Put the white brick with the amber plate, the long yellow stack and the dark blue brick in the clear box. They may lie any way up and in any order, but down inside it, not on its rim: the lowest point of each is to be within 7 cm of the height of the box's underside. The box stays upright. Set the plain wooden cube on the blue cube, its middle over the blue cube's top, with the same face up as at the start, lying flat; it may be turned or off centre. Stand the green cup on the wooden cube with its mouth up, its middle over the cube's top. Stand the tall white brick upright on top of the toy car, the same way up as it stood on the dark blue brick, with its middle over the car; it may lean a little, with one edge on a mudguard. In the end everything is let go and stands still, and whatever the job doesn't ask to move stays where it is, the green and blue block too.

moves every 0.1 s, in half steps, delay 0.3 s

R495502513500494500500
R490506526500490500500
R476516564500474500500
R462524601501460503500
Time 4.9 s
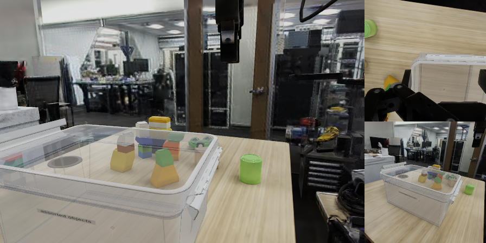C513 R520501345505600498475499403088e631416315

R445532640501446503500
R434538663502438501500
R425540677502432501500
R421542682504428500500
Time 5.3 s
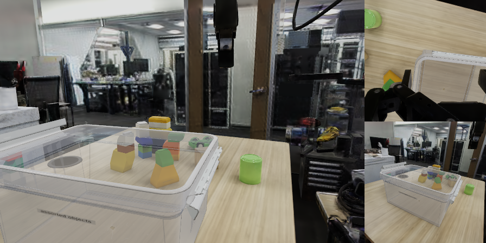C513 R517504354503600498490498401088e626415318

R418544683504428500500
R418544683504426500500
R416542682504426500500
R415542680503426499500
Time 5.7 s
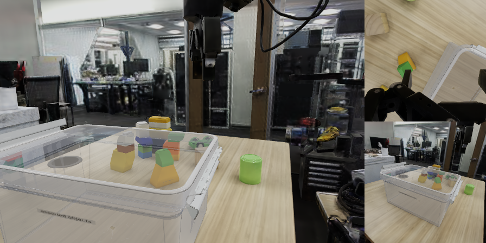C513 R509510378502600498524498403088e610412325

R411542678500428500500
R411542680499428502500
R411546684499428502500
R411548689499428502500
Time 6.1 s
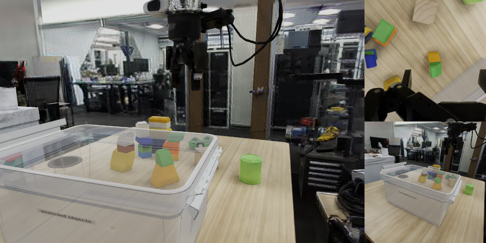C513 R501517403502600500557499418088e590415333

R416550678499432502500
R421550663497438501500
R434546623496450500500
R444540592496462500500
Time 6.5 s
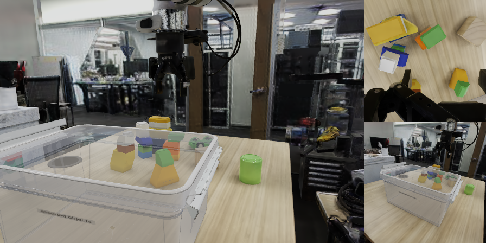C513 R491524428501600502582500442088e571423343

R458532555496476500500
R468522528495486502500
R476512512495492502500
R483502504494494504500
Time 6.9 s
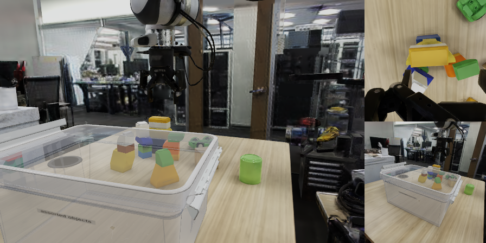C513 R485532444502600502592499460088e559433352

R488494504494496504500
R490492503494498504500
R490490503494498504500
R491492501494498504500
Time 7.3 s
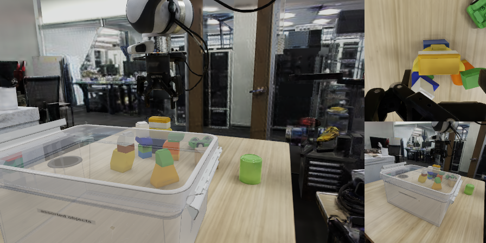C513 R483535445502600502593499463088e556437354

R489492500494498504500
R493494502
R495496502
hold
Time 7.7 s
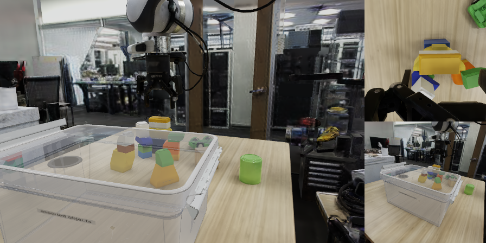C513 R483534445501600501593499463088e557437355

hold
hold
hold
hold
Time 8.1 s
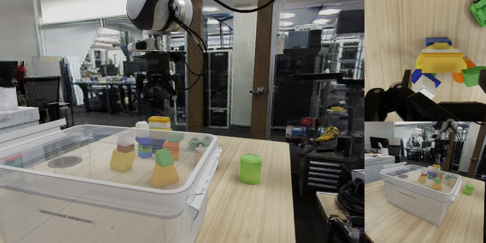C513 R482534445500600500593500464088e557437356

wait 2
R504514501
R506528500
R506550500
R506566502
R503562503
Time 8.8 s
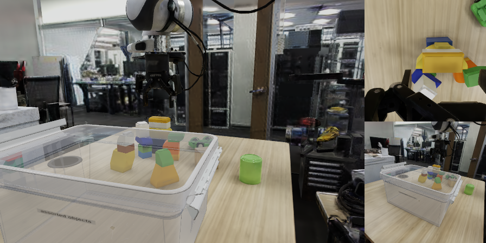C513 R482535445501600499593499464088e556438356

R502554505
R500536504503500503460
R499522502505500504460
R499510502505500504460
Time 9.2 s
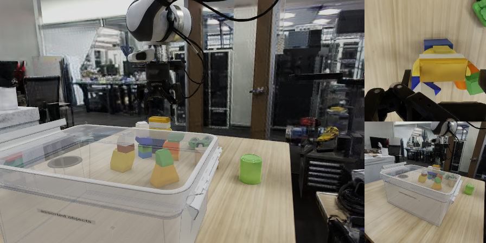C513 R483543445502600498593497464088e555440357

R499506502504500506460
R499504502505500504460
R500504500503500503460
R500504500503500503460
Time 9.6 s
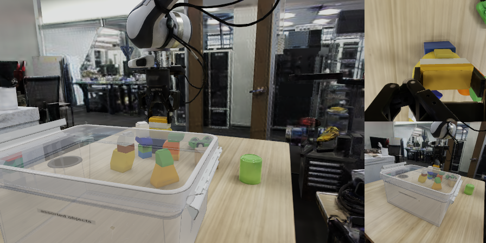C513 R483545445502600498593497464064e554442358

R503504499503500503460
R503490497
R504476495
R503434493
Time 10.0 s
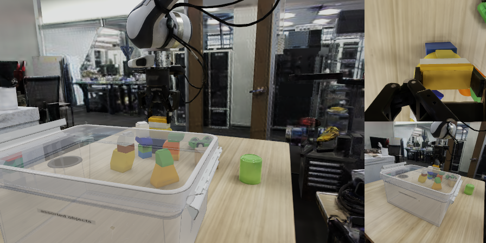C513 R482545446501600499593498464064e554441358

R502392490
R499352463
R498326437
R491344394498498493490
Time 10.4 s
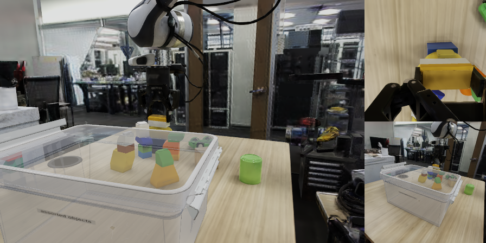C513 R482541446499600501593501463064e556439356

R485372360499498491490
R482426328499500491490
R485468313500500489490
R492496307500502489490
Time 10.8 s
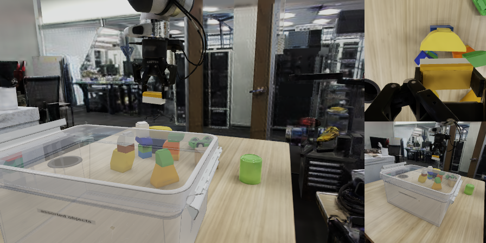C513 R477519435496600500594504466064e561431350

R494506314504502491490
R491508319505502493490
R490506323506502496490
R489504327506502496490
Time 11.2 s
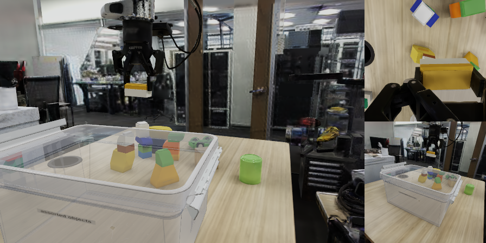C513 R470516406498600497595501468064e567424340

R487502330508502497490
R486502334508502497490
R482502337508502497490
R482502345508504497490
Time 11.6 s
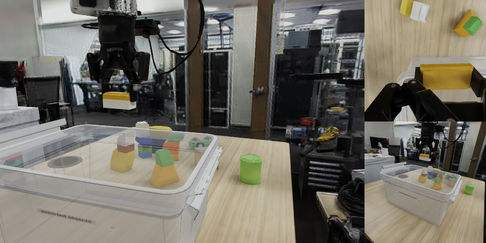C513 R465519377499600496595500470064e571420332

R480504356507504498490
R483504387509504499490
R487502416509504499490
R492500452509504499490
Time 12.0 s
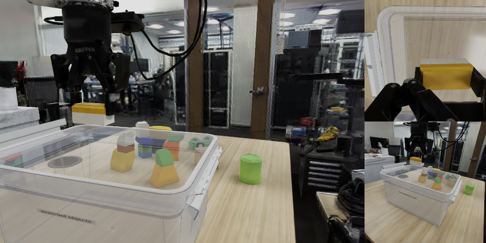C513 R461521349500600496596499472064e573419327

R497498475507506498490
R498500495507506498490
R499500504507506498490
R499498508507506498490
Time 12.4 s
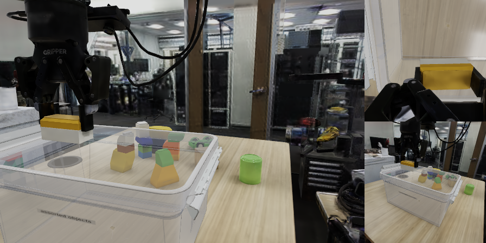C513 R459523335499600496596500473064e572419324

R498498510508506497490
R498496512508506497490
R498496512507504498490
R498496512507504498490
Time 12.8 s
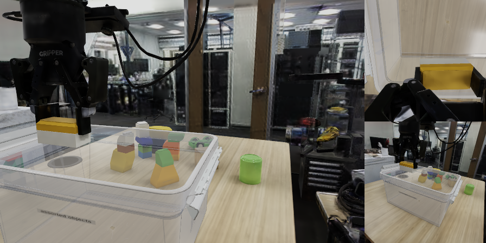C513 R459523334499600496596499472064e572419324

R498496512507504498490
R498496512507504498490
R497496507505504498490
R498496506
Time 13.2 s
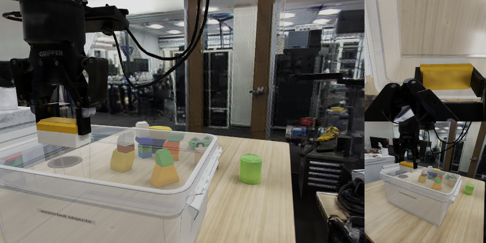C513 R459523334500600498596500471064e572419324

R496496505
R498496506
R499498504
hold
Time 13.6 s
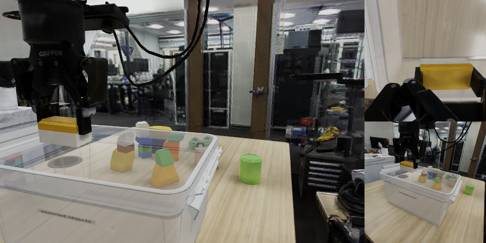C513 R459523335500600500595500470064e572419323

hold
hold
hold
hold
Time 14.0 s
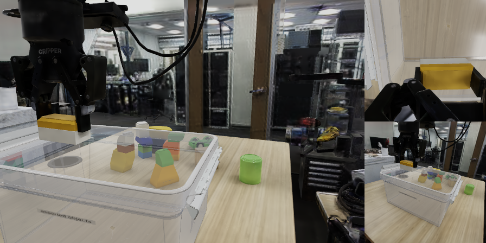C513 R458522336500600500595500469064e572419323

hold
hold
hold
R500512500
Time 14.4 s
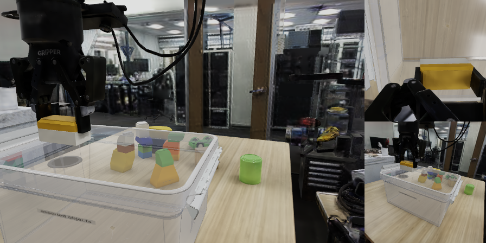C513 R458523336501600500595499470064e571419323

R500526500
R500562500
R498596499
R496638500
R496668499
R499666497
R498650495500498506490
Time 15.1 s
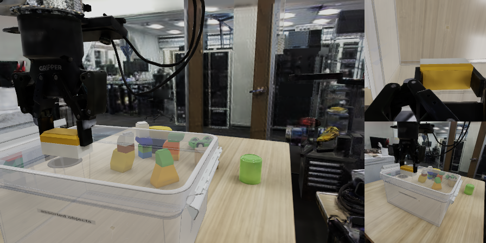C513 R458532336503600500595497469064e567422324

R498612495498498506490
R497580492497498507490
R497548492497498507490
R497530492497498507490
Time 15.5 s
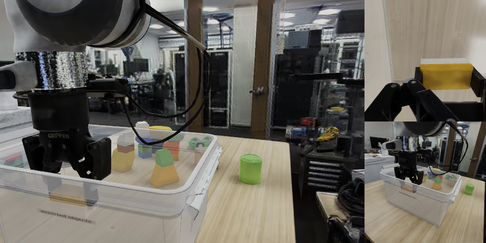C513 R459556336504600501595497470064e558427324

R497518492497498507516
R497512492497500507516
R498508493497500507516
R498506493497500507509
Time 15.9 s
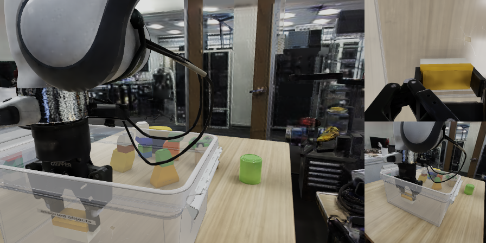C513 R459563336504600501595497470064e554430324

R498506493497500507500
R498506493497500507500
R500490494497500507500
R503474493496500505500
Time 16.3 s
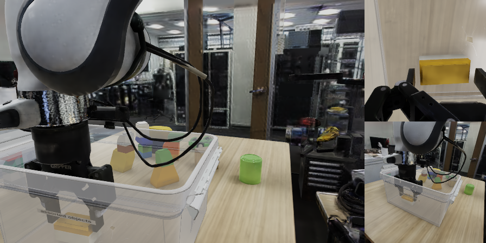C513 R458563336504600501595497470080e553430324

R504426495
R506382496
R512334509497502501500
R517304522496506499500
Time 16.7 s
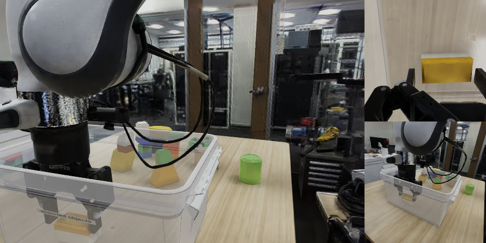C513 R457562336501600502595499470080e555429324

R524308560496514499489
R530326595498520499489
R536378638499530497492
R538420664497536497500
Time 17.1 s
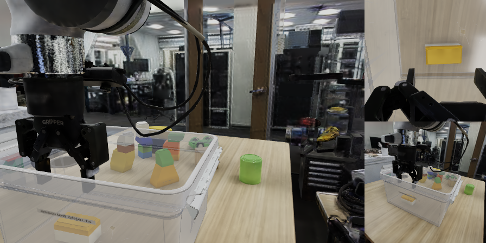C513 R456539338499600501595501468076e564423325

R537462679498540495500
R534486682496542494500
R528496680495544496500
R521500677494544498500
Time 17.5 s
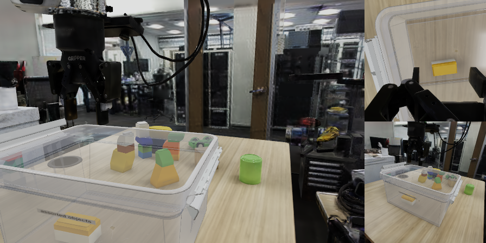C513 R461523362498600502589502454068e571420329

R516502677494544498500
R514500678494546498500
R511504680494546498500
R509508681494546498500
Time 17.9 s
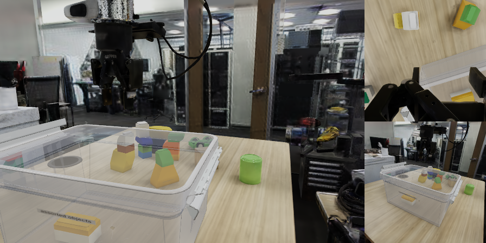C513 R467522391499600502577502436068e569422335

R505526667494542498500
R502544653494538498500
R496558607494528498500
R489564569494520498500
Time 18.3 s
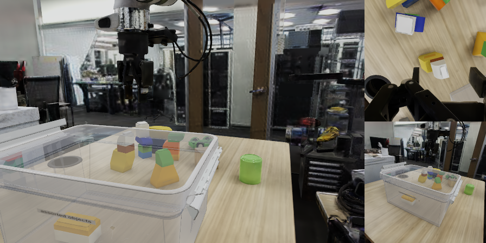C513 R471523418499600503561502421068e563428344

R484552530494512500500
R481538510496508500500
R483518504497504503500
R483506504497504503500
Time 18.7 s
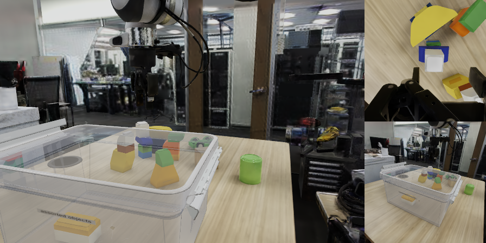C513 R473533432501600501552500415068e557435351

R486500503498504506500
R486496503498504506500
R488496504498504506500
R488496504499504504500
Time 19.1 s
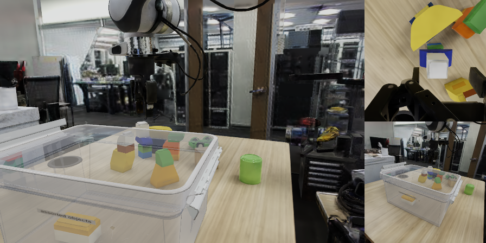C513 R472536433502600501552499414068e555437352

R488496504499504504500
R490498505
R492500503
R497502503
hold
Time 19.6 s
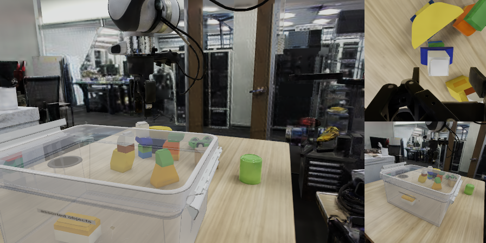C513 R471536433501600500551500414068e555437353

hold
hold
hold
hold
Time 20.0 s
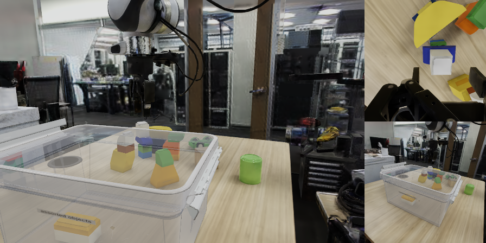C513 R471536433500600500550500414068e554438353

R501514496
R501528496
R501548496
R501564498
R501560498
R503552497
R506532496499498502460
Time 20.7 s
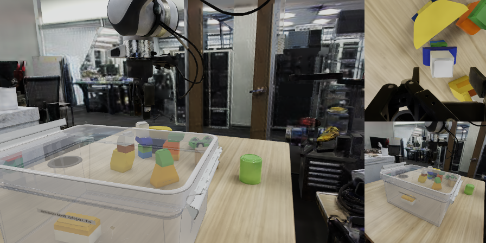C513 R470540433501600500550499413068e553440354

R506518496499498502460
R507508494499498502460
R505502493501498503460
R505502493501498503460
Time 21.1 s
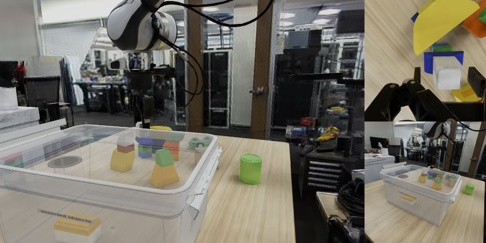C513 R470547434502600500550499413055e551442355

R505502493501498503465
R507502492499498502469
R507502492499498502469
R507486492499498502469
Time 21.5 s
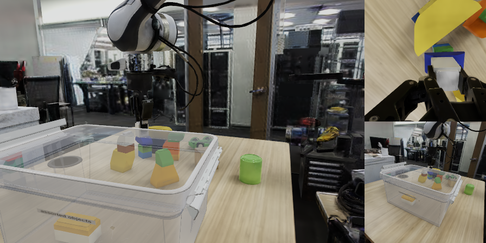C513 R470547434501600500550499413032e551442355

R507470492
R522436500499492502490
R534404506499488502490
R582400527498474499490
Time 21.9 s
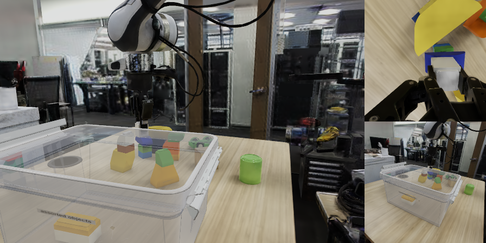C513 R470547434501600500550500413032e552441355

R626408541497462497490
R667444555498450495490
R692476564498444493490
R697512562499440491490
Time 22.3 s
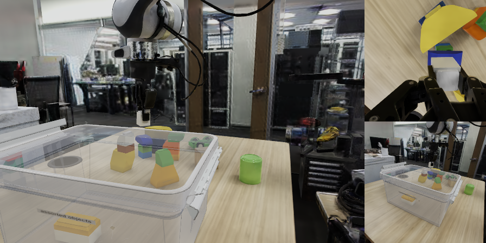C513 R475536438497600501557502418032e557437355

R691534561500438494490
R662564553502444494490
R637584545504450495490
R591586526503464497490
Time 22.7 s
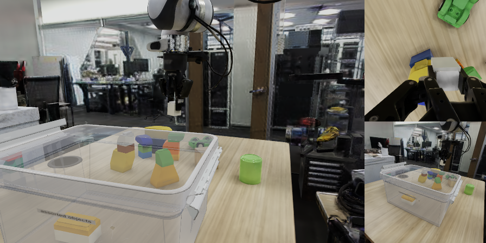C513 R502535450498600499576500435032e567431357

R551580513501476496490
R519562505501484496490
R500546504501490498490
R498528506503492499490
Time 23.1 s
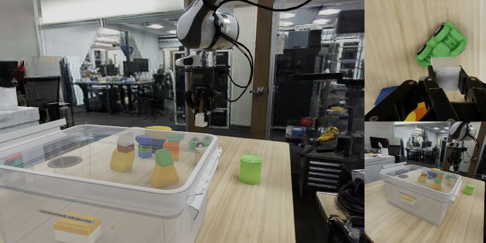C513 R520548456499600499587500450032e571431361

R499516508503494499490
R501506509
R503500508
R503498508
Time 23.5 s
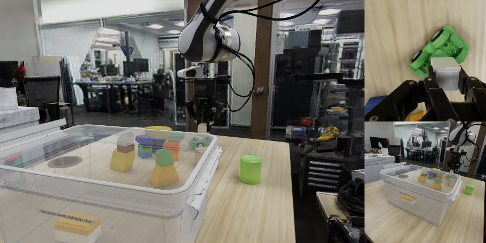C513 R520554455500600500588500453032e570432362

R503498508
R503498508
R502500507
R502500505
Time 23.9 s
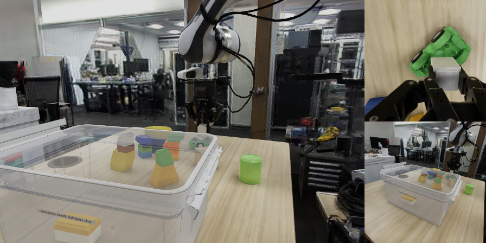C513 R520554455500600500589500453032e569432362

R500500504
R500500504
R500500504
R500500504
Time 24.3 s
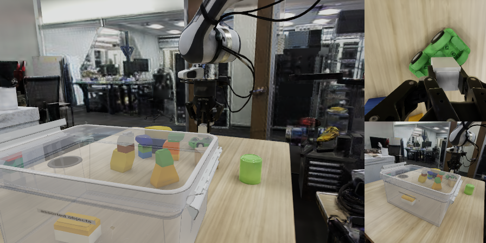C513 R520554455500600500589500454032e570432362

R500500504
hold
hold
hold
hold
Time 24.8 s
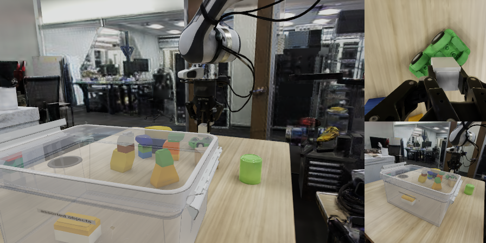C513 R520554456500600500589500455032e569432363

hold
hold
hold
R500506500
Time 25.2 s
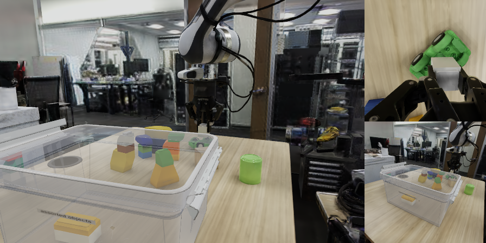C513 R520554456500600500589500455032e569433363

R499516502
R499522502
R499526502
R497522503
R495516502
R493508502499502502528
R493502502499502502528
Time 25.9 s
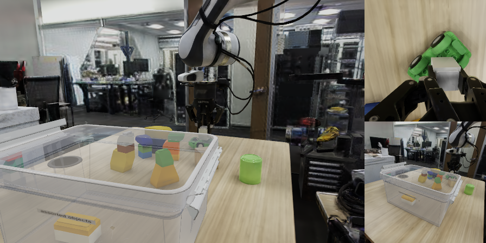C513 R521557456501600500589499455032e568434364

R493500502500502504528
R494500500499502504519
R494500498499502504510
R494500498
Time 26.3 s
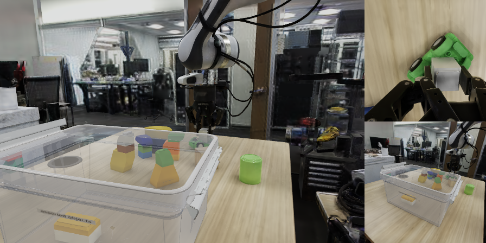C513 R521558457502600500589498455050e568435364

R494500498
R494500498
R494500498
hold
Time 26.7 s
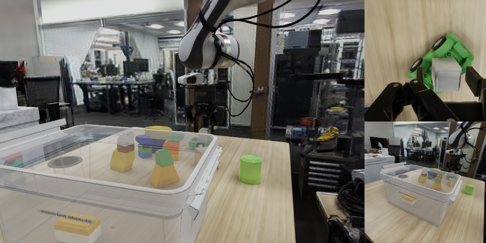C513 R521558457501600500589499455060e568435365

hold
hold
hold
hold
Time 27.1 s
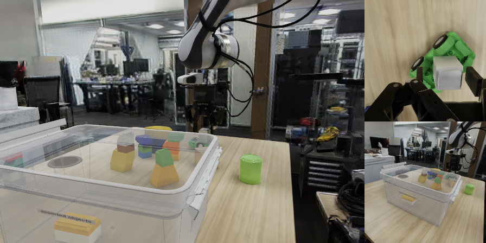C513 R520558456500600499589499454060e568435365

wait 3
R502488501
R502474501
R499454497500502500500
R498436495501506498500
R485426484499526497506
R472422472497546497506
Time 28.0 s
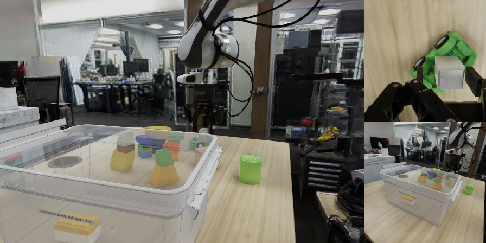C513 R519557458499600500589501454060e568434364

R454432463495568496505
R441442458496584494500
R433456457496594494500
R430464459496598494500
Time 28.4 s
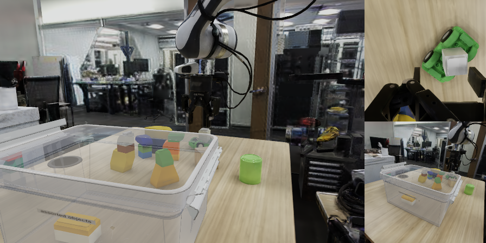C513 R514548457497600501579503439066e569433362

R429470460496602494500
R429474467496602494500
R430478471496602494500
R428482475496602494500
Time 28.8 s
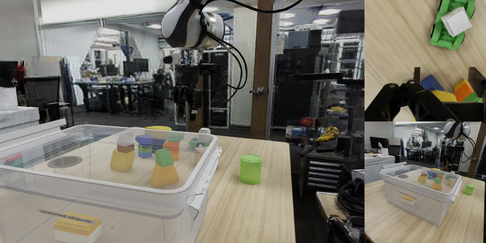C513 R502542451497600501543502410066e565432358

R436490478496594494500
R443494481496584494500
R460506487497566492500
R473512492497552492500
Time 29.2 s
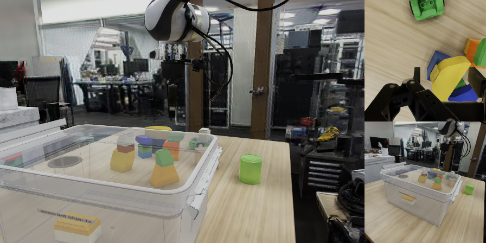C513 R490539447497600501495501400066e561434356

R489518496498534493500
R500520500498520493500
R506516500498510493500
R508510501498508493500
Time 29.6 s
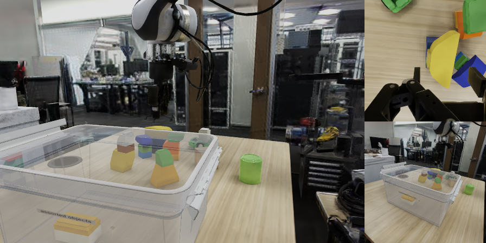C513 R483541445497600500467499405066e557437355

R506502502500506494500
R506498500500506494500
R504496500500504496500
R506496500500504496500
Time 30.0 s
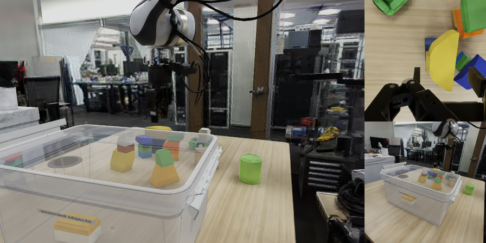C513 R483543445498600500465499406066e555439356

R506496500500504494500
R505498498500504496500
R503498497
R503500497
hold
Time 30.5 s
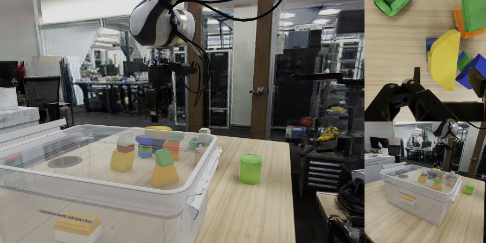C513 R483543445499600500463500407066e555439356

hold
hold
hold
hold
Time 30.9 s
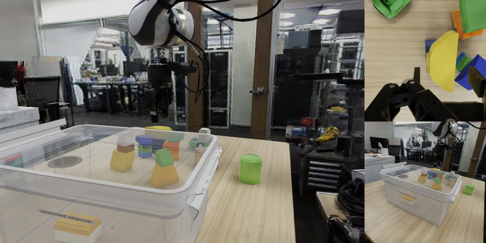C513 R483543445500600500462500407066e554439355

hold
R501514498
R501528498
R501546498
R498560499
R496558500
R493550502
R491534501502498505500
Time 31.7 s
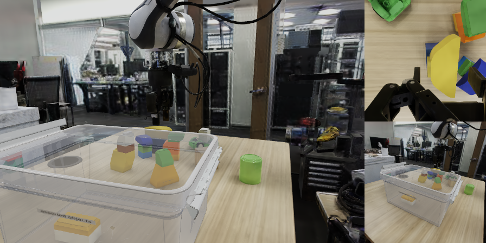C513 R485547444502600499462500407066e553441356

R491520501502498505500
R491510501502498507460
R490504503503498508460
R490502503503498508460
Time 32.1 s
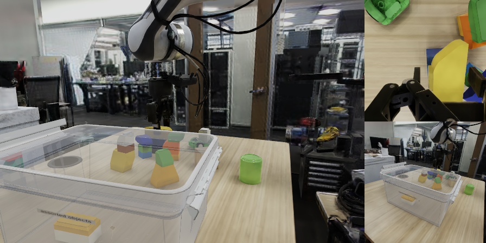C513 R485553444503600499462500407066e552443357

R491504501503498508460
R491504501502498507460
R494504498500498504460
R499504497500498504460
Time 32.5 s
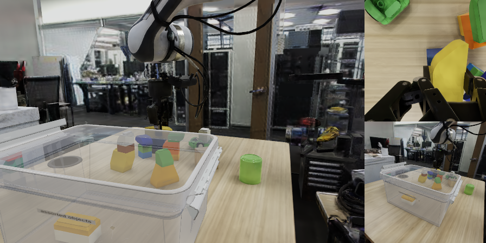C513 R484553445503600499462500407044e551443357

R501504496
R502504494
R504504495
R504504495
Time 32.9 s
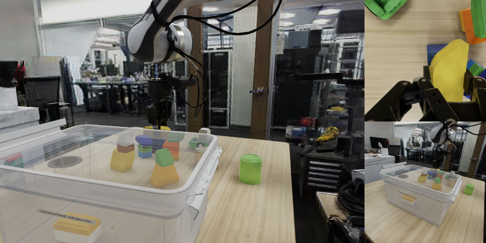C513 R483553445501600500462500407044e552443357

R504504495
R504504495
R504504495
R504504495
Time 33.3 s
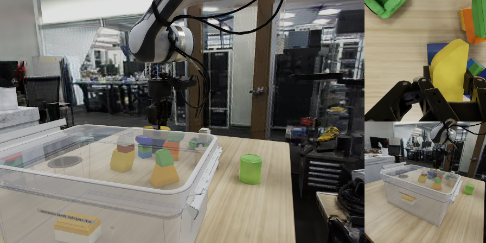C513 R483553445500600501463500407044e552443357

R504504495
R504504495
R504488495
R504472495
R503428493
R502382488
R502336462
R503304437
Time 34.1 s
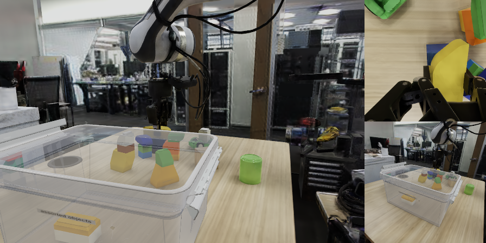C513 R484553445499600500463500407044e553441356

R506320393502498494490
R513348357503500493490
R521400326503500493490
R527438311503500493490
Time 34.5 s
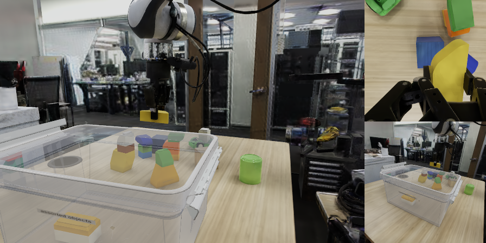C513 R481533437497600498465497406044e559433351

R531464306505502493490
R529472310506502496490
R524474317507502498490
R521470320509502499490
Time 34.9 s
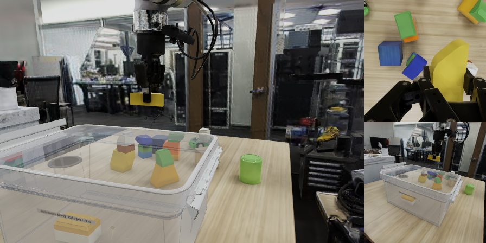C513 R480522409499600497468497405044e570422339

R519468325508502501490
R516468328510502502490
R512474338509502504490
R511480348509504504490
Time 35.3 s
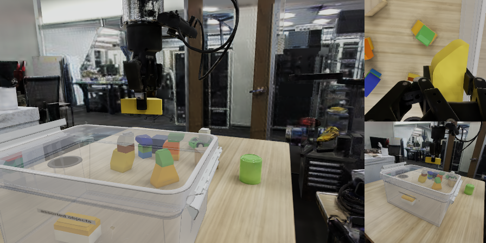C513 R481522378501600496470497405044e582416331

R508486383509504504490
R504492416509506504490
R501496458507506503490
R497498484507506503490
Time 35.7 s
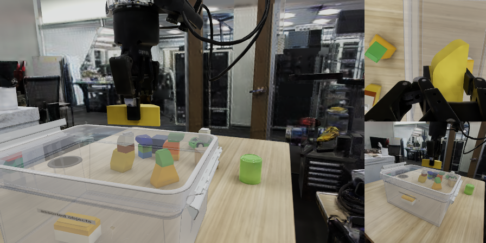C513 R483522350501600496473497404044e590413326

R494496504507508503490
R491492514507508503490
R487486517507508503490
R487482518507506503490
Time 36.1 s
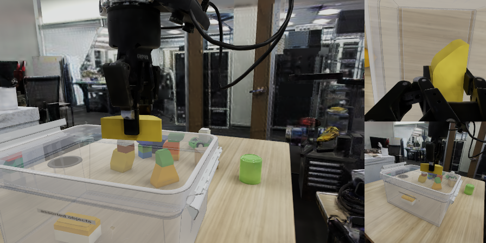C513 R485524341501600497473497404044e593413324

R485480518507506503490
R485480518507506503490
R485480518507506503490
R487480517506506502490
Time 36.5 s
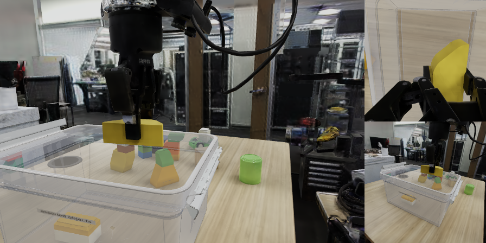C513 R485525341501600497473497404044e593413324

R489482513
R492488510
R498494506
hold
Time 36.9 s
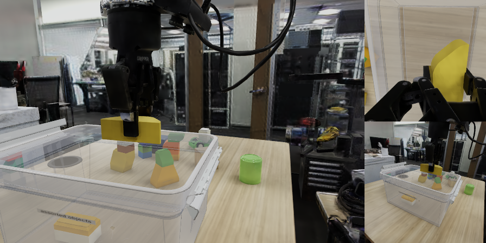C513 R483523343500600499471499404044e593413324

R504502500
R504502500
R504502500
R503502499
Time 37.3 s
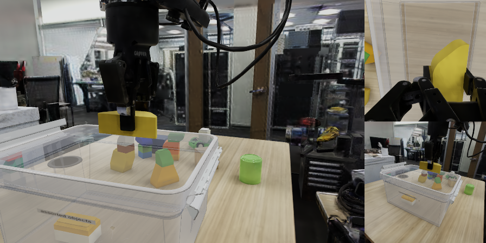C513 R483522344499600500470500405044e593413324

hold
hold
hold
hold
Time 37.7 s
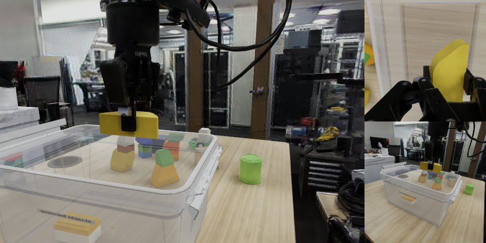C513 R483523344500600500470500405044e593413324

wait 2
R500516500
R500528500
R500564500
R500598500
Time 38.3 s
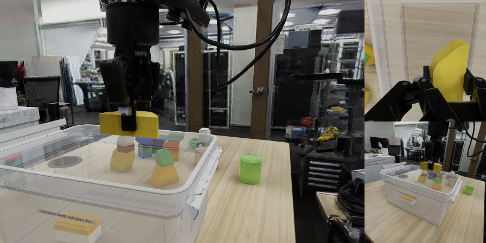C513 R483523344500600500470500405044e592413324

R498638499
R499668497
R500666496
R498654495
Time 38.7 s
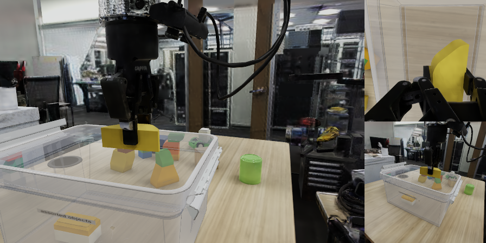C513 R483533344502600500470501405044e587414324

R496616494498500506490
R494586493497498507490
R494554493497498507490
R495534492495500509490
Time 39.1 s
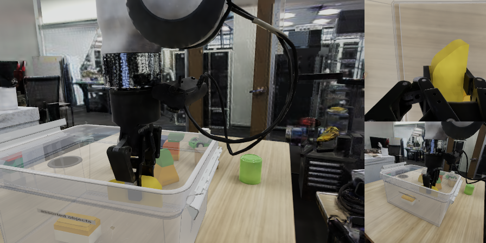C513 R484556344504600502470503405044e575418325

R495520492495500509516
R495512492495500509516
R497506492495498509516
R497504492495498507509
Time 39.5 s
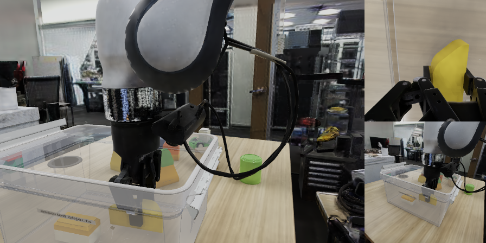C513 R484563344504600502470503405044e569421325

R497502492495500507500
R497502492495500507500
R497488492495500507500
R500476496497500507500
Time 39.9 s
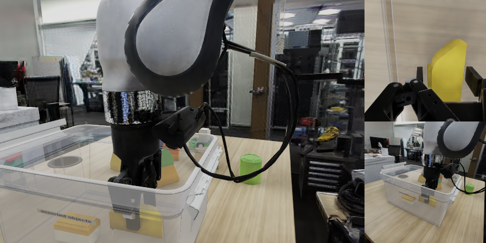C513 R484564344504600502470503405060e568421325

R503434497
R504394500
R509346499
R516314502
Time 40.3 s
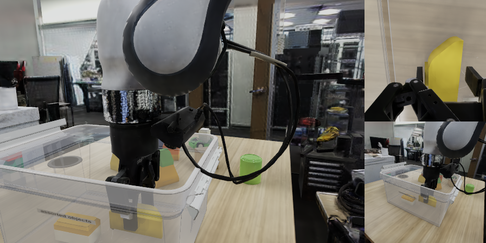C513 R482563344501600501470501405060e570420325

R516300519501496498500
R517302539503492499500
R514340576503482497529
R510378604503474497529
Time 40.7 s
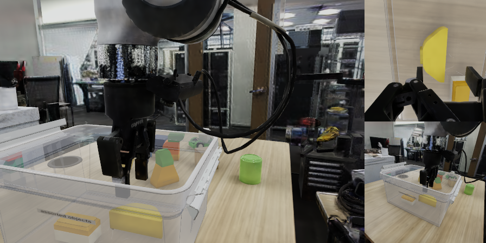C513 R480541342499600499471498404060e581416325

R503436644504464495526
R496480669505458493516
R490518684505454493507
R483540686503452493500
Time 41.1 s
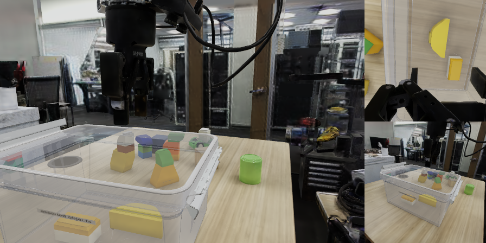C513 R480519353497600498481498402081e590413326

R476552683503450493500
R468554680500450494500
R462552680500450496500
R459552681499452497500
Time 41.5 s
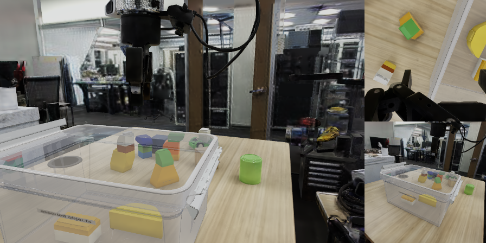C513 R480522380498600500505500400088e582416331

R459554681499452497500
R462556680499452497500
R465562660499456497500
R468566642497462497500
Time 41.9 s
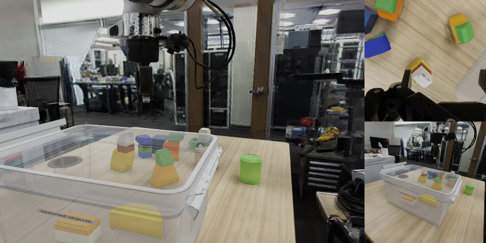C513 R477530406499600500529501404088e568423339

R471564600497472497500
R473558567496480499500
R478542535496488499500
R482528514496494500500
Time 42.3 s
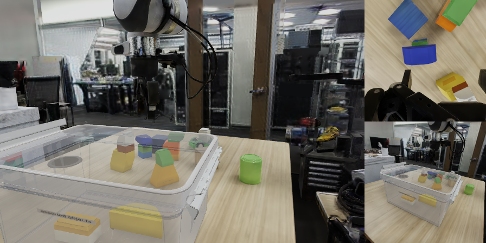C513 R474540428500600501548501412088e557433349

R486512508
R490504505
R493498506
R496496505
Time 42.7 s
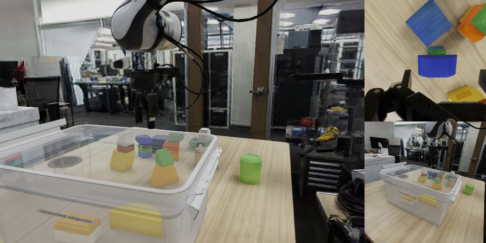C513 R472547432501600501552500415088e553439353

R496494505
R496494505
R496494505
R496494505
R498496506
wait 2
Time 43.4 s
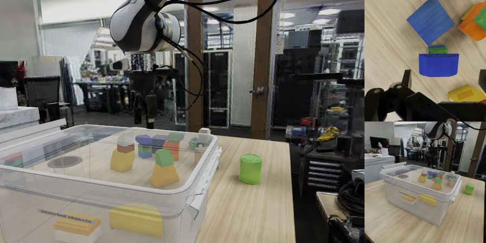C513 R472547432500600500552500415088e553440354

hold
hold
hold
hold
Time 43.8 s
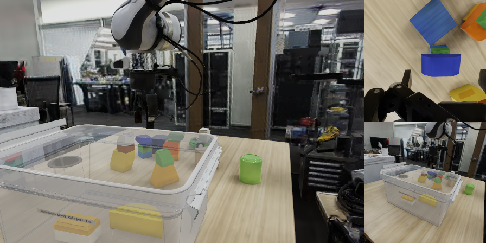C513 R472547433500600499552500415088e553440355

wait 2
R501514498
R501528498
R501548498
R500564500502498501500
R497560503
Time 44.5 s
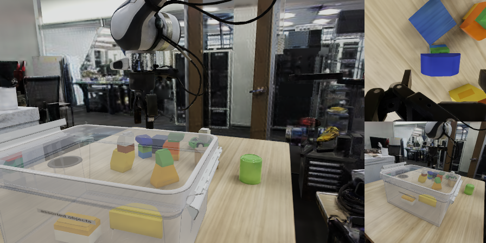C513 R472548433500600499552499415088e552441355

R496550505
R495534507505500504460
R495520507505500504460
R496508505505500504460
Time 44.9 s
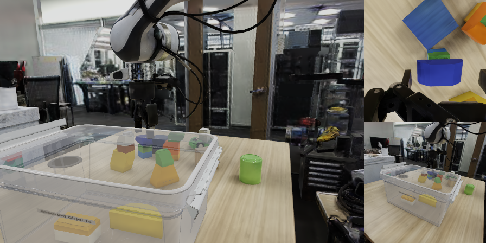C513 R472556432502600498553497415088e550444356

R496504505504500506460
R496502505504500506460
R496502505504500506460
R498502506505500504460
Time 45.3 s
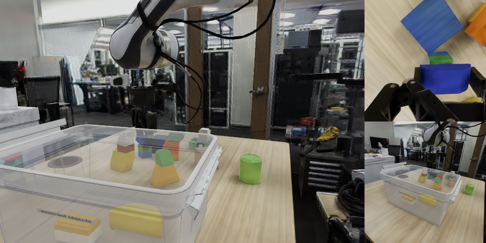C513 R472558432502600498553497415063e549445356

R497502503505500504460
R499490502
R503476499
R505434493
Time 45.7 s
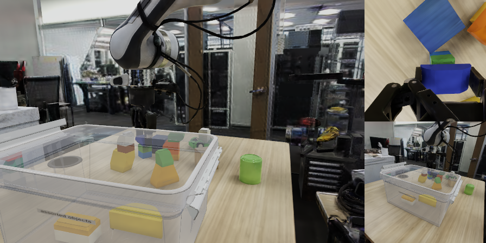C513 R471558433501600499553499415063e550445356

R505394491
R510352467500496500490
R519326443499494497490
R527336399498488493490
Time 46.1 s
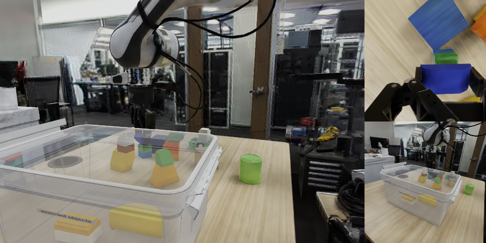C513 R470554433499600501553501415063e551442355

R537358362499484491490
R546406327501482492490
R553444310502482490490
R558472302502482490490
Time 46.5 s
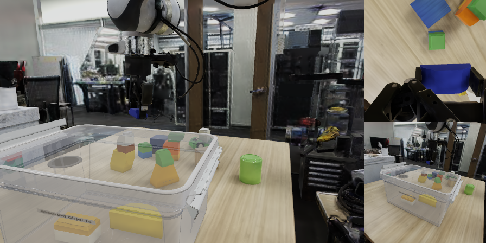C513 R468531425496600499557502418063e558433349

R559484304503480493490
R557488310506480496490
R557486316507482498490
R555486320507482498490
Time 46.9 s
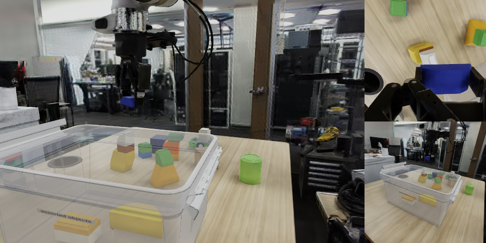C513 R470524396499600497567498425063e569423338

R554484324507482498490
R551484325507482498490
R548486328508482501490
R545492342508484501490
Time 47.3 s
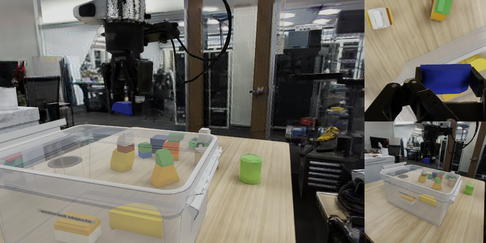C513 R474523367500600496575497434063e579417330

R542498355508484501490
R536506394508488501490
R531510424508492501490
R524514460508498501490
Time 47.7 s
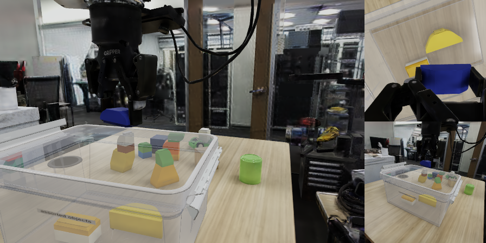C513 R477522340501600496582497443063e587414324

R519516479508500501490
R515512495508502501490
R512510502508502501490
R510504508506504500490
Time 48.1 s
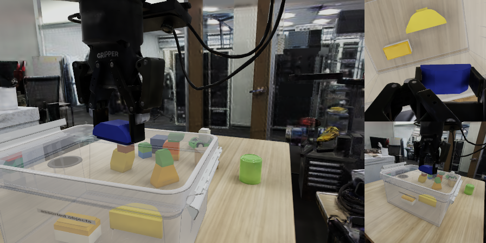C513 R480524328501600497585498448063e590413322

R509500510506504500490
R507498509506504500490
R507498509506504500490
R507498509506504500490
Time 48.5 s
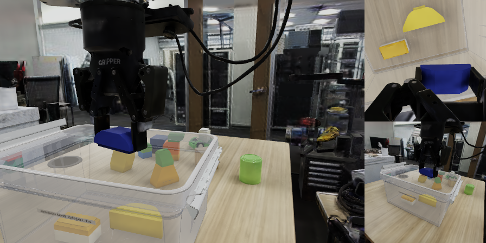C513 R481526327501600497585498448063e590413321

R507498509506504500490
R508498507506504500490
R507496505
R506496502
R504496501
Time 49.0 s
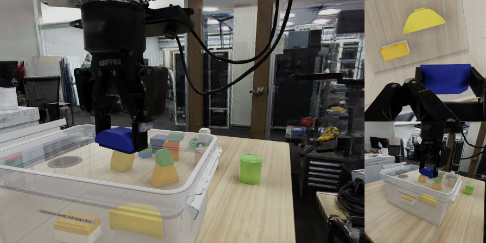C513 R481526328501600499585499447063e590413321

hold
hold
hold
hold
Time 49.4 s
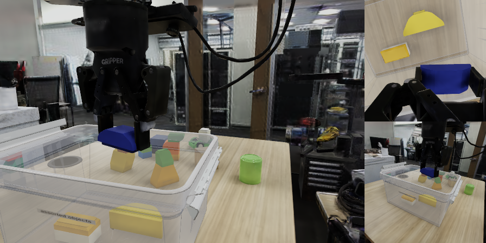C513 R482525328500600500584500446063e591413321

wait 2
R497514501
R496528500
R496564500
R495598502
R495640502
R495670502
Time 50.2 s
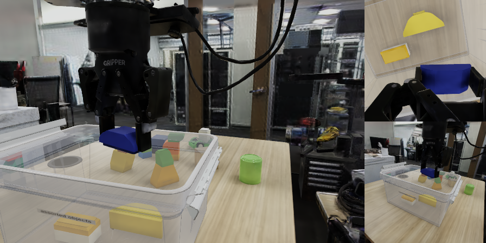C513 R482527328500600500584500446063e590413321

R494668500
R494656500
R489620500
R489590502
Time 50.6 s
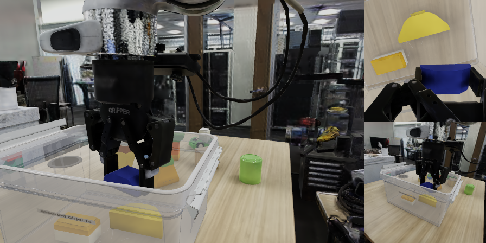C513 R482548329499600500584501446063e581416322

R489560502
R489540502
R489526502500500500516
R489518502500500500516
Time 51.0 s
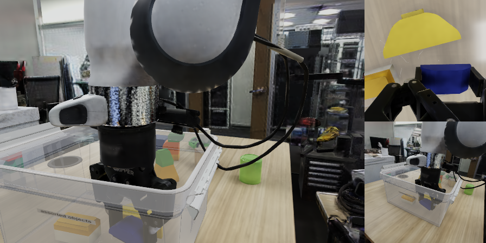C513 R483563328500600500585500447063e570420323

R489514502500500500516
R489512502501500498509
R491510501
R491510501
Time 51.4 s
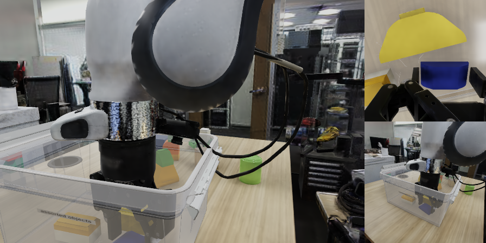C513 R482566328500600500585500447078e568421323

R491496501
R490480503
R490436503
R495396502
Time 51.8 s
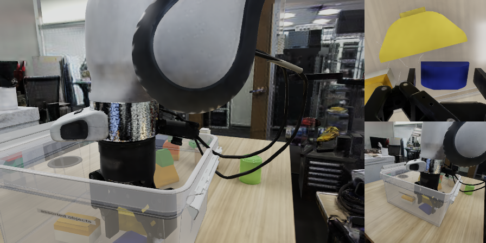C513 R482566328500600500585500447078e568421323

R501346503
R506310500
R512292502499504497500
R518288505499506497500
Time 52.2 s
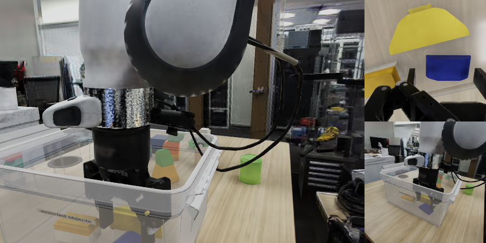C513 R480557328499600501585501447078e574418323

R527308519497516497510
R533330532498526495510
R542376559496548494507
R549416580496564494500
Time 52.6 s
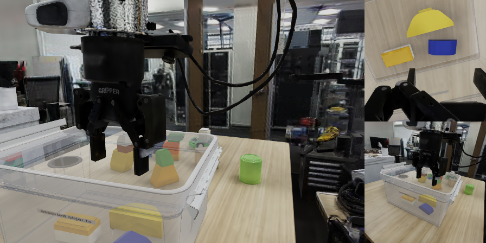C513 R480527329498600501584503445080e589413322

R556466600496580494500
R561502611496590494500
R566530613496594494500
R571544612495596496500
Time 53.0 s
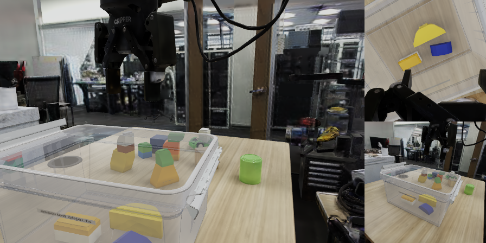C513 R484511340498600502565503424088e599412322

R567548611496596499500
R562546613498596499500
R560546613500596500500
R557546614500598500500
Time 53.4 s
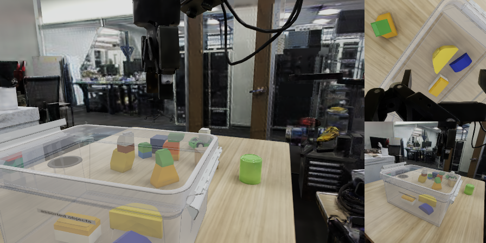C513 R493516359500600500521500402088e601412323

R556550617500598500500
R553552619500598500500
R553554620501596498500
R553556620501596498500
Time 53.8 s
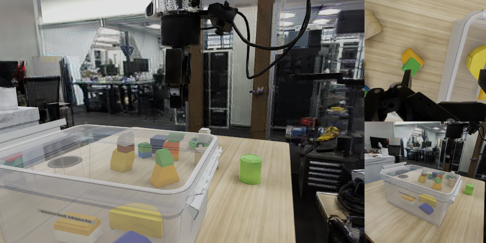C513 R502522376500600500472500404088e601412325

R551562620499596497500
R551568620499596497500
R543580608498586499500
R533590598498578499500
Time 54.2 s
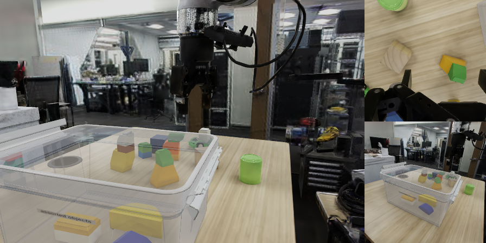C513 R511530394499600500429500429088e597412328

R517588568498554499500
R505584544496536500500
R492564522496520500500
R487548512495512502500
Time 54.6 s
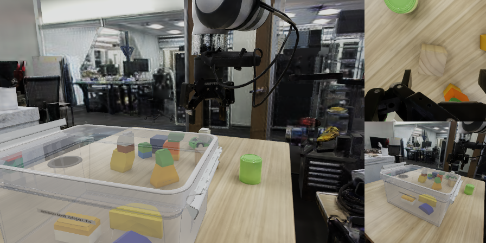C513 R519541409500600502407501462088e591414334

R486530508495508502500
R487518506495506502500
R488510504495504502500
R488506504495504502500
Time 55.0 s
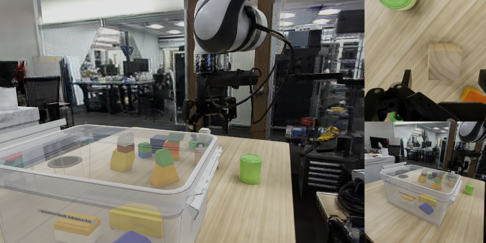C513 R520549411501600502405502469088e585416338

R490504505495504502500
R490504505495504502500
R490506503495504502500
R492506503
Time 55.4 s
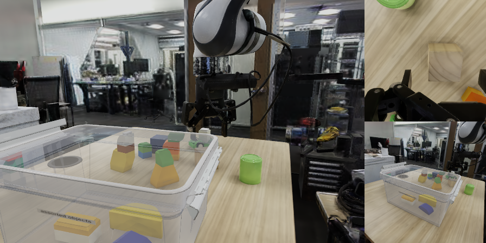C513 R520550412501600502405502469088e584416339

R495504502
R498502499
hold
R501498496
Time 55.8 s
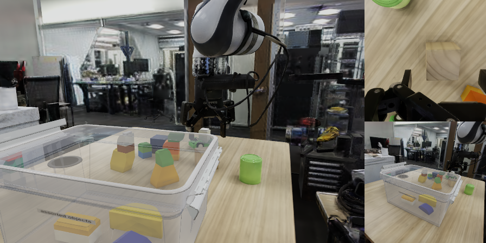C513 R518551412500600501404500472088e583417340

R502498494
R504496495
R504496495
R503496497
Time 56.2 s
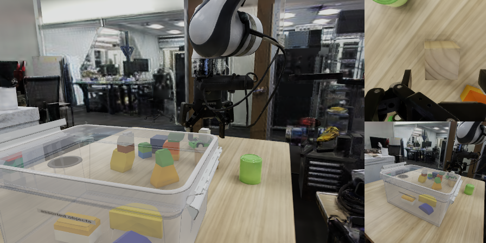C513 R518551412500600500404500471088e582417340

R503496499
R501496498
hold
R501514498
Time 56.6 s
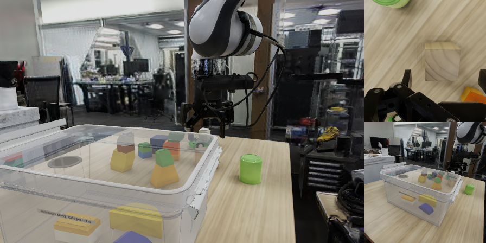C513 R518551412500600500404500471088e582417340

R501530498
R501556498
R500578500
R499580504
R498572506
R497552507506498502460
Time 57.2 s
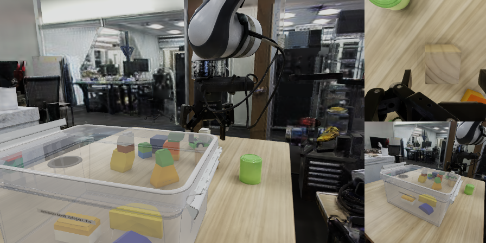C513 R518554411501600498404500471088e580418342

R497536507506498502460
R497522507506498502460
R497514507505500504460
R495510509505500504460
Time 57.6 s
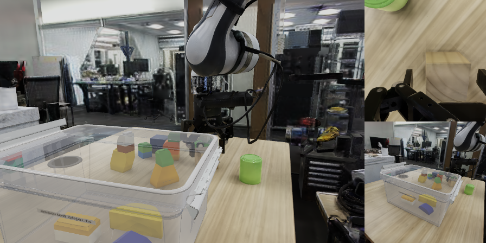C513 R519563411502600497404501471074e576421344

R495510509505500504460
R495510509505500504460
R495510509505500504460
R498498506506500502460
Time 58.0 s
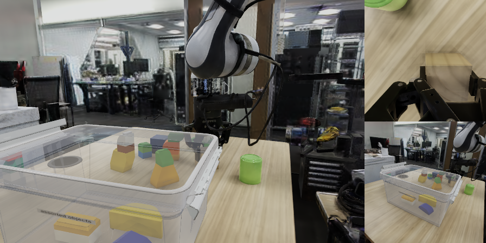C513 R519563411502600497404501470052e576421345

R501484503
R503444499
R503404499
R505356498
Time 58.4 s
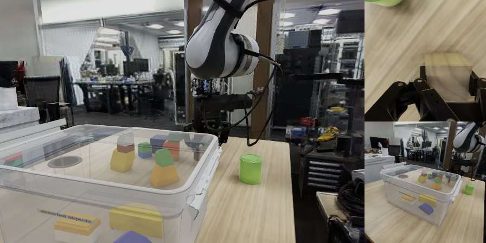C513 R518563412500600499404500470052e576420344

R510322495
R505330504500506496490
R499350513500510496490
R474400539500518494490
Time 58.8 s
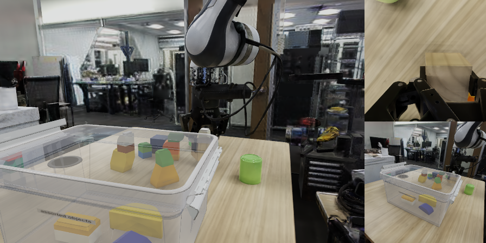C513 R516550413498600500405498469052e581418341

R449442566501526492490
R419474595500534489490
R393494618498540489490
R376504629498544489490
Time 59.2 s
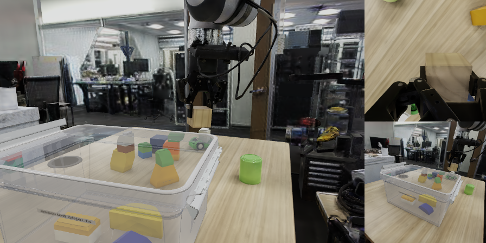C513 R511531416495600500404495474052e586416338

R368506634497544490490
R385518617497538490490
R404528601497532490490
R437554570497524492490
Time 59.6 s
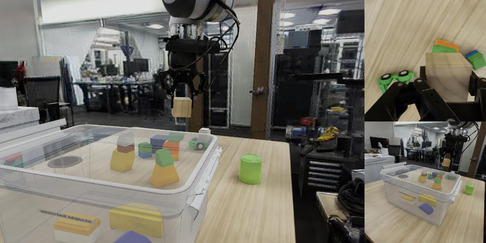C513 R496530431496600501400496492052e575422346

R461574545497518492490
R482574525498512493490
R492564514500510494490
R491542512501508496490
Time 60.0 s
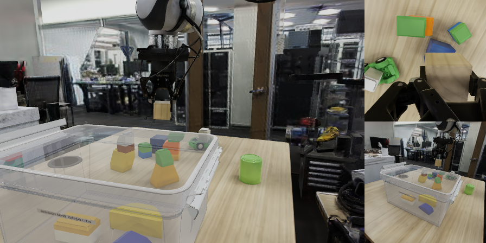C513 R484537442498600500400498503052e562433356

R492524510503506499490
R492508510503506499490
R493500508503506499490
R493494508503506499490
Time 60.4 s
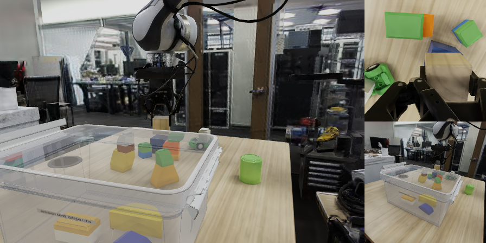C513 R484548443500600499400500504052e558438359

R493492508503506499490
R493492508503506499490
R493492508503506499490
R493492508503506499490
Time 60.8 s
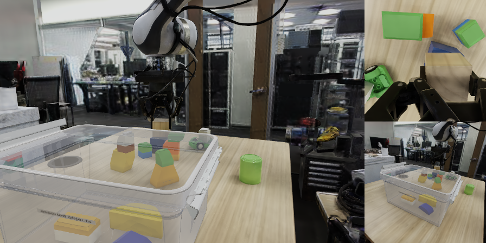C513 R484549443500600499400500505052e557439359

R493492506
R497496503
hold
hold
R505500498
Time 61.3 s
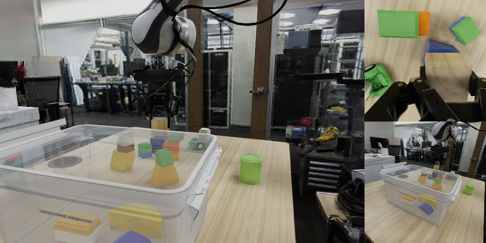C513 R483548444499600500400499507052e557439359

R505498498
R504498500
R504498500
R505498498
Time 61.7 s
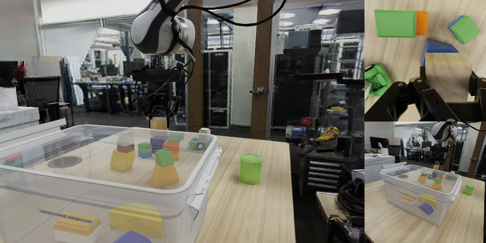C513 R483548444499600500400499507052e557440359

R505498498
R503498497
hold
hold
hold
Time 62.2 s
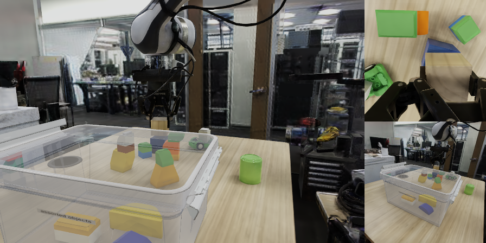C513 R483548444500600500400500507052e557440359

R501504498
R500510496
R500514496
R500520496
R501520496
R501518498
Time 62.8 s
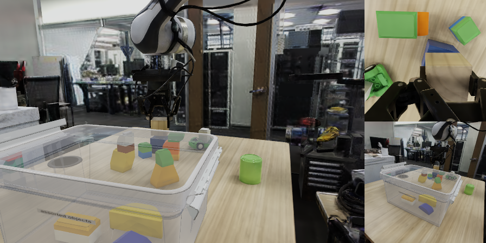C513 R483548444500600500400500507052e557440359

R500514500502500501528
R500510500502500501528
R499508502502500501528
R499506502502500501520
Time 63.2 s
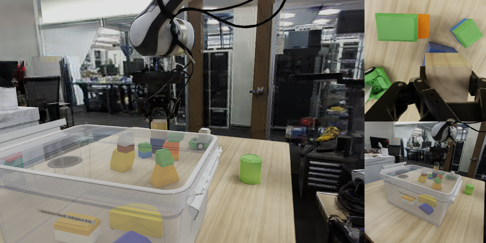C513 R483550443501600499400501507052e556440359

R499506502502500501511
R499506502
R499506502
R497506501
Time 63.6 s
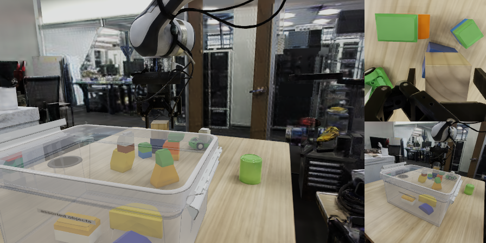C513 R483550443501600499400501507080e556440359

R497504501
hold
hold
hold
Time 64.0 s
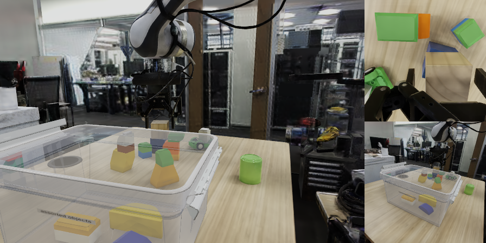C513 R483551443501600499400501507080e556441359

hold
hold
hold
hold
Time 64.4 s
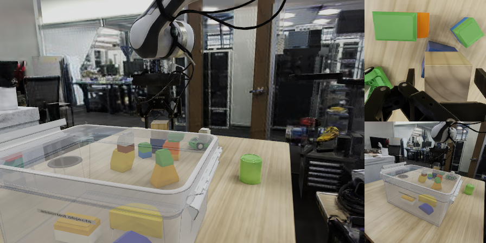C513 R483551444501600500400501507080e556440359

hold
R501484498
R501470498
R506442496497498501500
R509418493
R537414471483490500508
R564418449468482499508
R599442424449470498506
R620466402436464499500
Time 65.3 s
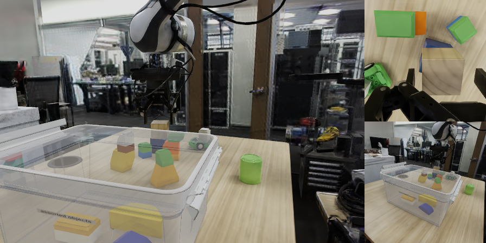C513 R483544443500600500400500506082e558438359

R630488387428460498500
R631502381425458500500
R626508377424458497500
R621510377425458495500
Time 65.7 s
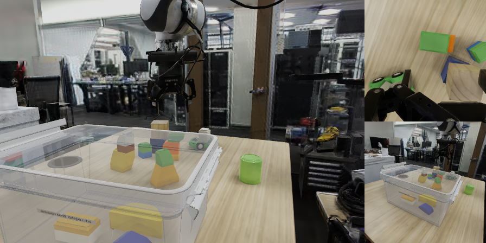C513 R499538433507597476400505492088e564434359

R618512380426460491500
R617516384430460488500
R610524396437462487500
R601530408444466485500
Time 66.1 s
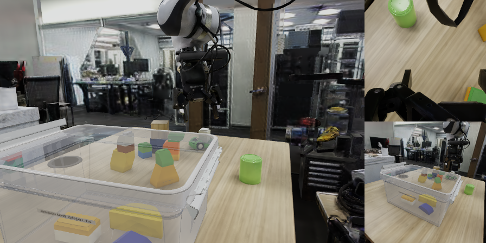C513 R520540416521582447405505471088e567434363

R574530428459474489500
R553528445471482493500
R531520463481490499500
R520510475487494501500
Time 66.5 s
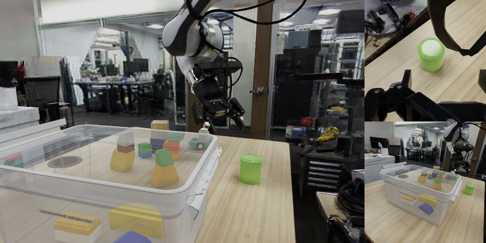C513 R536545402537563432411504455088e566437365

R511504487490496503500
R505500493494496504500
R501498498493498506500
R498498499495498507500
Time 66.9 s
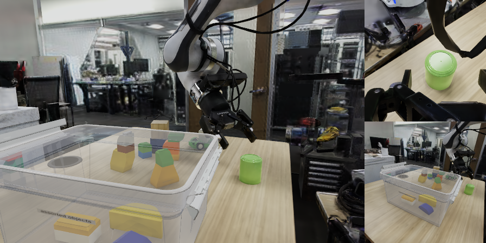C513 R540549397541558430413503451088e565438366

R497498501495498507500
R497498501496498505500
R497498501496498505500
R497498501496498505500
hold
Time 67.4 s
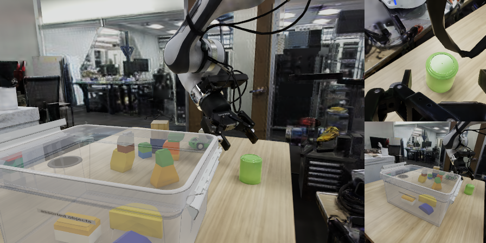C513 R541550396542557429413503451088e565438366

hold
hold
hold
hold
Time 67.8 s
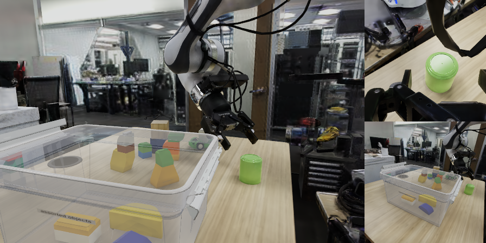C513 R541550396542557429414501450088e565438366

R496498500
R496498499
R496498499
R498508493
R502516488
R509540476
R516560463
R519568460
R519564462
R514550469
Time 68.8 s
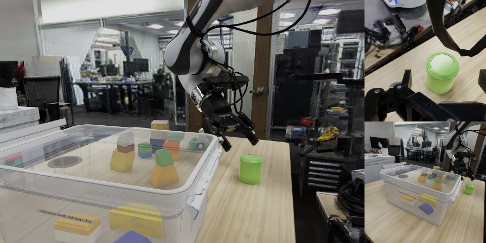C513 R542552395542557429414500450088e564439367

R509536476
R506524483
R503518486
R502514490504502501460
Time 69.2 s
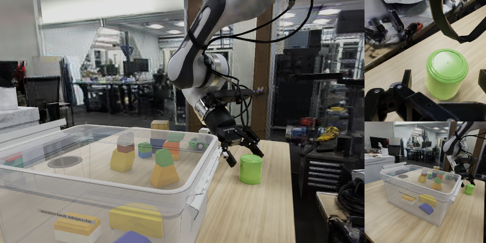C513 R544560391542555428413500450088e564440367

R501512492504502501460
R501510492504500501460
R501510492504500501460
R501510492504500501460
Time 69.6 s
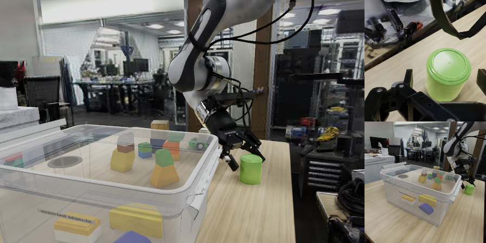C513 R544561390542555428413500450074e564440368

R501508492504500501460
R500508494504500501460
R502508494504500501460
R501508496504502501460
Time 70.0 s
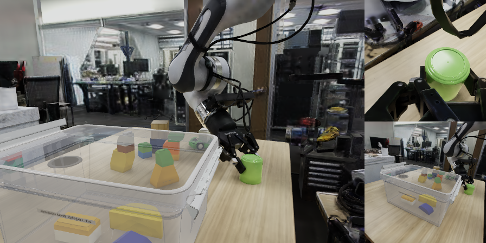C513 R544561390542556428413500450052e564440367

R503508499
R502508501
R502508501
R502508501
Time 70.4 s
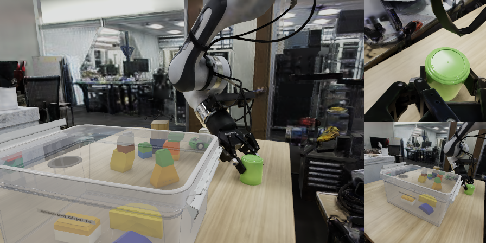C513 R544561389541557429413500450052e564439367

R502508501
R502508501
R501508503
R501508503
R501508503
R501508503
R501494503
R501482503
R501468509509492505490
R500452517516484508490
R502448533533466521490
R508446548546450530490
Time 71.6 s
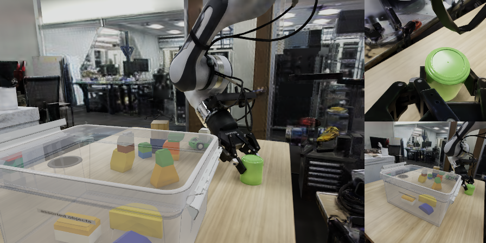C513 R544561389540558429413500450052e565437365

R513450556555438542490
R516454555556432551490
R521462553553428558490
R523468552548428561490
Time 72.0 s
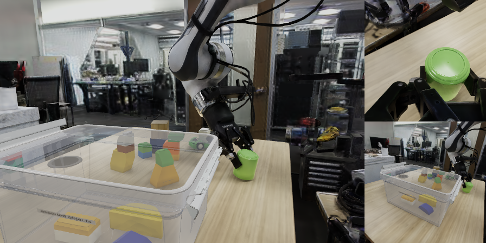C513 R541559396541576450423499436052e570430357

R526472550542428565490
R525472552538428568490
R523474552530430567490
R523476536520448548490
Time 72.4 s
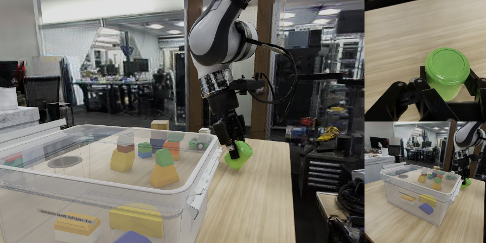C513 R539557404523596484450498414052e582419344

R513478533513454544490
R504480529510462536490
R496482533507460539490
R496484533506462536490
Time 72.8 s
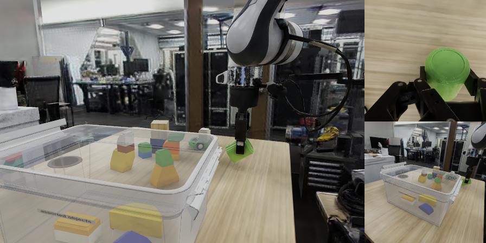C513 R542556411495600500476499403052e593414337

R493486536504458540490
R488486536505460538490
R482490542502452546490
R474494546497446554490
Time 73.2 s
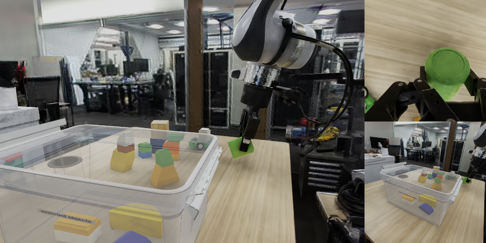C513 R543555414475597501492499400052e595414337

R469500548494448551490
R472506556494456545490
R473514550495468530490
R471518538497478520490
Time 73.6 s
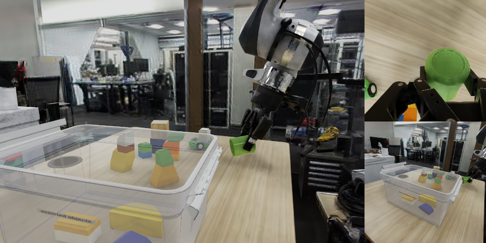C513 R544555416455589494512499401052e594415340

R469514527498484512490
R469506520498486510490
R470494518498488510490
R468488518498490510490
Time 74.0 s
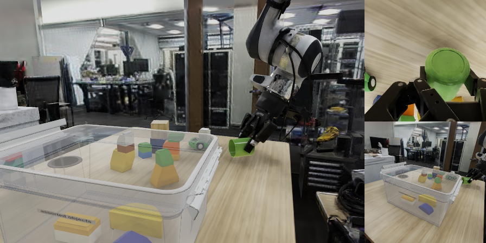C513 R544559420448584488521499402052e590417347

R468484518498490510490
R468484518498490510490
R468484516498490510490
R475488514498492510490
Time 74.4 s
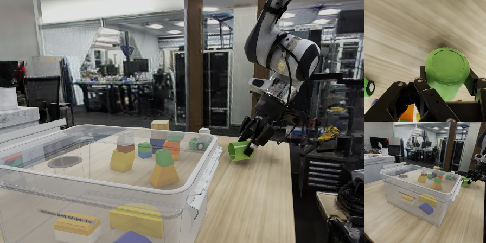C513 R544560420448585488522499402052e589418349

R483494511498496506490
R493498506
hold
hold
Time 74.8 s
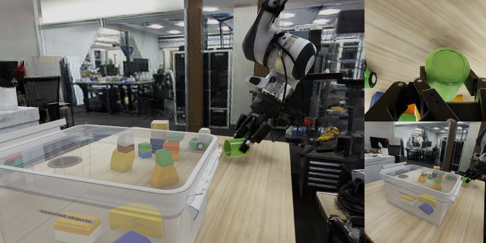C513 R541558422445582486525500403052e588419350

R501498496
R501498496
R501498496
R501498496
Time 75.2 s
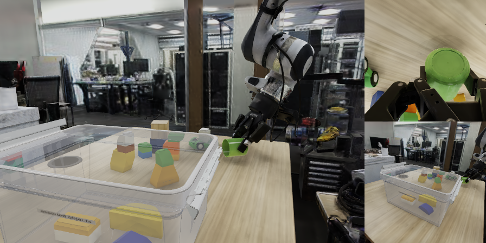C513 R540559423445582485525500403052e587419351

R501498496
R501498496
R501498496
R501498496
R501504496
R501510496
R501516496
R501520498
R502522501502500501536
R504520501502500501536
R503518503501500498536
R503514503501500498528
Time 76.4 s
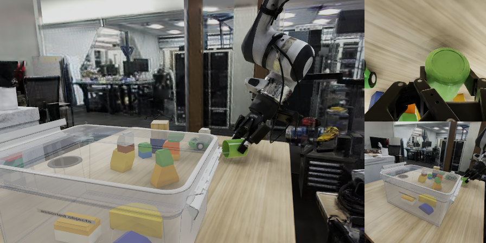C513 R540560422444582485525499403052e587420352

R503510503501500498518
R502510505503500499509
R502510505504500491500
R502510505506500483500
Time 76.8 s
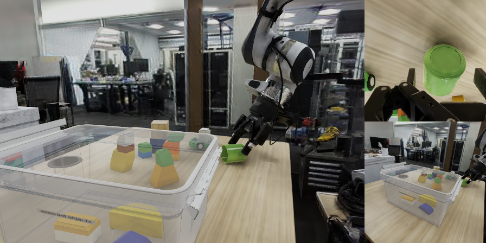C513 R540561422444582485525499403088e587420352

R502512505511500459500
R504510501515500437500
R500506496518500424500
R489494494520500437500
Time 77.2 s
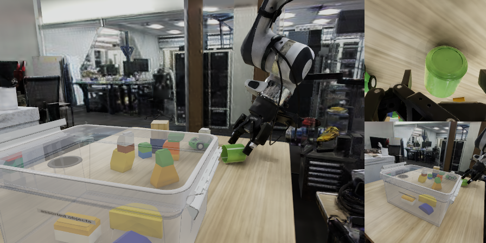C513 R541562423449585487525500403088e585420352

R493490495521502439500
R506490500518504451500
R513490505522504442500
R512490509520504452500
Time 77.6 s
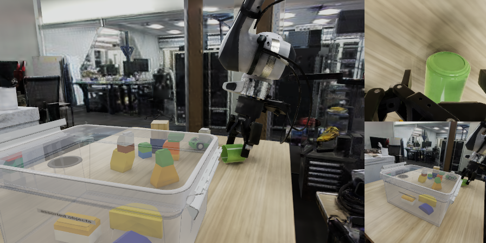C513 R539564422482598492528497404088e582420348

R505490508524504436500
R503492510525504428500
R503494516527504416500
R498496523526504426500
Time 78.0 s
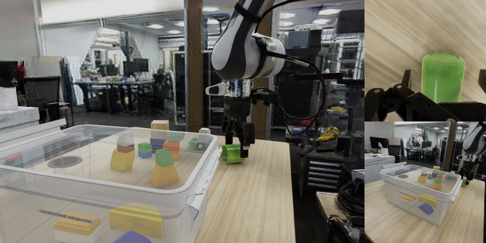C513 R541564420508600500528498404088e577420345

R497498531525502439500
R499498536521502455500
R505494538519502467500
R504488536516502476500
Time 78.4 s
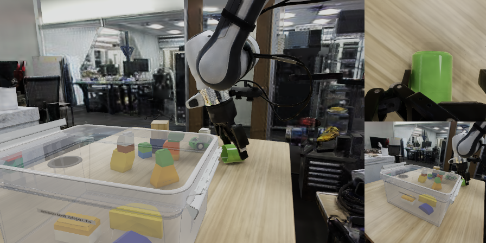C513 R541564418541591508527496404088e569424343

R503484531513502482500
R501482526511502487500
R500482523512500490500
R499482521512500492500
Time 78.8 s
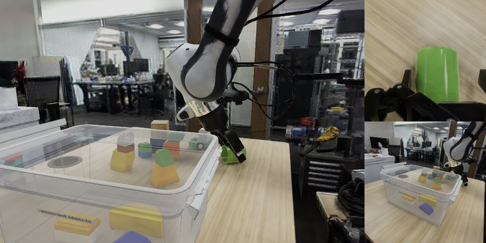C513 R542565420552585510526496403088e561428343

R499482519512500492500
R497486514508500495500
R497492507506500496500
R500498504
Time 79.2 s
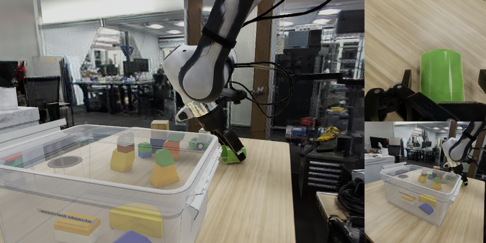C513 R542564421554583513526498403088e560429343

hold
hold
hold
hold
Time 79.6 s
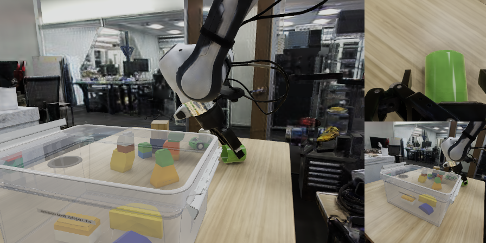C513 R541563422556582515526500403088e559429342

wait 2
R496500499
R494500498
R493500497499500502460
R491500495499500502460
R491500495499500502460
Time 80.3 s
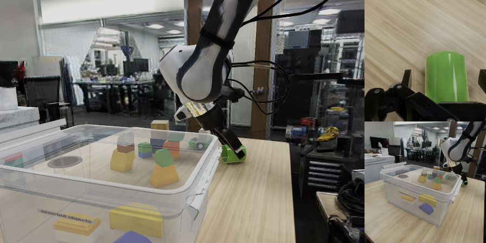C513 R542563423556581515526500403088e559429342

R494502493499500502460
R494502493497500501460
R496502494497502501460
R496502494497502501460
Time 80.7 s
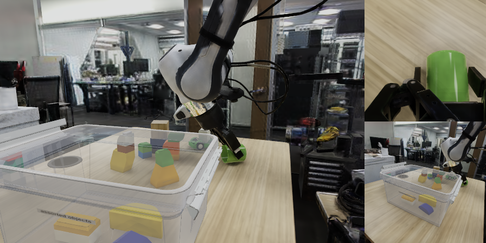C513 R541563423556581515526500403055e559429342

R496502494497502501460
R498488495497502501460
R498472495
R484442503495502513490
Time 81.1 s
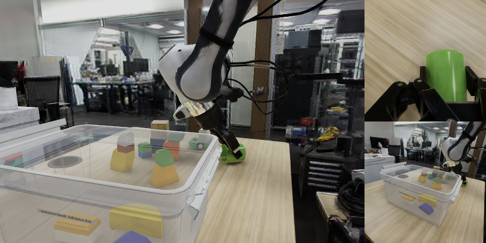C513 R541563423556581515526500403052e559429342

R467414507493500525490
R438396517485500550490
R415388526478500571490
R399396535474498586490
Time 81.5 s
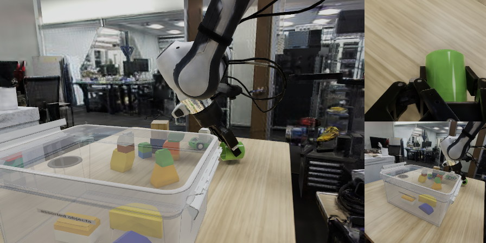C513 R538559424554583515525501403052e562427342

R388406543475496595490
R382420547478496597490
R378430550481496595490
R375436553482496594490
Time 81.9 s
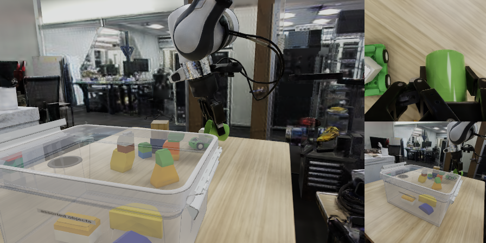C513 R524544427520598503523498403052e573422343

R376438558484496594490
R377442565484498592490
R378448567484498592490
R388472565485498584490
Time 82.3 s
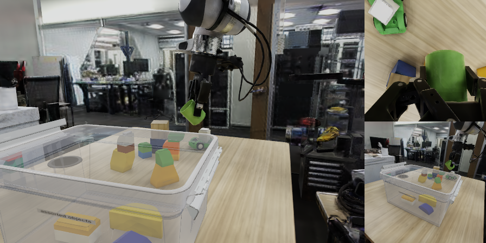C513 R505532432471595489524497403052e578420346

R399494564485498578490
R427528556491498557490
R451552545497498537490
R474556535501500520490
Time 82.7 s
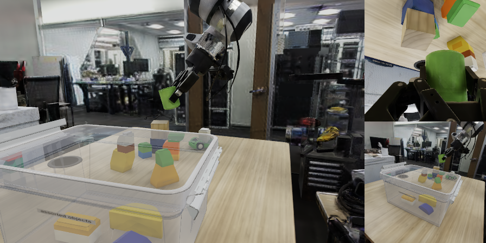C513 R487524438432570481525497403052e576424353

R486546527503500510490
R494530521504500506490
R501516520
R506510519
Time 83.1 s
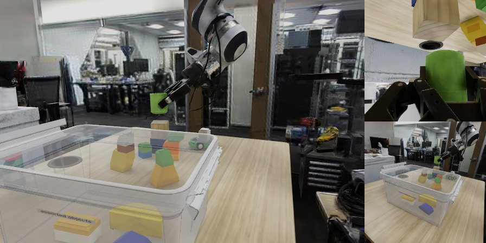C513 R481531441422559478526498403052e572430361

R508508518
R508508518
R509508516
R509508516
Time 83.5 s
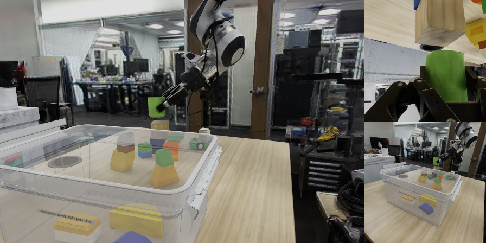C513 R480532442422558478526498404052e571432363

R508508514
R505508510
R500504504
hold
hold
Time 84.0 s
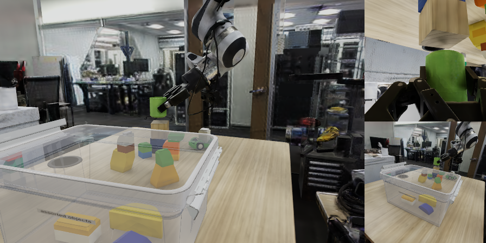C513 R481533444421558479526500403052e571432363

hold
hold
hold
hold
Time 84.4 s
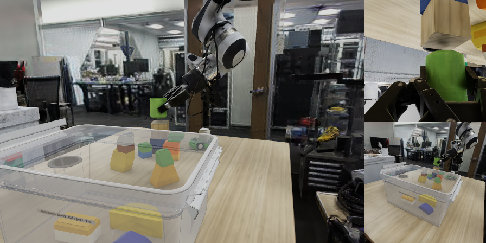C513 R481533444421558479526500403052e571432364

R504506500500502494490
R506512500502502488490
R506520500503502486490
R506528500504502484490
R507528498501500485490
R509528499501500487490
R510522502501502487536
R510518502500502489536
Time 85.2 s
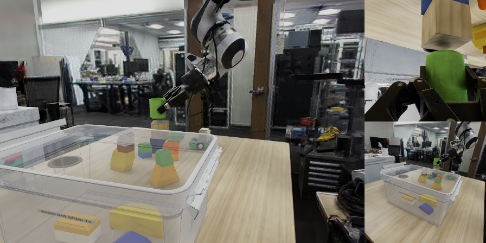C513 R480534444422559479526501403052e571433364

R509514504502502490536
R507512503502502490527
R507512503502502490518
R507512503502502490509
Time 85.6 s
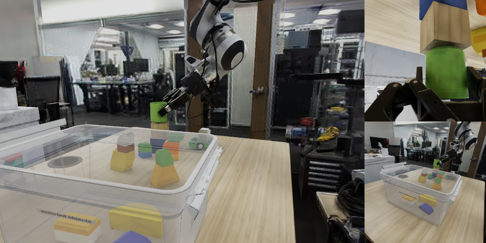C513 R481536443422559479526500403070e570433364

R506510500501500492500
R504506500500500494500
R504502500
hold
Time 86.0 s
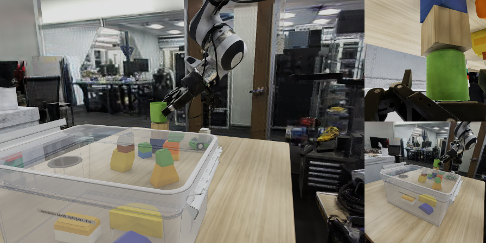C513 R481537444424562480526500403088e570433364

hold
hold
hold
hold
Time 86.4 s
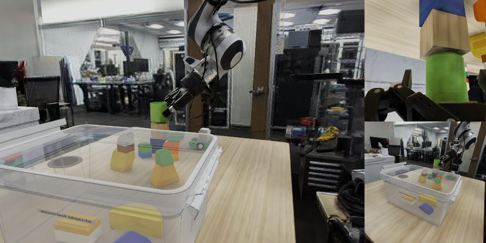C513 R482538444425563480526500403088e570433363

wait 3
R508490501
R516484504
R534458506
R550434508
R555408506
R558392500
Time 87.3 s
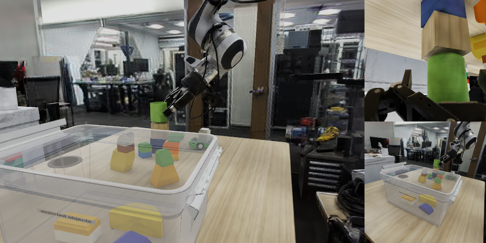C513 R483537445425564481525500403088e571432363

R548406492496498505500
R537428486494498504500
R525462479495498502500
R516486476495498502500
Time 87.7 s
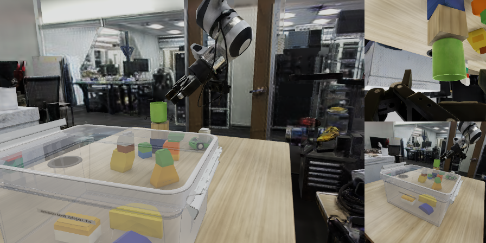C513 R490524449426564482525502403088e574429361

R509498476495496502500
R508502478495496502500
R508500479495496502500
R507498481497496503500
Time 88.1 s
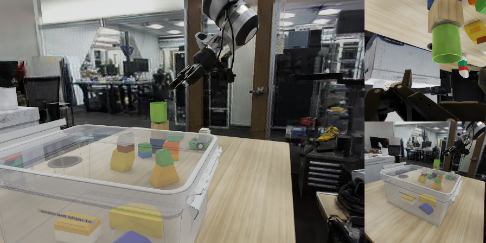C513 R492519449425564482524501403088e577426359

R506496483
R506494489
R505494493
R501496496
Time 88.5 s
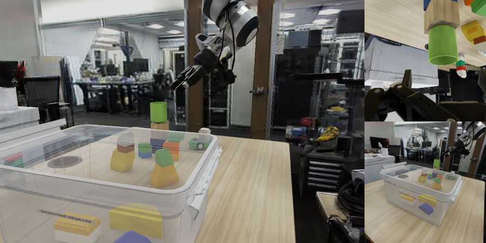C513 R492520448426564480525500403088e577426359

hold
hold
hold
hold
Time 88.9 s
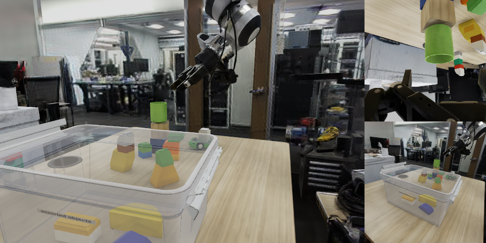C513 R493519447425563480525499403088e578426358

hold
R500502504
R500502504
hold
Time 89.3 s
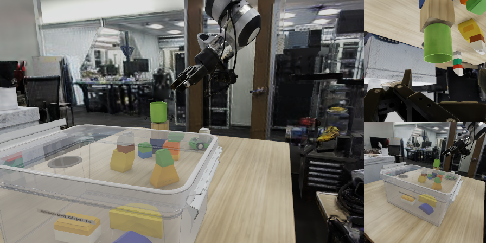C513 R493519446425563479526500404088e578425358

hold
hold
hold
hold
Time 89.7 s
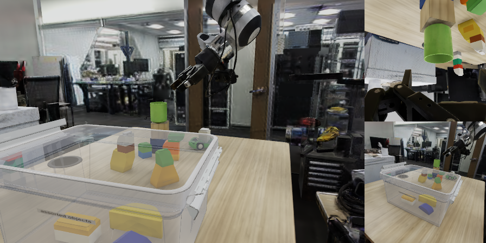C513 R493519447425563480526500403088e578425358

hold
hold
hold
hold
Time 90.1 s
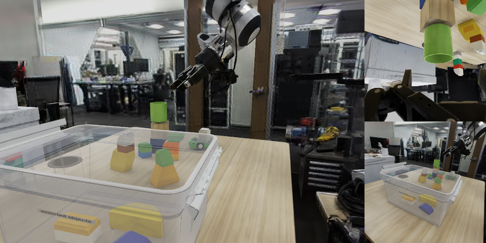C513 R493519447425563480526500403088e578425358

hold
hold
hold
hold
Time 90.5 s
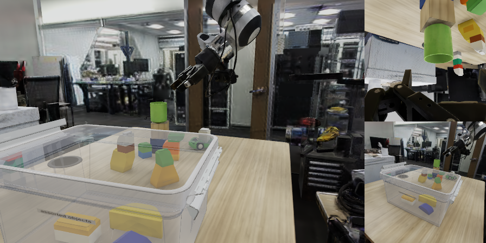C513 R493519447425563480526500403088e578425358

done
